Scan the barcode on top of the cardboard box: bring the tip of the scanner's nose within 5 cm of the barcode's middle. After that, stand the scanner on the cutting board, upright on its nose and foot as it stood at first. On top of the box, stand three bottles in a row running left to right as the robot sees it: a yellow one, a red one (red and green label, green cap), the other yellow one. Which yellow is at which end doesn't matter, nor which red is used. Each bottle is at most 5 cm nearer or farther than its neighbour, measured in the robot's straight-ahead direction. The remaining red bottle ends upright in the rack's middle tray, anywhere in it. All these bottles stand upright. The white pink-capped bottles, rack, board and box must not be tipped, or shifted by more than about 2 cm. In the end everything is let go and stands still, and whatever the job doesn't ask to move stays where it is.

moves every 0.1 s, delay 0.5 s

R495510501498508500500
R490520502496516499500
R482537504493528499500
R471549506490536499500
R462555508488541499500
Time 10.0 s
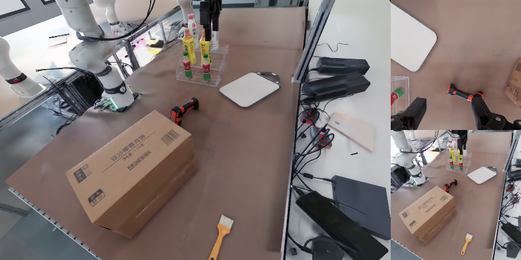C548 R509560416500600503462503407063e396500449

R457556510488543498500
R455555510487544497500
R454555509487545497500
R455554509487545497500
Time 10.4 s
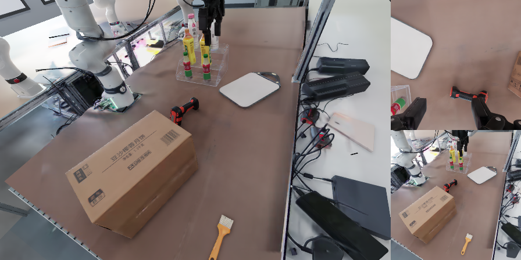C548 R510566416501600500447500415063e395499450

R456554509487545497500
R458554508487545497500
R460553507487545496500
R461553507487544496500
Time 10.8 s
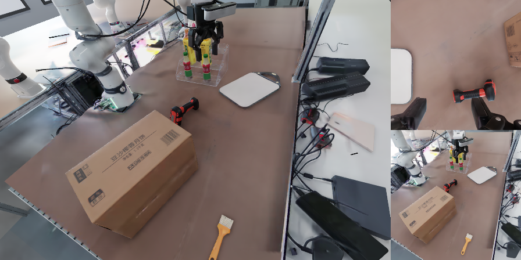C548 R502583418499599489416493446063e389496453

R463553507487544496500
R465553507488544497500
R468554507488544497500
R474546505490536497500
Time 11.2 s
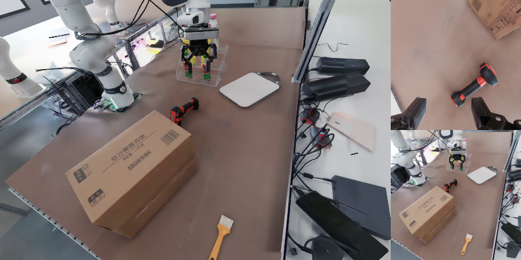C548 R492600420492597479401490490063e386495455

R480537503491529498500
R488522501494518498500
R494509500496510499500
R497501499498504499500
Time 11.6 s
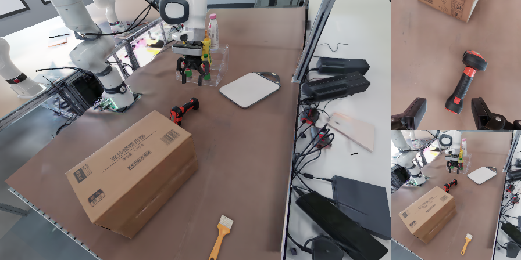C548 R481616423483595473407494536063e388496456

R498498499
R498498499
R498498499
R498498499
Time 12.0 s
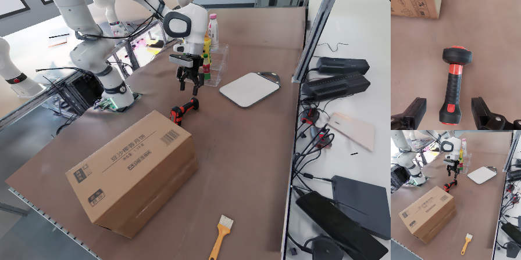C548 R476627424477593472420498560063e392497455

R498498499
R498498500
R498498500
R498498500
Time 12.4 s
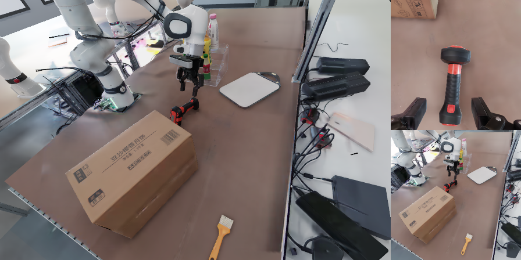C548 R475628424476593472422499563063e393498454

R498498500
R498499500
hold
hold
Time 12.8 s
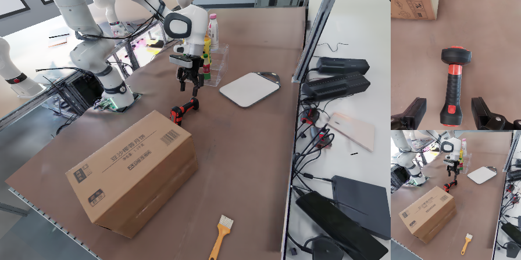C548 R475628424476593471422500563063e393498455

hold
hold
hold
R493503492500502500500
R486506484500503500500
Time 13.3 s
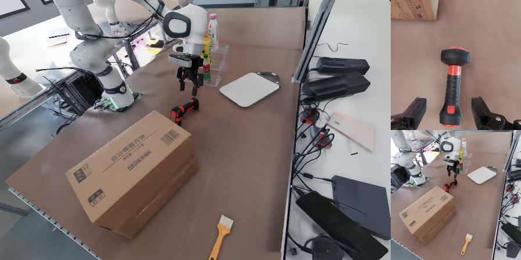C548 R475627424476593471422500563063e392497455

R481513479500504500500
R479520477500504499500
R485530484500503499500
R491539490
R497541496
R501543499
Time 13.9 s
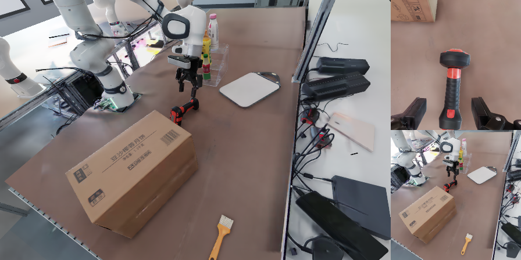C548 R473628422476593471423500564063e392497454

R503537498
R503531497
R504521497
R504513496
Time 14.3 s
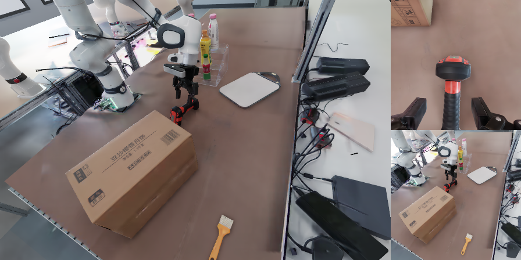C548 R468636417476593471424501566063e392498453

R505507496
R505505496
R505505496500501501460
R505505496500501501460
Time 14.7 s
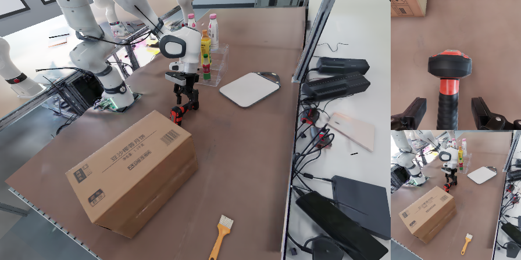C548 R467645418476593471424501566063e398500451

R504505497500501501460
R502503498500500501460
R501502500500500501460
R500500501500500500460
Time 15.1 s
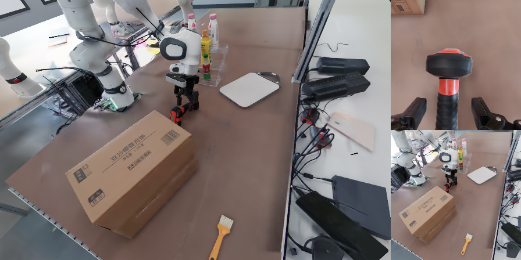C548 R467647418476593472425501566063e399501451

R500488501500500500466
R500477501500500500466
R500455499500500500466
R498435498
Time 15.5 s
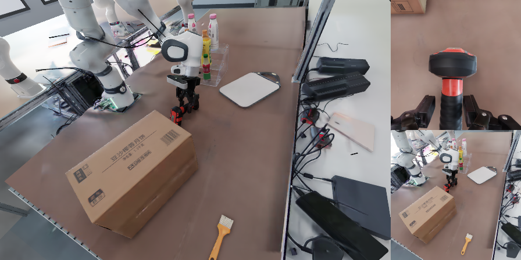C548 R468648417476593472425500566037e401502450

R496414493
R494402489
R492398486
R491399484
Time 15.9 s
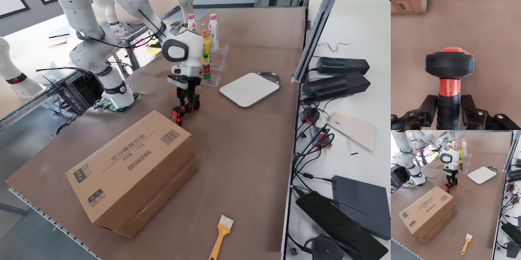C548 R469647416476593471425501566034e400501450

R491403484503499500490
R492406484503499500490
R493415486504498500490
R494423488504498500490
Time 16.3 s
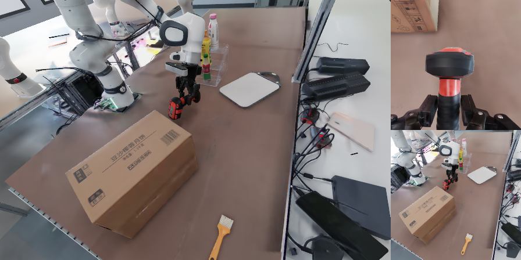C548 R471627412475592470426502567034e391497453

R495441493504498501490
R495456498504498501490
R496474503505499501490
R496486506505499501490
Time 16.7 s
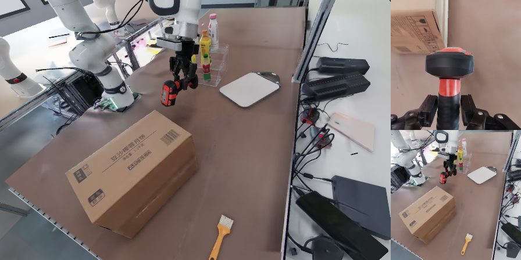C548 R471600405475592469426503567034e380494455

R496492507505498500490
R496495507504498500490
R496495507504498500490
R496495507504498500490
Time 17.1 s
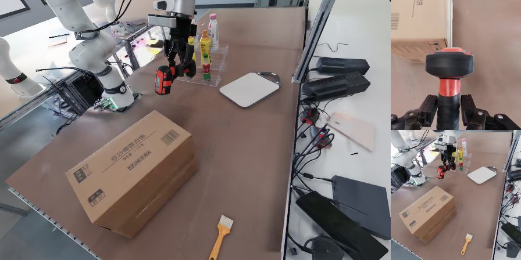C548 R471584400475592468426504567034e376493456

R496495506503499500490
R496495505
R497496504
R498497503
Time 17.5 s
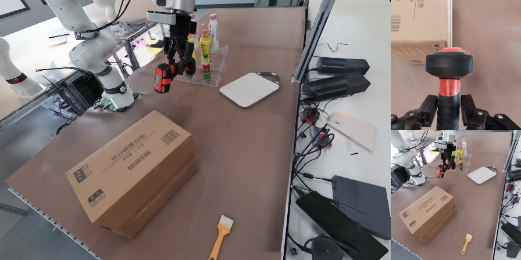C548 R471581400475592469426503567034e376493456

R499499502
hold
R500502500
R499503500
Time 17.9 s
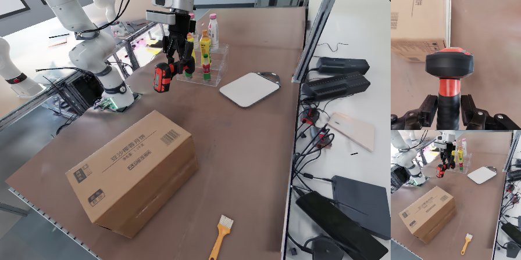C548 R470581401475593471425501566034e376493456

R499503500
R500503500
R500502500
hold
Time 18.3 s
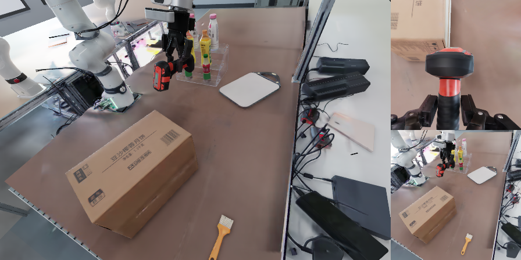C548 R470579402476593471425501566034e375493457

hold
hold
hold
R502500488500496500490
R503500476500491500490
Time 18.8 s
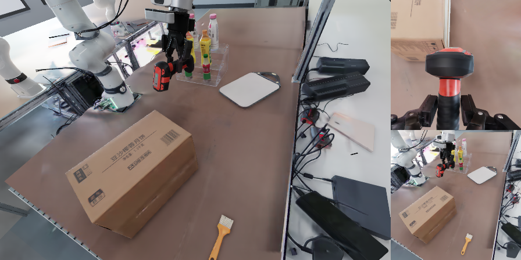C548 R469580402475593472425500566034e375493456

R505500452500482500490
R506500432499475500490
R506501414499469500490
R507502405499465500490
R507506408499468501490
R507510415498472501490
R508512435498481502490
R511512451498489502490
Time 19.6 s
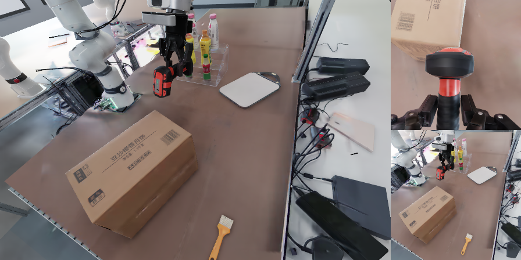C548 R470580391481593469416500553034e375493455

R512508470498494502490
R512503482498496501490
R511500488498497501490
R508497490498497501490
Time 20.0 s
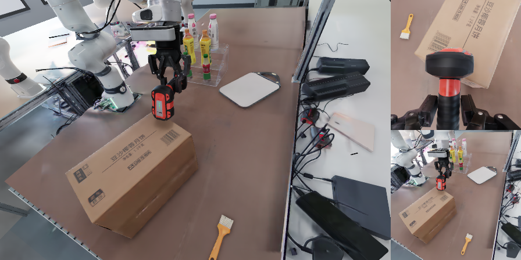C548 R470581365492593466404502527034e376494451

R507497491498497501490
R506497491498497501490
R505498492
R504500493
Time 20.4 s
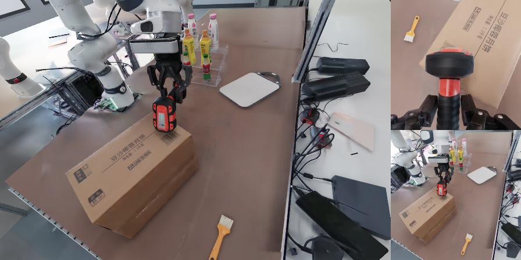C548 R471585358492593465403501522034e380495448

R502501496
R501501497
hold
hold
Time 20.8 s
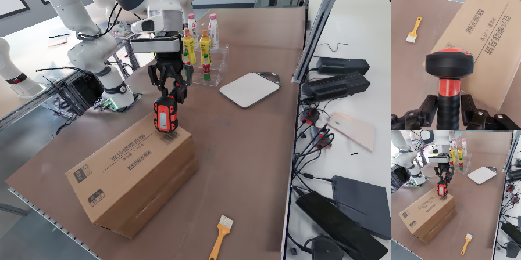C548 R472584357493593464402500521034e381495448

hold
R499499502
R499499502
R499499502
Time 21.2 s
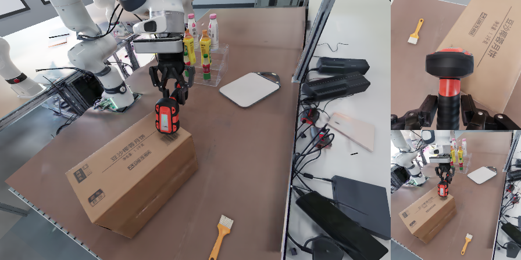C548 R473584355493593463402500520034e382495447

R498499501
R498499501
R498499501
R505498510
R512497519
R527496538500499500490
R538496553500499500490
R547500567501499500490
R552505573501499501490
R554515573501499501490
R554524571
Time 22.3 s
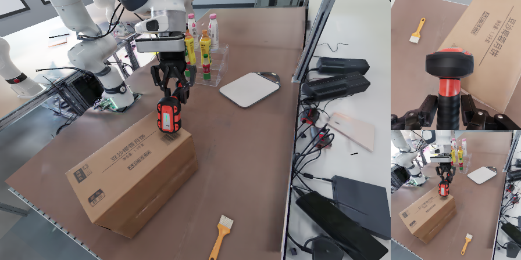C548 R475584357493593463402500518034e383495447

R554535567500500502490
R553541564500500503490
R553544562
R554545561499500502490
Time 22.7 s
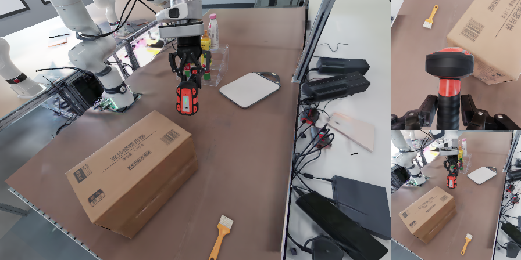C548 R489583377497593463401502514034e385496450

R555544561499500502490
R555544562499500502490
R556544562499500502490
R556544562499500502490
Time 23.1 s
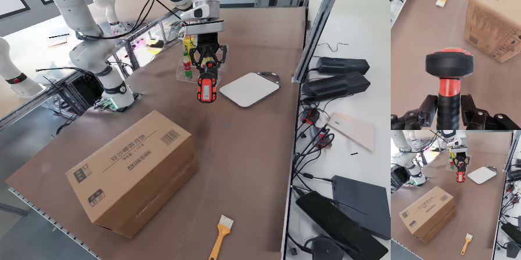C548 R505592399498593463401502510034e394499452

R556545562499500502490
R556545563499500502490
R556546563499500502490
R555547563498500502490
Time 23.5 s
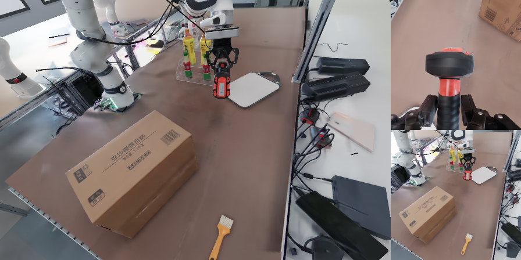C548 R520604418499593463400502507034e407505453

R548548554498500502490
R542548545498501502490
R532549532498502502490
R525548523498503502490
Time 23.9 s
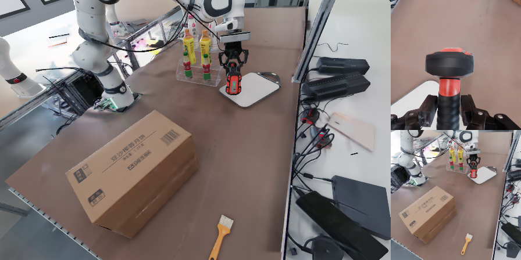C548 R536616438501593464400502503034e421516457

R517542515498503502490
R511536510498503502490
R506528506497502502490
R502522504497502502490
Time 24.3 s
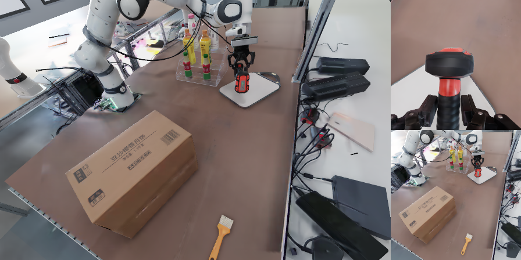C548 R549629455502593464400502500034e433532464

R499514503497502502490
R497509503497502502490
R495506503497502502490
R494505503497502502490
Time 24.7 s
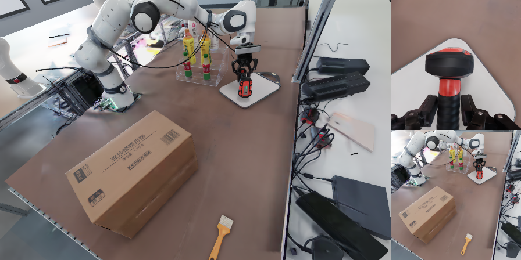C548 R554639459501594465400502501034e439544466

R495505503498502501490
R497504503
R498503501
hold
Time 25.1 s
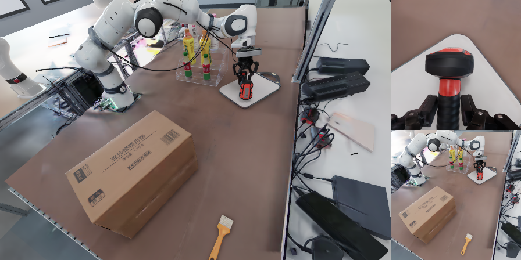C548 R556644460501593465400501501034e441549467

R499500498
hold
hold
hold
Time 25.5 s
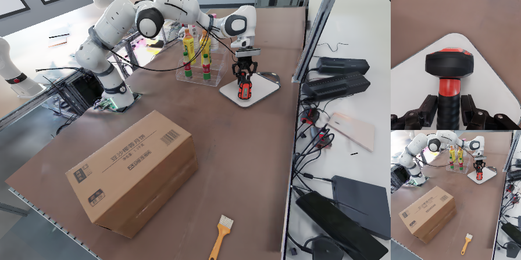C548 R555645461500593462400501502034e441550468

hold
R499499501501500500530
R499499501501500500530
R499499501501500500530
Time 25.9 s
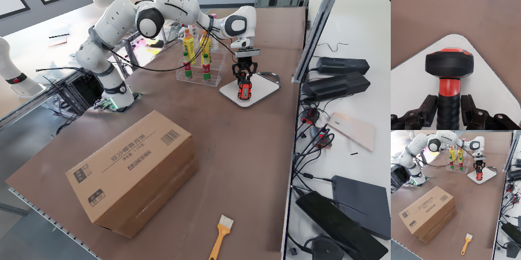C548 R555645460499592462400501503034e441550468

R499499501501500501525
R498489505501500501518
R497480508501500501511
R497457515500499501505
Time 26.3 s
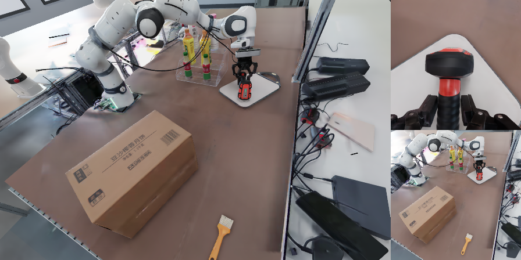C548 R555645460499592462400501503034e441550468

R497438520
R490423527503500501500
R483415531507502500500
R472415531512505499500
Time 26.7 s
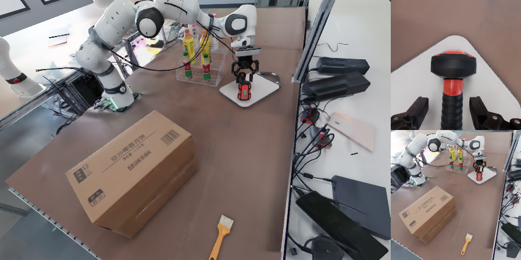C548 R555643460500593462400501503061e441549468

R463417529515507498500
R455420527517509498500
R449423525518511498500
R443428529519512498500
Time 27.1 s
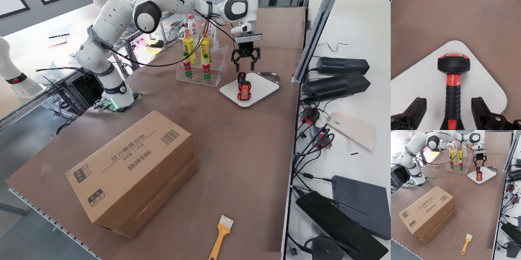C548 R555625465500593463400502505063e439544470

R438433533519512497500
R431447541520513497500
R426458548520513496500
R423478554519514496500
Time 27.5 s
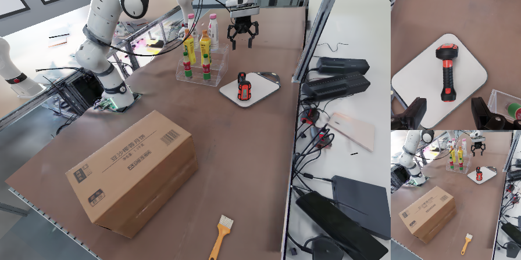C548 R549598475502598479401505512063e430528468

R421493556519514495500
R425507552516513495500
R429515547515513495500
R444516532511511496500
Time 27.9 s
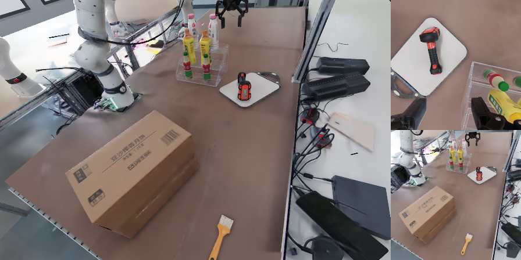C548 R534575487504600500403504524063e415511465

R458513520508509496500
R476509507504507497500
R489505501502505497500
R497503498501504497500
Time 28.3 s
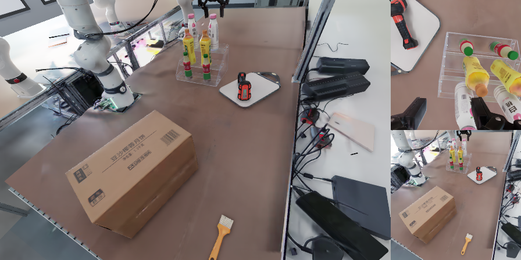C548 R514569507508598520406501534063e393498465

R502501499501503498500
R503501499501503498500
R504500500501502498500
R503500499
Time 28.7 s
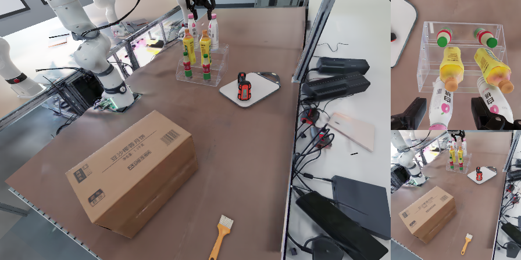C548 R501573515511596527408499540063e379494465

R502499499
hold
hold
hold
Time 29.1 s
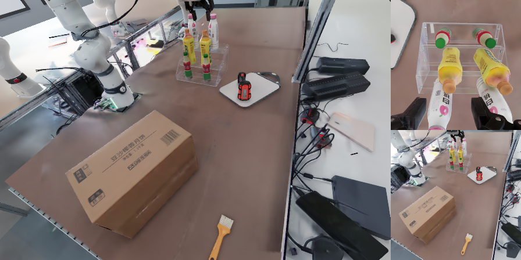C548 R501573514512595527409499542063e377493465

hold
hold
hold
hold
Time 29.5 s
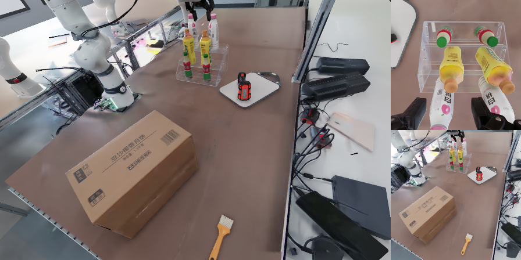C548 R501573514513595528410500543063e377493465

hold
R501509502
R502518504
R504530507
R506539511
R507539513
R507535514
R507527513
R507520512
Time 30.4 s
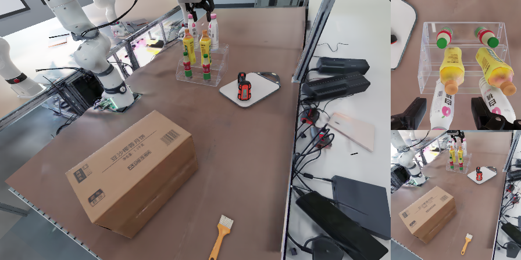C548 R501575514514595528410500543063e377493465

R506513510
R505507508
R504504507
R503502507
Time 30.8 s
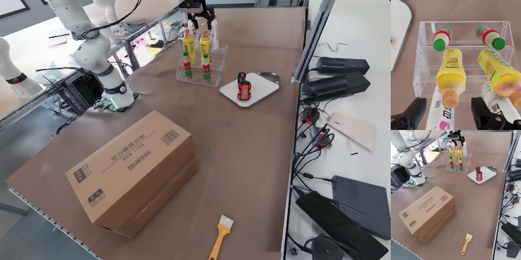C548 R502585516514595527410500544063e380494466

R503503507500499500460
R503503507500499500460
R503503506500499500460
R503502504500499500460
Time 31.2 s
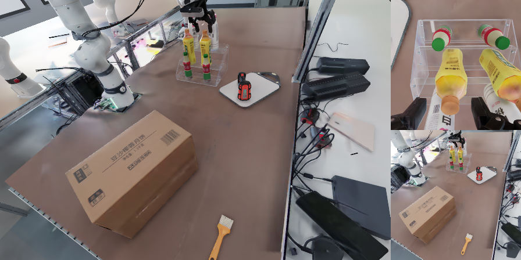C548 R503589517514595527410500544063e382494466

R503501502500499500460
R503499500500500500460
R503490500500500500466
R502482499499500500471
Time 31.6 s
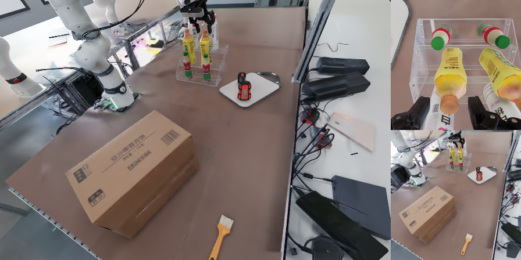C548 R503589518514595528410500543051e382494466

R502464499499500500471
R501447499499500500471
R500428498
R499415496
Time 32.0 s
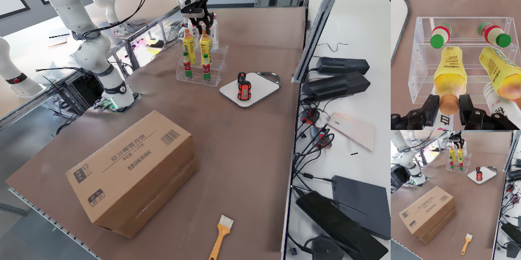C548 R503590518514595528410500543029e383495466

R498415495
R498420495
R498437495
R498452495
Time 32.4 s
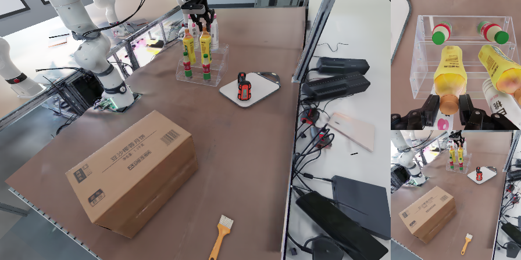C548 R504586519513595528409500542029e383495466

R498470493
R497481492
R497487491
R498489491
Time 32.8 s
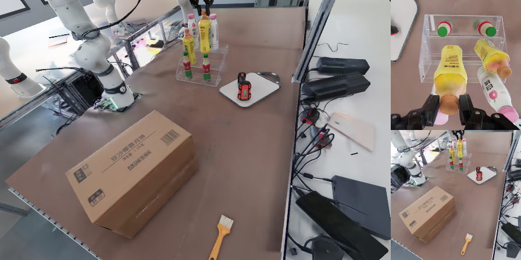C548 R504564520513595528409500542029e381494466

R498488492
R498488492
R498489493
R498491495
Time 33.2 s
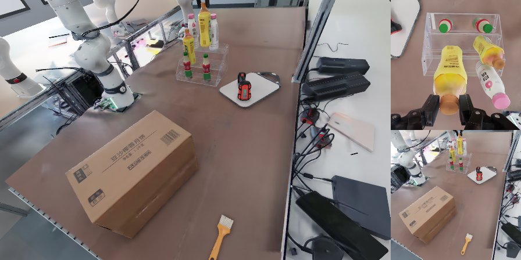C548 R504558520513595529409500542029e380494466

R498495497
R497498499
R498500500
R498501500
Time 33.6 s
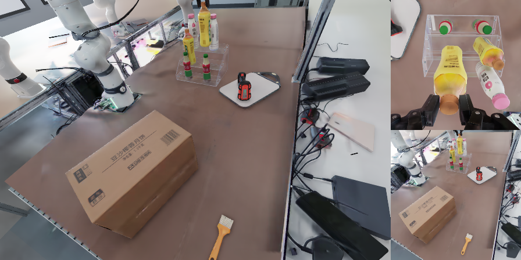C548 R504556519513595528409500542029e380494466

R499502500
R499502500
R499502500
R499502500
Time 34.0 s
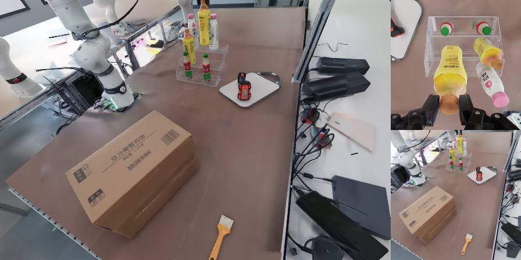C548 R504554518513595527410500543029e380494466

R499502500
hold
hold
hold
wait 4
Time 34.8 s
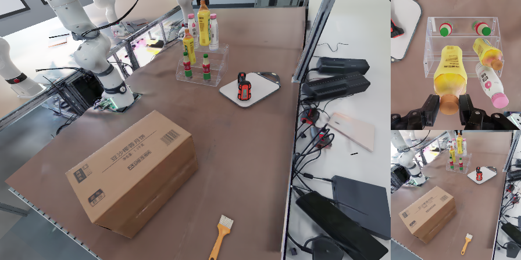C548 R504555518513595527410500543029e380494466

hold
R498499491501502499490
R495498480501504499490
R487495459501509500490
R480492442501512500490
R473489428501516500490
R467488420502518500490
R462488418502518500490
R460489419503519501490
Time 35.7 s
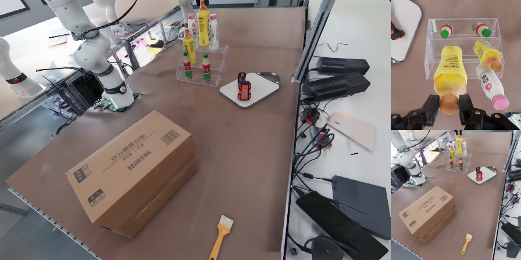C548 R503555515514595526411501545029e377493465

R460490420503519501490
R461490422503518501490
R463490422503518500490
R464489422502518500490
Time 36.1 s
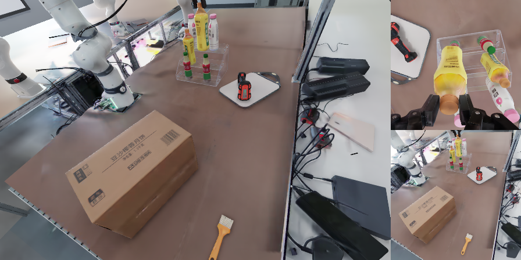C548 R498552493519596522419502558029e367492464

R466489421502518500490
R466489420501518501490
R467489419501518501490
R468489418500518501490
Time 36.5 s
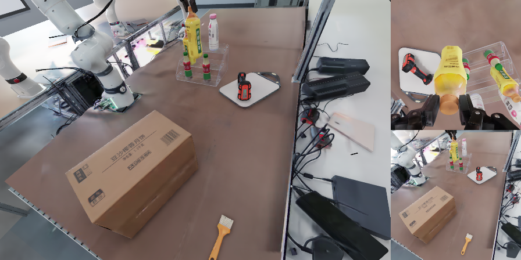C548 R488549467523595519432502573029e354493464

R469489418500518501490
R470489418501518502490
R471488418501518502490
R472487417501518502490
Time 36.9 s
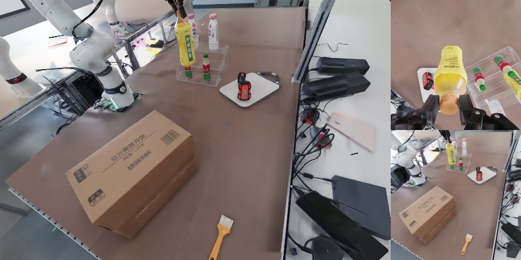C548 R479546441528595515447501585029e346494466

R475486415501518502490
R477488413501518502490
R478491411501518503490
R479493410501518503490
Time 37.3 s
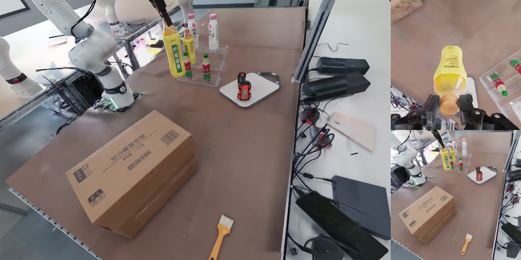C548 R469544416531595510465502594029e344494467

R480495409501518503490
R481496408501518503490
R481496407501518503490
R482496406501518503490
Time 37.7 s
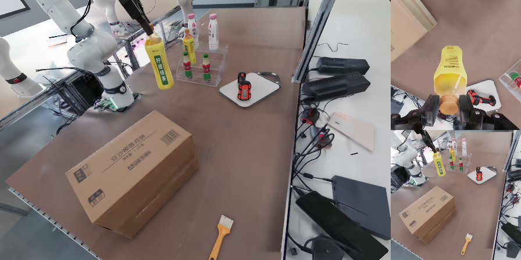C548 R459541391533594504484502599029e346494465

R483496405501519503490
R484496405501519502490
R486496406502519501490
R486497406502518501490
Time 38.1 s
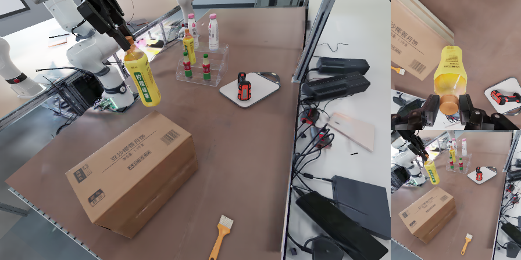C548 R449540366533594498503501600029e353493460

R487498408502518501490
R487499409502517502490
R493507423502514502490
R498516436502511502490
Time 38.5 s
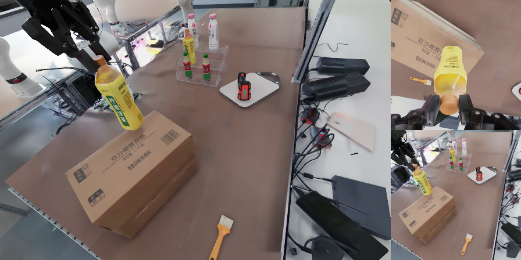C548 R439540340531595491522502597029e363493450

R506523458502507502490
R511525475502503502490
R513521487
R514515492
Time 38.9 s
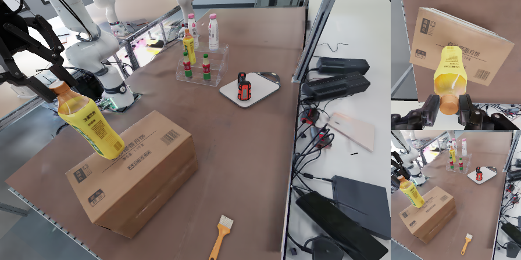C548 R431540314530594486540501591029e373496437

R513508494
R512504496
R512503497
R512503498
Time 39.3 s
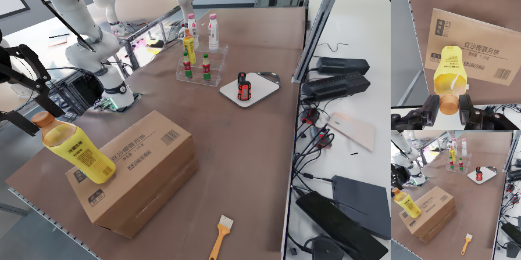C548 R428547302526595485547501588029e379501427

R512503498
R512503498
R511503498
R509503498
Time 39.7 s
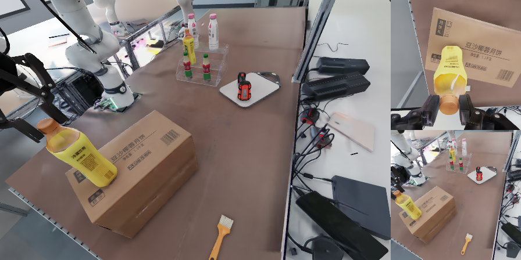C548 R428549301525596485548501588029e380501426

R506502498
R502500498
R500498498
R499498499
hold
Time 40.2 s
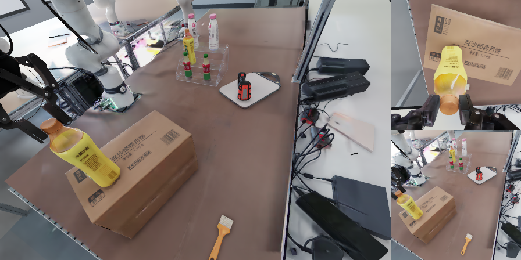C548 R430549301527595485547501588029e381502426

hold
hold
hold
hold
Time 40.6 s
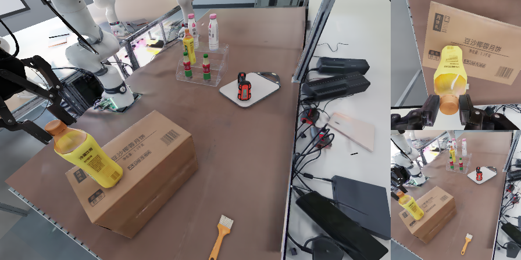C548 R431550301527595485547501588029e381502426

R498500500501500500535
R499500501501500500535
R499500501501500500535
R499502502501500500529
R499496506502500501523
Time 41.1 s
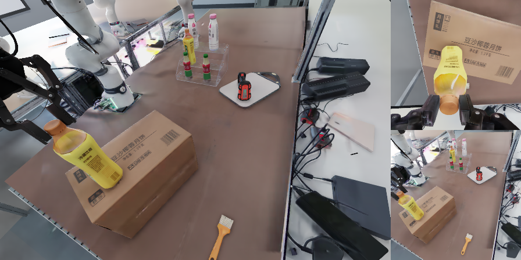C548 R431550301527595484547501588029e381502425

R500487508502500501516
R503476514501498501509
R506470519501497500500
R511483534501492501500
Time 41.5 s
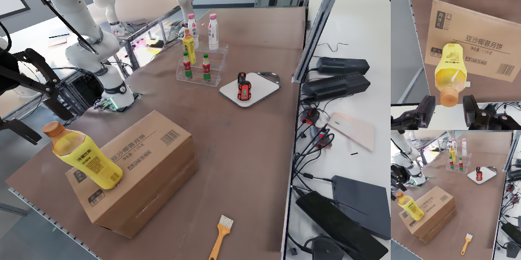C548 R431547300527595483548502588044e381502425

R515498548501487501500
R522516568500480501500
R525529584500474501500
R526536594500471501500
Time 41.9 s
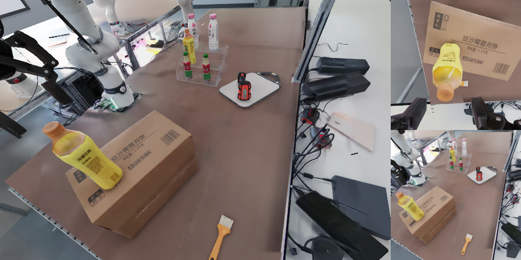C548 R432543302527595485547501588063e381502426

R526539600499470500500
R524540602498469500500
R523540602497469500500
R522540601497469500500
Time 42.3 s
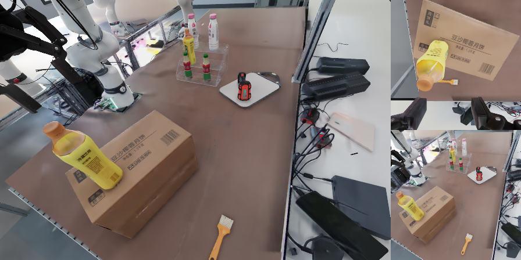C548 R438540313529595489537500593063e379499430

R521540599496469499500
R521540597496470499500
R520541595496470499500
R520540594496470499500
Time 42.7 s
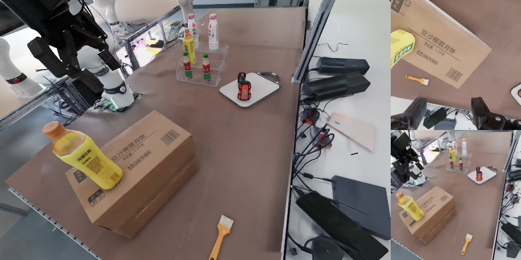C548 R448548338530595499510498599063e371494443

R520540592495470499500
R521539591495470499500
R521538590496470498500
R522537590497470498500
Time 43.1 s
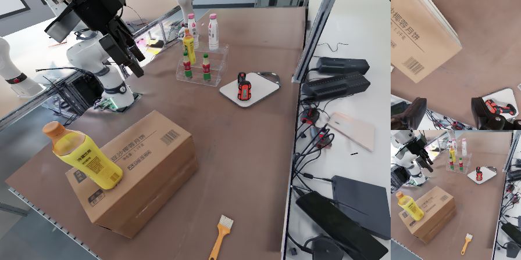C548 R457557365530595509481497598063e363492453

R522537589497470497500
R523536588497470497500
R523536587498470497500
R523535587498471497500
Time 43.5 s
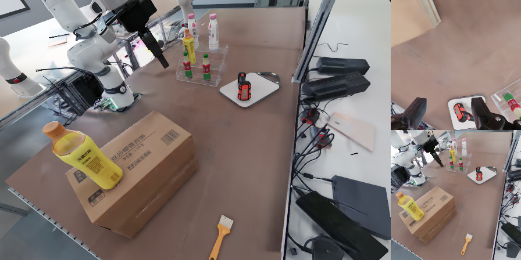C548 R466566392526595516454497589063e358492458

R524535585498471498500
R526536584498475498500
R527536583498479498500
R528536583498487498500
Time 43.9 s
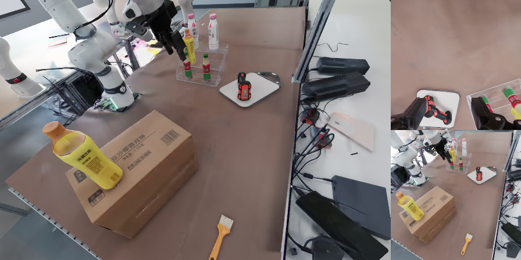C548 R475575418520595523430498572063e358492460

R528536583498492498500
R528534583498496499500
R528533583
R527530577
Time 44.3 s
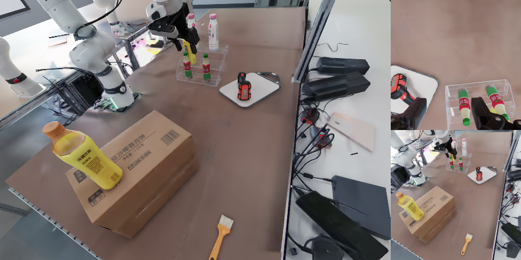C548 R483583445515595528414498551063e361492461

R527526571
R522520553
R518516538
R512511519
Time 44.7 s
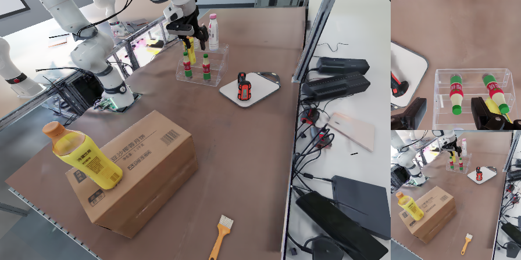C548 R492592471513595528410499543063e369492462

R507507507
R503505501
R501503499498499498500
R499503499498499498500
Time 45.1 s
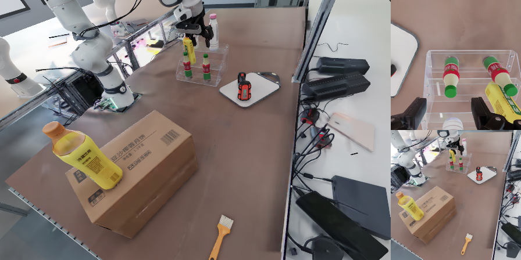C548 R498598492512595529410499543063e377493463

R498503500
R497504500
R496504499
R496502499
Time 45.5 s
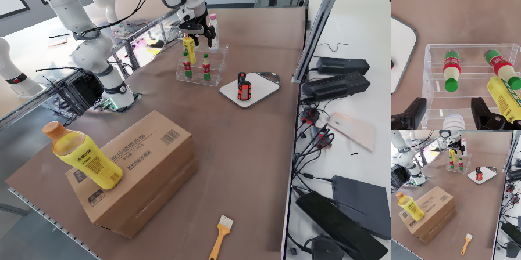C548 R501599495513595529410499543063e381494463

R497501499
R498499499
R499498499
R499497499
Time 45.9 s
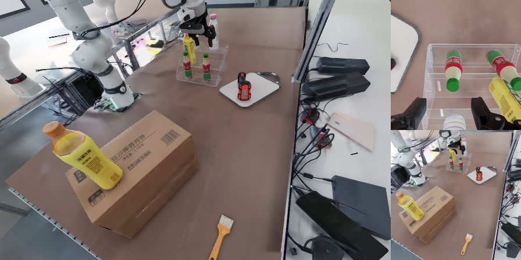C548 R501600496514595528410500543063e381494463

R499497499
R500506502
R501516504
R503529508
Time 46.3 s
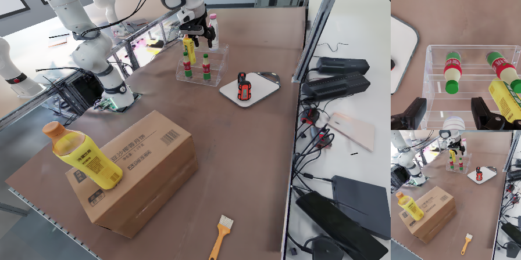C548 R501601496514595528410500543063e381494463

R505539511
R507540512
R508537512
R508529510
R508523509
R507515507
R506509505
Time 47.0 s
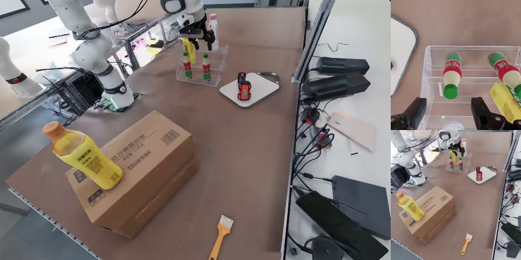C548 R500607497515595527410502543063e383494464

R505505504
R505504504
R504504504501500501460
R504504504501500501460
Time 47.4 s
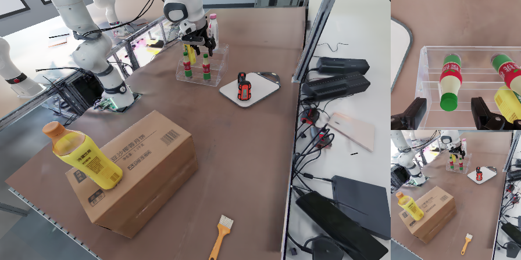C548 R501615499514595527410501543063e388496464

R504504504501500501460
R505503503501500501460
R505501502501500500460
R504500502501500500460
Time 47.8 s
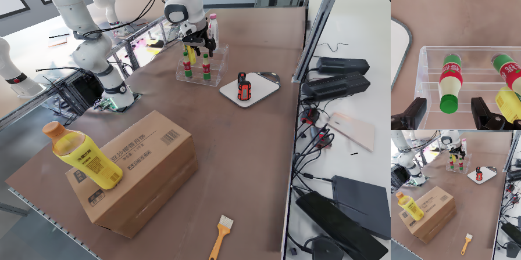C548 R501616499514595527410501543063e389496464

R502488501500500500467
R500477500500500500472
R499454500500500500472
R499432500500500500472
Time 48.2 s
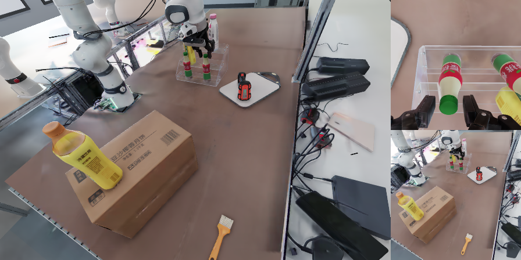C548 R502617500514595527410501543037e390496464

R497417498
R495409496
R493422494
R493438494
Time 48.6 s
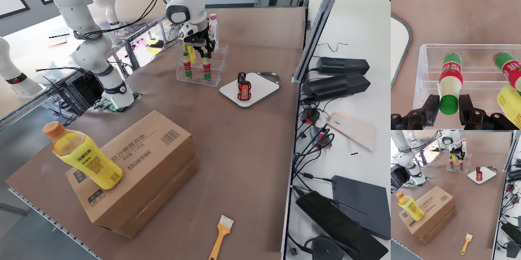C548 R503616500513595528409500543028e390497463

R493461494
R493478493
R494487492
R494490491
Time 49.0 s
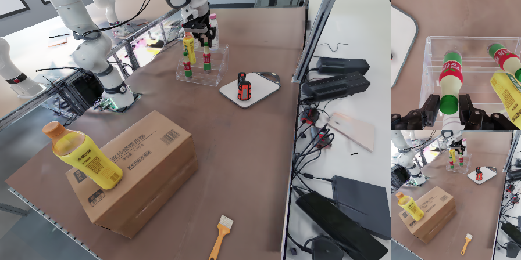C548 R504598502513595529409500542028e385495464

R494490491
R495490491
R495489492
R496490495
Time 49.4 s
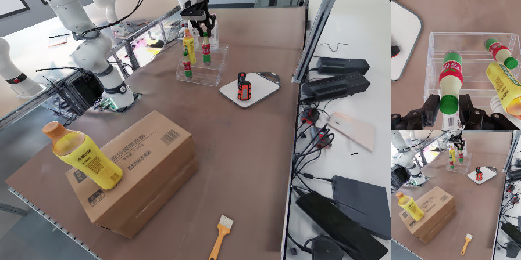C548 R504588502514595529409501542028e380494464

R497493498
R498497500
hold
R500503501
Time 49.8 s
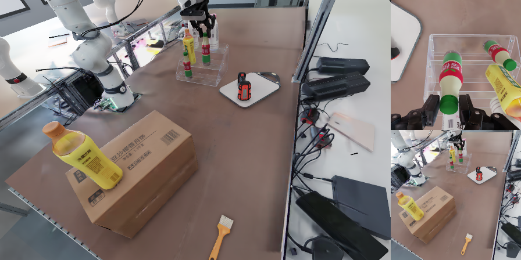C548 R503588501513595528409500542028e380494464

R500504501
R500504501
R500503501
R501503501
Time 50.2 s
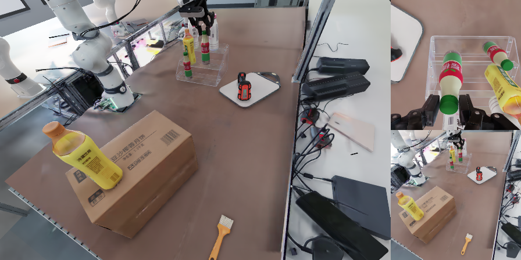C548 R503585500514595527410501543028e378493464

R501502501
R502501501
R502501501
R502501501
R499497491500501500490
R495494481500502500490
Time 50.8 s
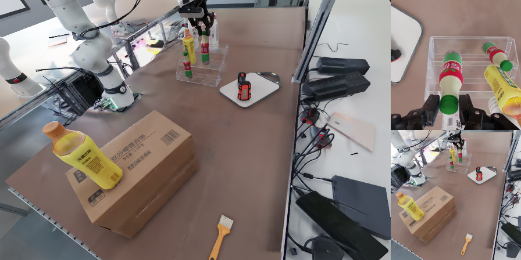C548 R502585500513595527410500543028e378493464

R487486460500504500490
R479479441500506500490
R469471425500506500490
R462467417500506499490
R458465416501506499490
R456466418501506499490
R457467420501506499490
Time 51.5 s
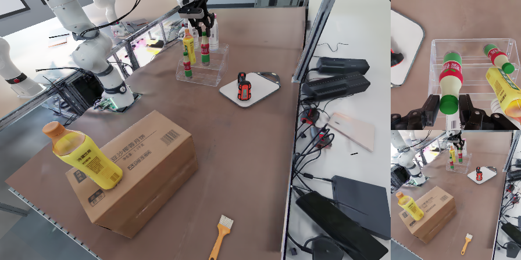C548 R502585495514595527411500545028e376493463

R459469421501506499490
R460469421500506499490
R461470421500506500490
R463469422500506500490
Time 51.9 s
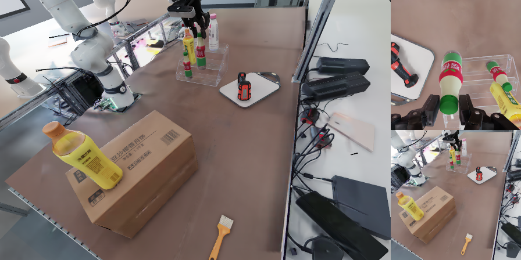C548 R495577470516595525415500553028e367492462

R465467422501506500490
R468466421501506499490
R469466420501505500490
R470467419501505500490
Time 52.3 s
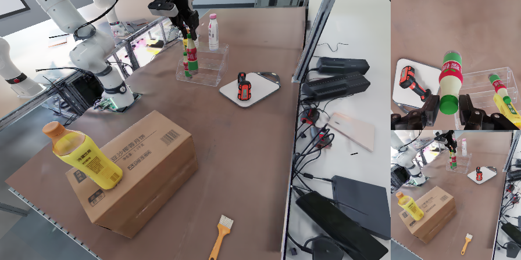C548 R485568444519595524420501560028e358492462

R471469418501505500490
R473474415501505501490
R474479413500505501490
R475485412500505502490
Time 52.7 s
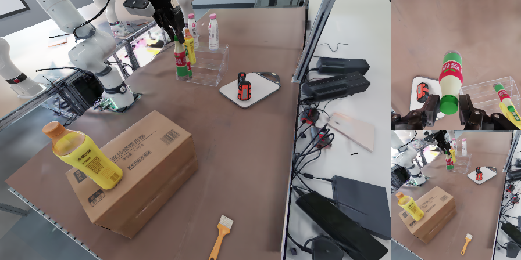C548 R474560420521595522426501567028e355492461

R476490411500505502490
R476494410501505502490
R476496410501505501490
R477497410502505501490
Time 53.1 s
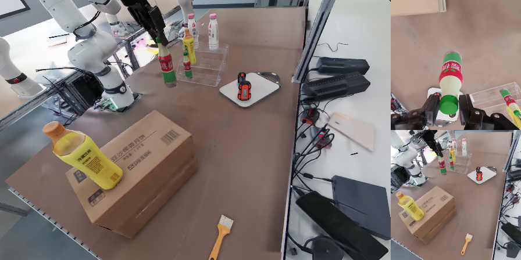C548 R464551395524595520432502573028e357492458

R479497410502505500490
R480497411502504500490
R482497412501504500490
R487505425501503500490
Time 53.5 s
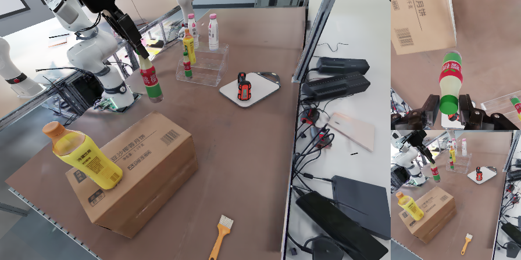C548 R454549369525595517438502579028e365493450

R492513437501502500490
R499520460
R504523477
R507519490501497500490
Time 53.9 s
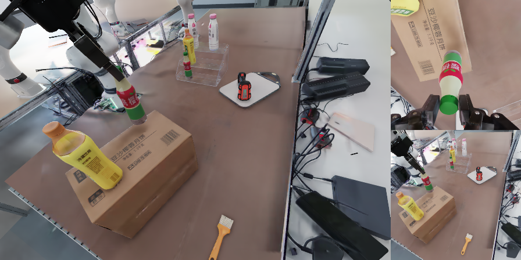C548 R444549343526595516445501584028e375496438

R508513496500497498490
R507505497499498498490
R507501498499498497490
R506500500500498497490
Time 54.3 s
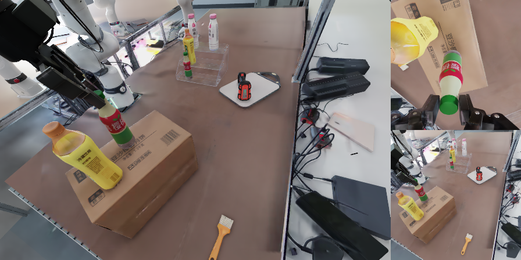C548 R439554326526595515450500586028e383502426

R506500500500498497490
R506500500500498497490
R506500500500498497490
R505500500
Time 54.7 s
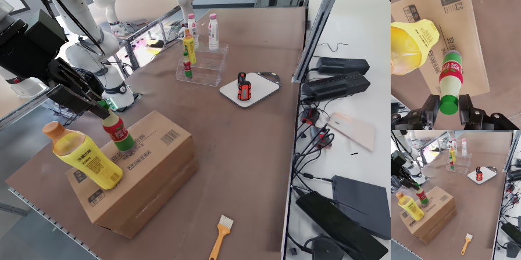C548 R439558324524596516449499586028e385504424

R504501499
R502501499
hold
hold
hold
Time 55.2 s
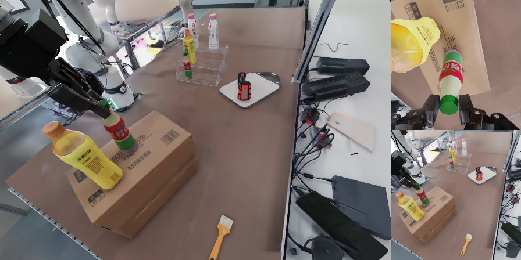C548 R440558324525595516448499585028e385504424

hold
hold
R500499501500500500535
R500499501500500500535
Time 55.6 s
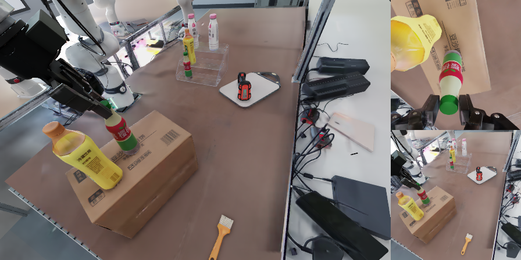C548 R440558324526595516447500585028e385504424

R500499500500500500535
R500500501500500501530
R499491504500500501523
R499482506501500501517
R500471514501500501510
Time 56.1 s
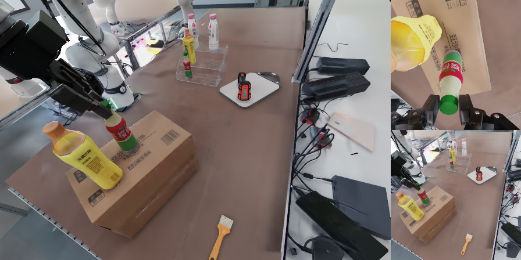C548 R440558324527595516447500585031e385504424

R500463523
R503473540502498501500
R505485554502496502500
R506499574502494503500
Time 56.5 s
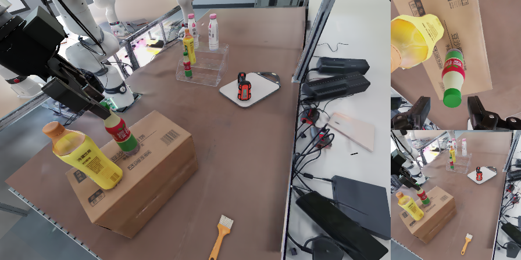C548 R441557324527595515447502585057e385504424

R507510589502492503500
R509515599502492502500
R508517604501491501500
R506517605500491501500
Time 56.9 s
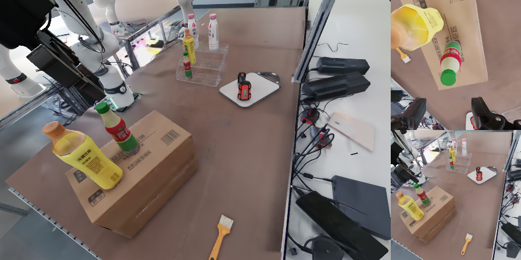C548 R442548327528595515446503584063e384503425

R504518604499491501500
R504518602499492501500
R503518599498492501500
R503518596498492501500
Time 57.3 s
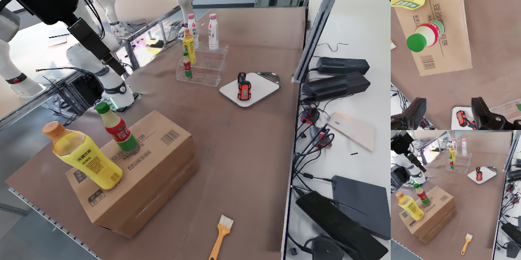C548 R448546350525595519439501579063e376496439

R503518594497492501500
R503518592497492502500
R504518591497493502500
R505517589497493501500
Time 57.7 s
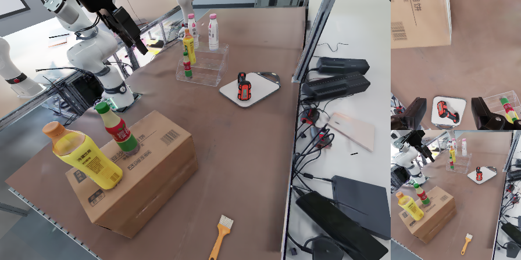C548 R452548376524594523431500573063e363492452

R507516589498493500500
R508515589498493500500
R509514588499493500500
R510514587499493500500
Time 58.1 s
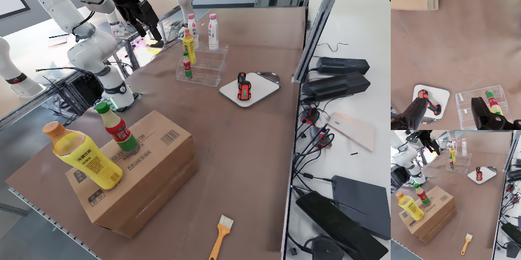C548 R457552408520595526423499563063e350493463

R510515586499493500500
R511516585498493500500
R511517585498493500500
R512518584499496500500
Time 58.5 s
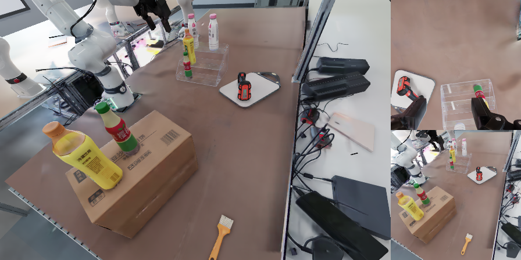C548 R460555436517595527416500555063e342495469

R513519584499498500500
R513521583
R515522583
R516524583
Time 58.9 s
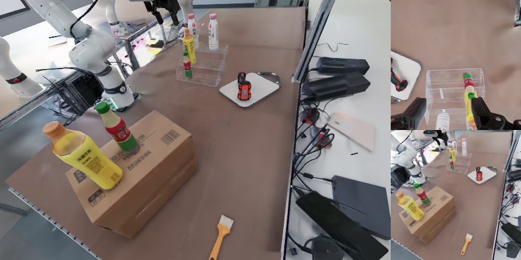C548 R464558460515595528412500547063e339496471

R518525583
R518524576
R518521570
R516515554
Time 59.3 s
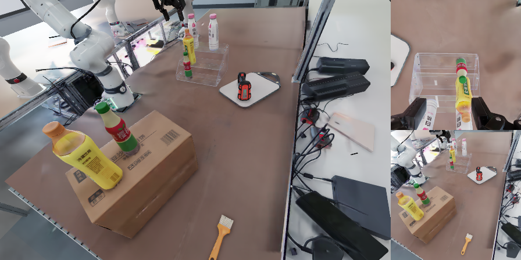C548 R468563490514595528409501542063e339497473

R514510541
R512505524
R509502512
R507500505
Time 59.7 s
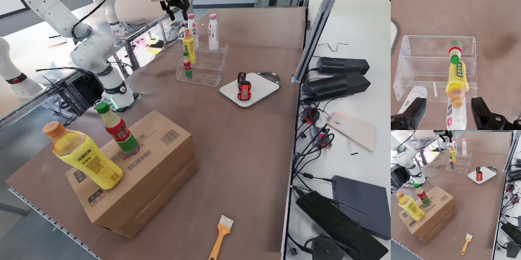C548 R471570515515595527409502542063e343496474

R506499503
R505499502
R505499502
R504500501
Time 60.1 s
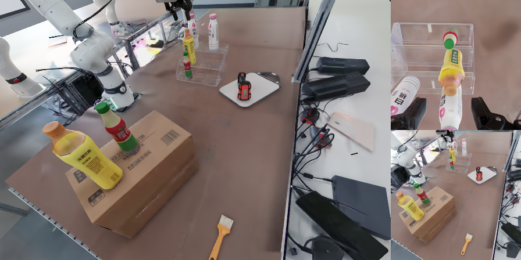C548 R473573526514595527409501542063e349494474

R503501500
R502501499
R501501498
R500501497
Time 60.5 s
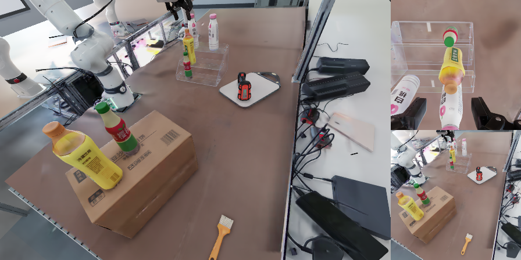C548 R474573527514595528409501542063e350494474

R500500497
R499500498
hold
hold
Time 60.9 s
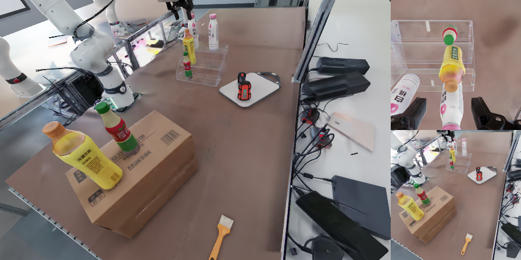C548 R474573528513595528410500543063e351494474

hold
R500508502
R501517504
R502530507
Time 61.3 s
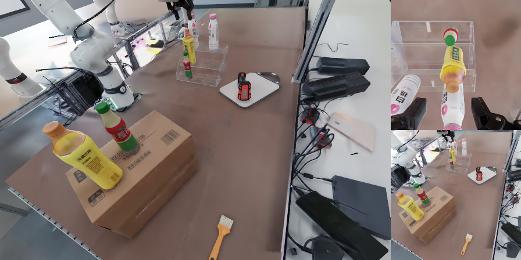C548 R475573528514595528410500543063e352494474

R504540509
R505541509
R505537508
R504529506
R504523504
R503515501
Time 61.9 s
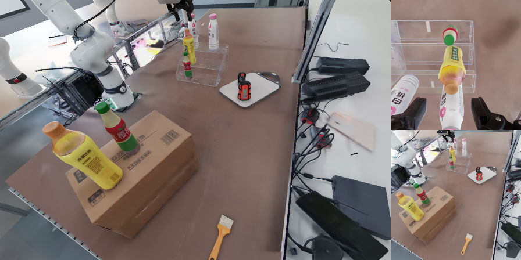C548 R475577529513595527410500543063e353494475

R502509500
R501506499
R500504498
R500504498500500499460
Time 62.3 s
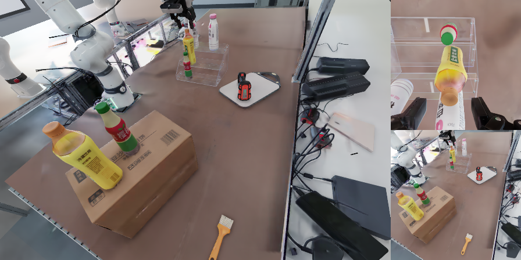C548 R476586532513595527410500543063e358493474

R500505498500500499460
R500505498500500499460
R499504499500500499460
R499502500500500499460
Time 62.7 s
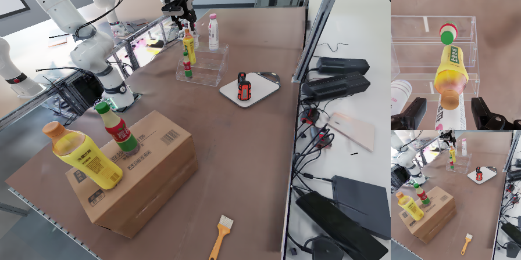C548 R477588533512595528410499543063e359493474

R499500501500500500460
R499490501500499500466
R499482501500500500471
R499464501500500500471
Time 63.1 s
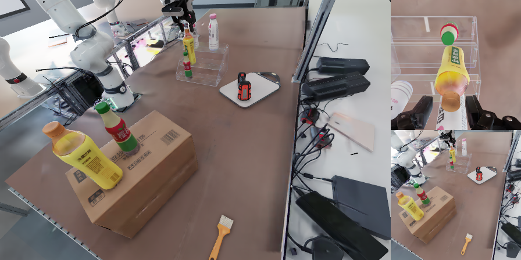C548 R477589532513595527410500543044e359493474

R499446501500500500471
R500425500
R501411500
R501412499
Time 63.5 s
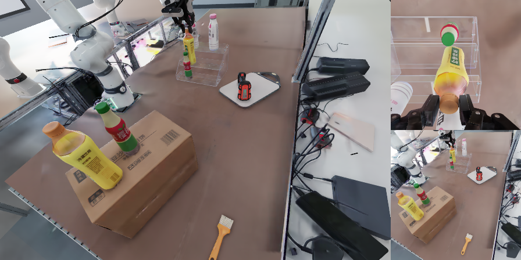C548 R477590532513595527410500543029e359493474

R501419499
R501436499
R501450499
R501466498
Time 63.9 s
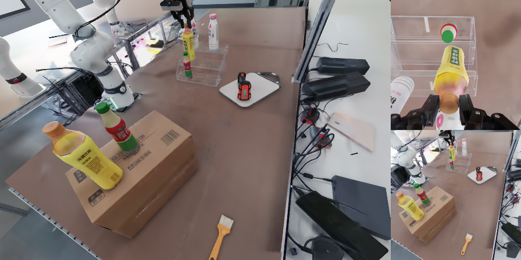C548 R476583532512595527409500542029e358493474

R501476497
R501482496
R501484496
R502486497
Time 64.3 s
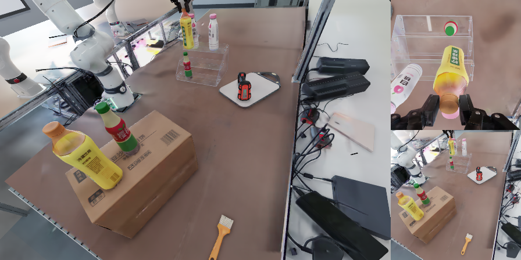C548 R476562533514595527409501542029e354494475

R502490499
R501495500
hold
hold
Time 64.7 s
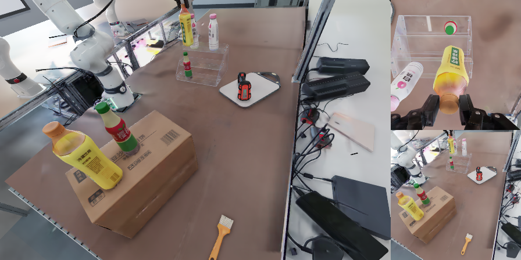C548 R476558533514595527410501543029e354494475

R500502501
R500502501
R500502501
hold
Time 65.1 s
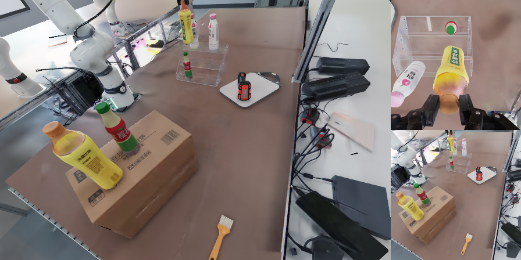C548 R477554532514595527410501543029e354494474

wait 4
R499499490
R497498480
R493496457
R489494437500501499490
R485491419
R481490410
R478489408500501498490
R476490408
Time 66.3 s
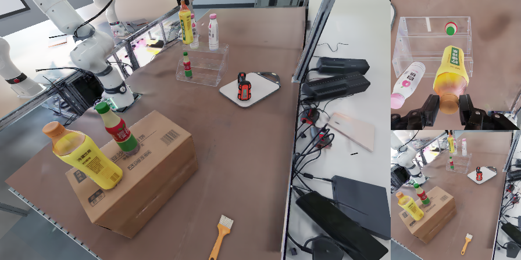C548 R477554530513595527410500544029e354494474

R476491410500501498490
R477492411
R478493412500501499490
R478493412
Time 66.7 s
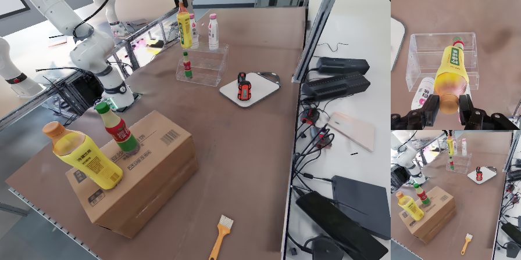C548 R476552508513595527411499546029e349494473

R479493413500500499490
R480492414500500499490
R482490415
R484488415501500500490
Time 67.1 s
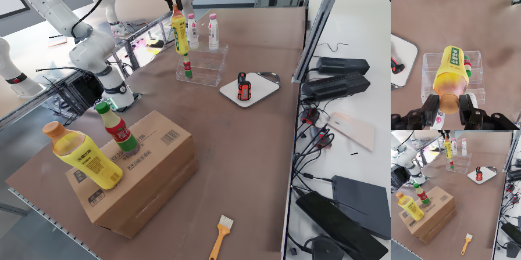C548 R471548480514595526412500548029e343495472

R486488415
R489489414501499501490
R491489412501499501490
R492489412
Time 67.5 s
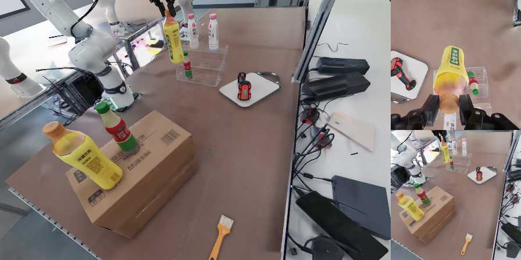C548 R466547452516595525414501551029e343495471

R492490412501499501490
R492491411
R492493411501499501490
R492494410
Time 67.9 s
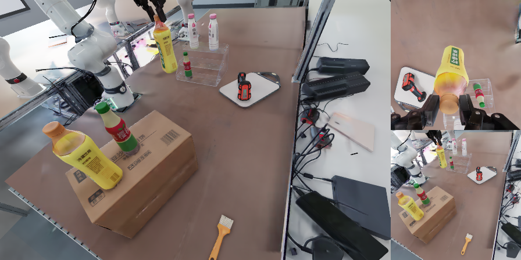C548 R460543426517595525415501553029e347494467

R493496409501499502490
R494497409
R496498411501499501490
R499499414
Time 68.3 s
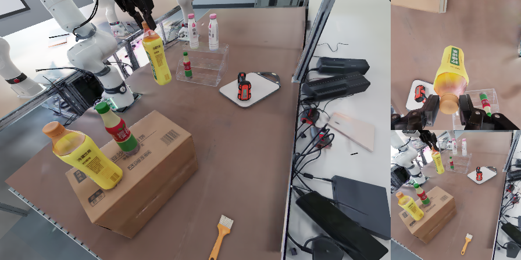C548 R456541399519595525417502555029e357492459

R502507429
R504515442502497500490
R507521464502497500490
R508523482502497499490
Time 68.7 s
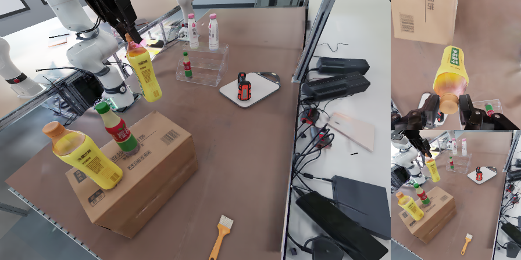C548 R450540372518596524418501558029e369493448

R508519495502497499490
R508514501501497498490
R507507502500498497490
R506504502500498496490
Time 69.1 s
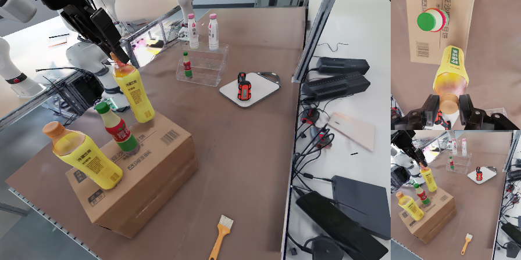C548 R448543350517596523419500559029e381498434

R506503503500498497490
R506503504500498497490
R506503504500498497490
R506503504500498497490
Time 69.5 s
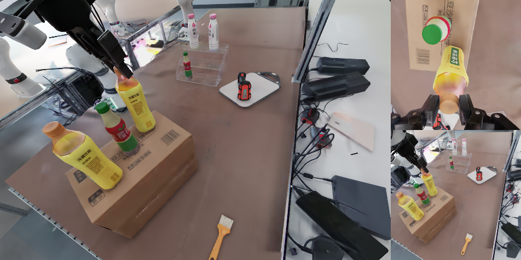C548 R448549346515596525419498558029e385501430

R505503505501498497490
R504502506501498497490
R502500505
R500498503
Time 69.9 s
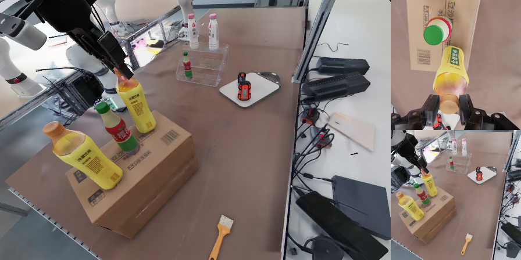C548 R448549346515596524419498558029e385501430

R499498503
R499499501
R500500500
hold
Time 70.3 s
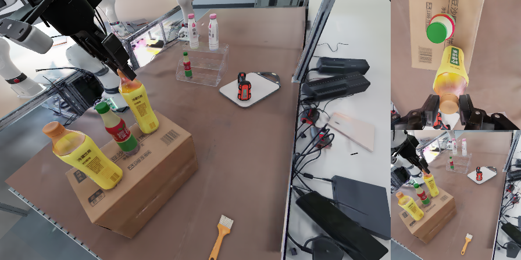C548 R450550346517595525417500556029e385501431

hold
hold
R500500499500501501535
R500499499500501501535
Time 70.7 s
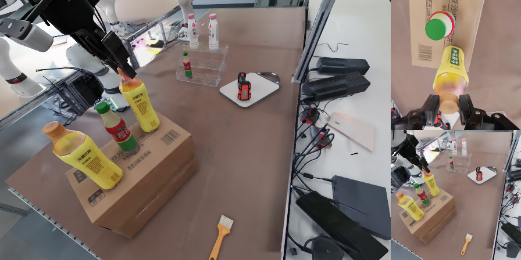C548 R450550347518595525417501556029e384500431

R500499499500501501535
R500500499500501501529
R500492501500501501523
R500484503501501502516
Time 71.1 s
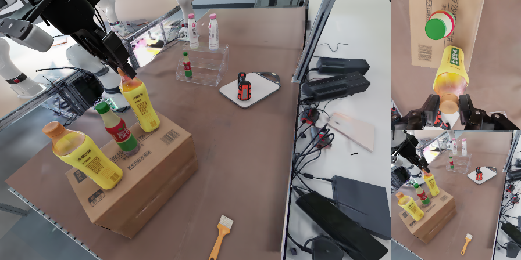C548 R450550347518595525417501556029e384500432

R501474510501500502509
R501468516
R502482528
R503498539501499502500
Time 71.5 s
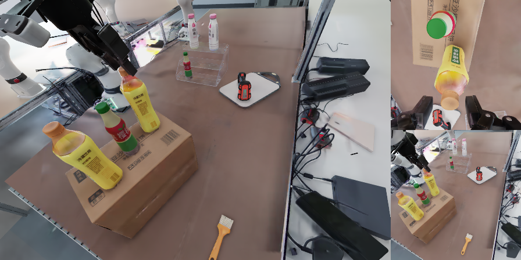C548 R450548347519595525417502556051e383500432

R504518558502498502500
R503533572501497503500
R502542584501497502500
R500546591500497502500
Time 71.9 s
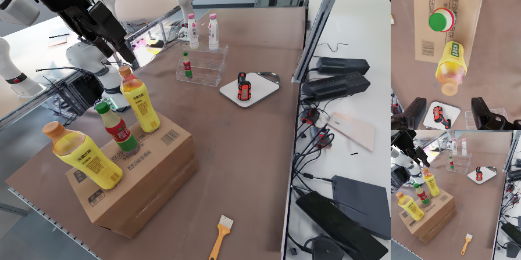C548 R451541350519595524417503556063e383499433

R498547593499497502500
R496548593498497502500
R495548591498497501500
R495548588498497501500
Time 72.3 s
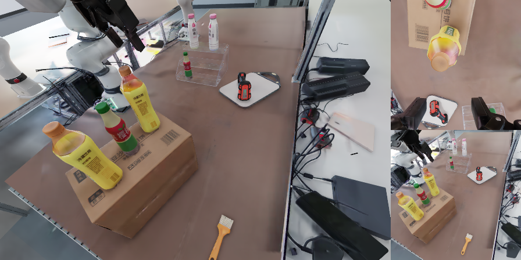C548 R454541361519595526416502555063e379496439

R495547585497498501500
R496546583497498501500
R498545583497498500500
R500543583498498500500
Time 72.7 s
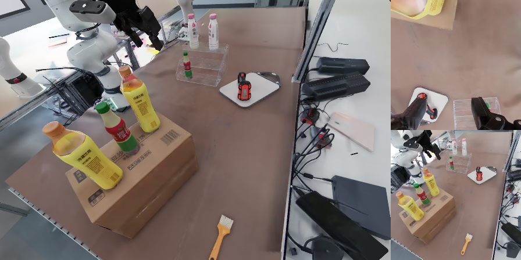C548 R459553389517594528414500551063e364492453

R501541583498498500500
R501540582
R502538581498498499500
R502536580
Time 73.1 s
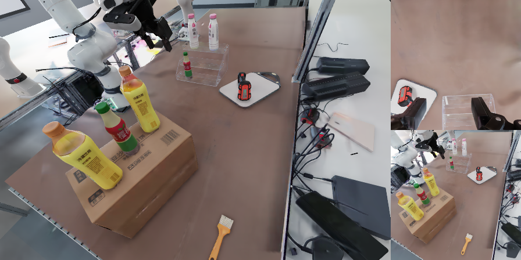C548 R460566415515595528412499548063e353493463

R503534580
R504532580499500500500
R505530580
R506529580
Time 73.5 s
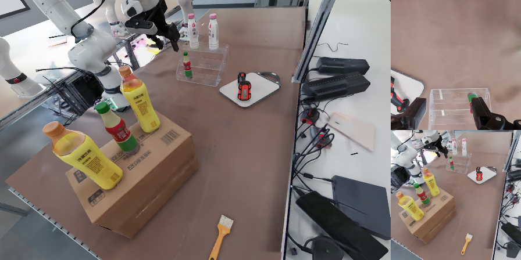C548 R462577441513595529410499544063e345494468

R507527580
R509526581
R510524575
R511523569
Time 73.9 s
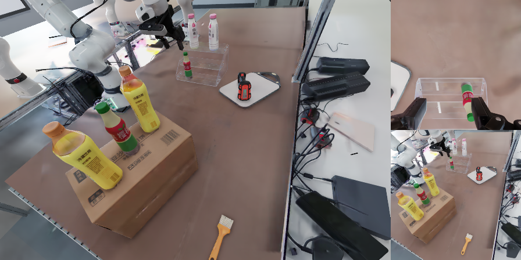C548 R464587467513595529409500542063e341496471

R510518552
R510513539
R509507523
R508503513
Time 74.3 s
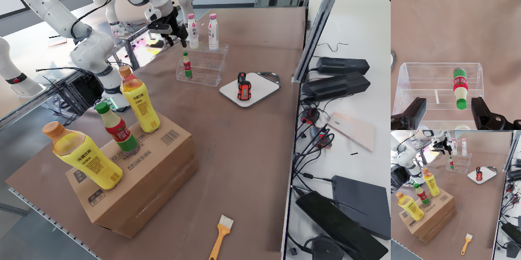C548 R466594492514595528410501543063e342496472

R507500508
R506499506
R505499505
R504500505
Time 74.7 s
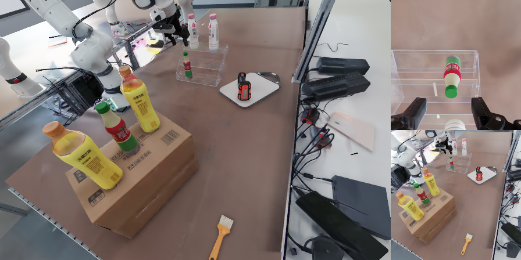C548 R466600507514595527410501543063e346495473

R503501503
R502501500
R501501498
R500500498
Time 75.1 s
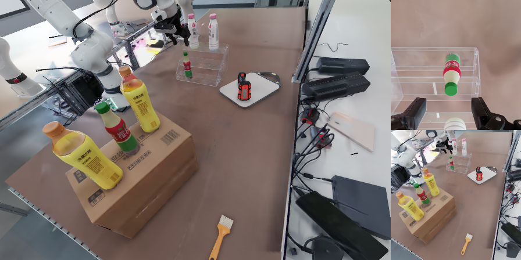C548 R467600509514595528410501543063e348494473

hold
hold
hold
hold
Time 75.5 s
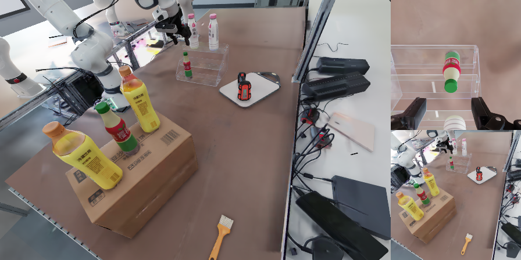C548 R468600511513595528410500543063e349494473

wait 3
R500508501
R501517504
R503529507
R505540509
R505542508
R505539507
R505531506
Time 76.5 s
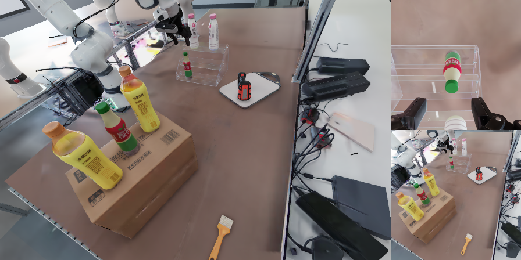C548 R468601511513595528410500543063e350494473

R505525505
R504517504
R503511502
R502507501
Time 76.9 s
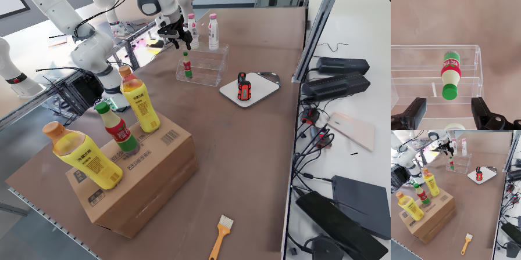C548 R469609513513595528410500544063e355493473

R502504500
R502504500499499498460
R501505500499499499460
R499505500499499499460
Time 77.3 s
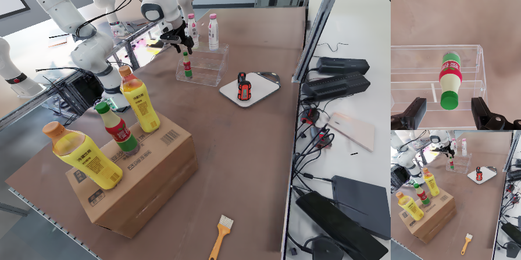C548 R470615515512595528410499544063e362493472

R499504500500499500460
R499502499500499500460
R499501499500500500460
R499491499500500500466
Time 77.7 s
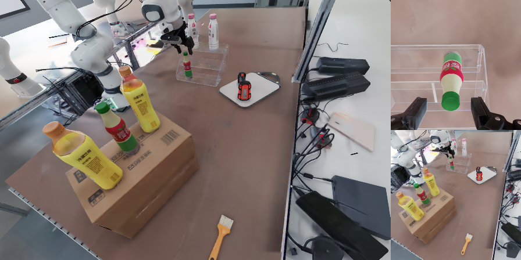C548 R471616515513595528410500544059e363493472

R499482499500500500471
R499462499500500500472
R499442499500500500472
R500420499
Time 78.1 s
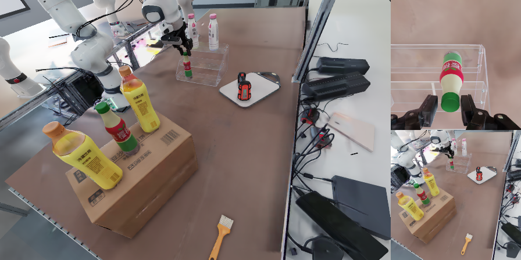C548 R471617515513595528410500543031e363493472

R501407498
R501411498
R501422499497502499490
R506445508498502500490
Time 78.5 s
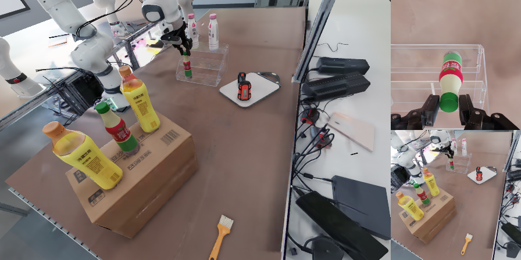C548 R470615515512595528409499542028e362493472

R512463516498502500490
R518482525498502501490
R523495532498502502490
R525499531
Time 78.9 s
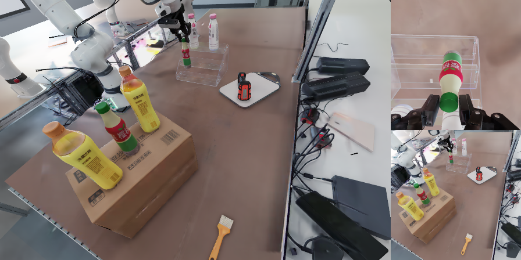C548 R471594517513595530409500541028e352494473

R526499527
R523495516
R518492507
R514489501
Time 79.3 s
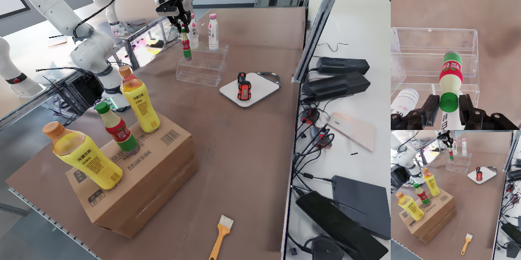C548 R473585522514595528409501541028e351494474

R511488499499503498490
R509487499499503498490
R509487499499503498490
R507489499
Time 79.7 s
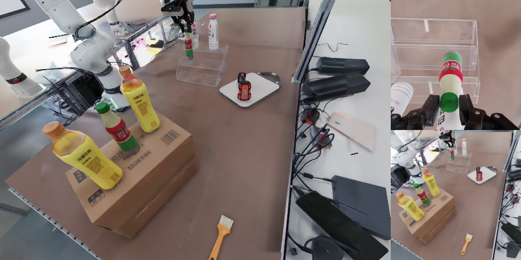C548 R476588530512595528409499541028e359493474

R504493499
R501497499
hold
R498501499
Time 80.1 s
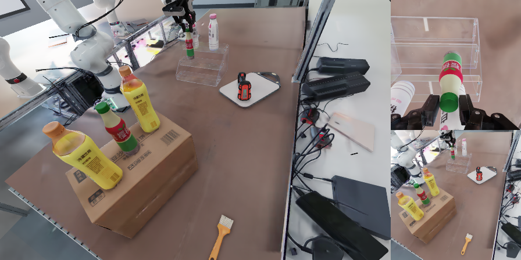C548 R478588530512595528409499542028e360493473

R498501499
R498501499
R498501499
R498501499
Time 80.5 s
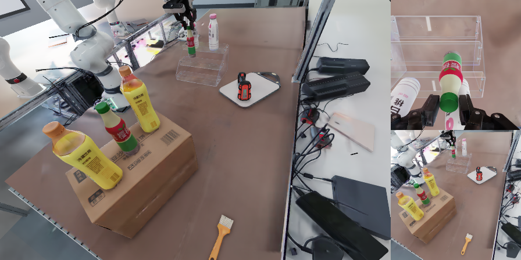C548 R480585530514595528410501543028e360493473

R498501499
R498501499
R498500499
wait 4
R500507500
R500515501
R500522501
R502526502
R505526503
R506525503
R507522504
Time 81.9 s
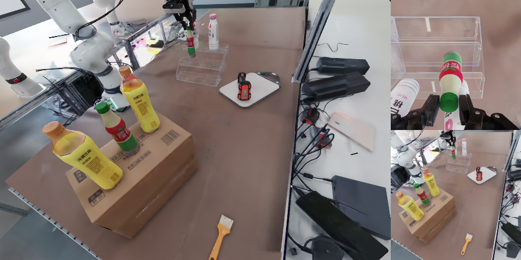C548 R479586530513595528410500543028e361493473

R507519504
R506514504
R506509504
R506505504
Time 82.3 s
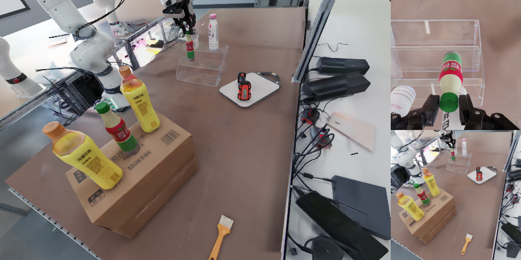C548 R478592529513596526410500544028e361493473

R506504504
R506503504
R506503504
R504503503
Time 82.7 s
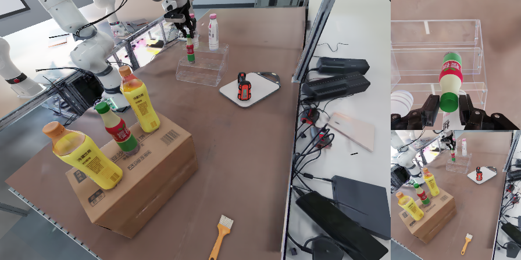C548 R478596529512596527410499544028e364493473

R503503503
R501502502
hold
hold
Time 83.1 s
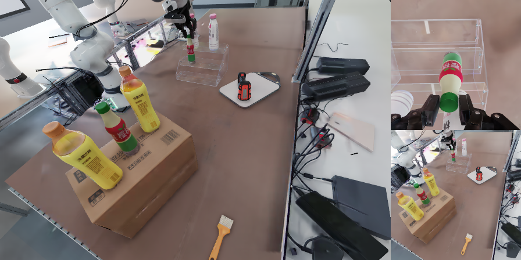C548 R479597529513596527410500544028e364493473

hold
hold
hold
hold
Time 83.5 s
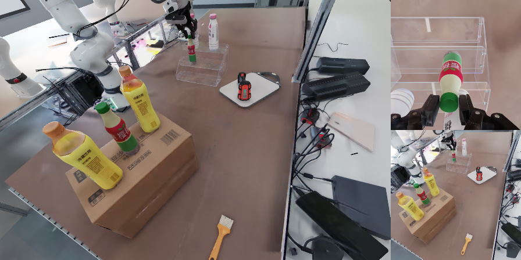C548 R480598530514595527410501543028e365493473

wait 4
R499498501500500500535
R499498501500500500535
R500498500500500500535
R499499499500500501530
R496495496500500501523
R493490493500500502516
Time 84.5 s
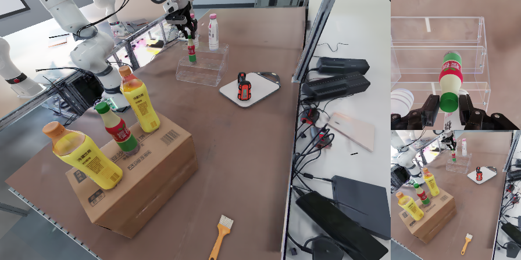C548 R480598530514595527410500543028e366493473

R490474487499500502510
R487460481
R479450471
R472447462
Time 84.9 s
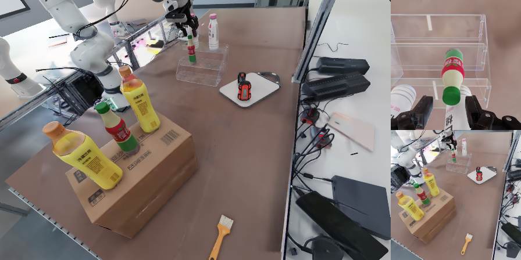C548 R481596531515595528410502543050e364493473

R468454459
R467462459
R471476467
R476488474
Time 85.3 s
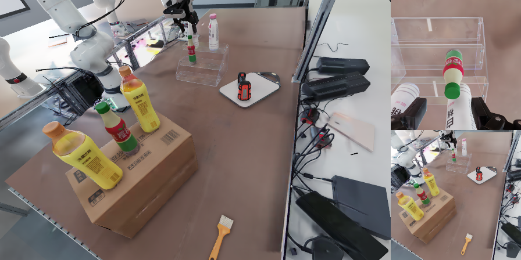C548 R480588528515595528410501544063e359493474

R483500483
R488506489
R492509493500499503500
R494510494500499503500
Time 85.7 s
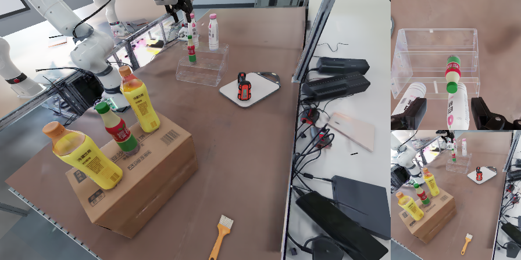C548 R473572518515595528410502544063e347495474

R495509494500499503500
R495509494
R496507495
R498505497
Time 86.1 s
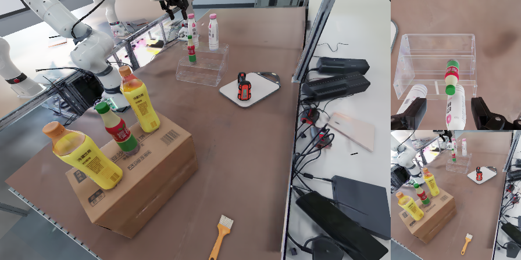C548 R470568514516595527410503544063e341496475

R499503499
R501501501
hold
hold
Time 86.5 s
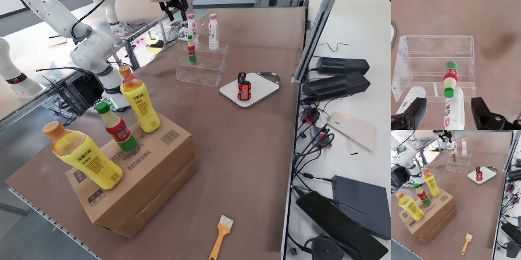C548 R468570513515595527410501543063e341497475

hold
hold
hold
R502499500
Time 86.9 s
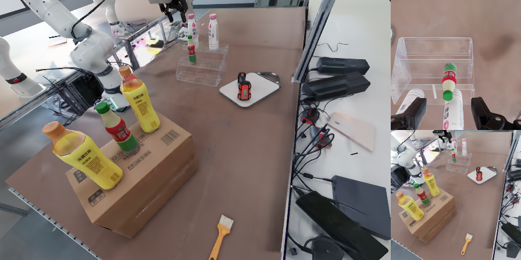C548 R468571512513595527410500543063e341496475

R502498500
R502498500
R501498500
hold
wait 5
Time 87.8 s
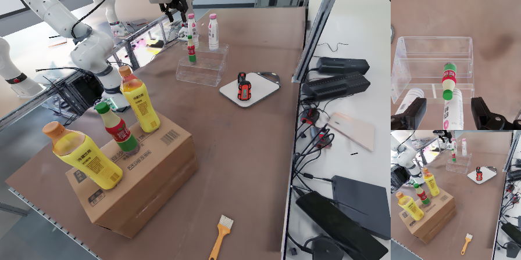C548 R468571513513595528410500543063e341496474

hold
hold
hold
hold
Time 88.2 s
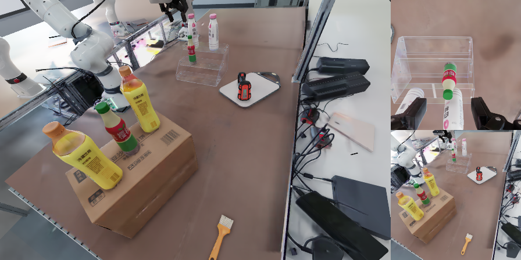C548 R468571513514595528410500543063e341496474

done
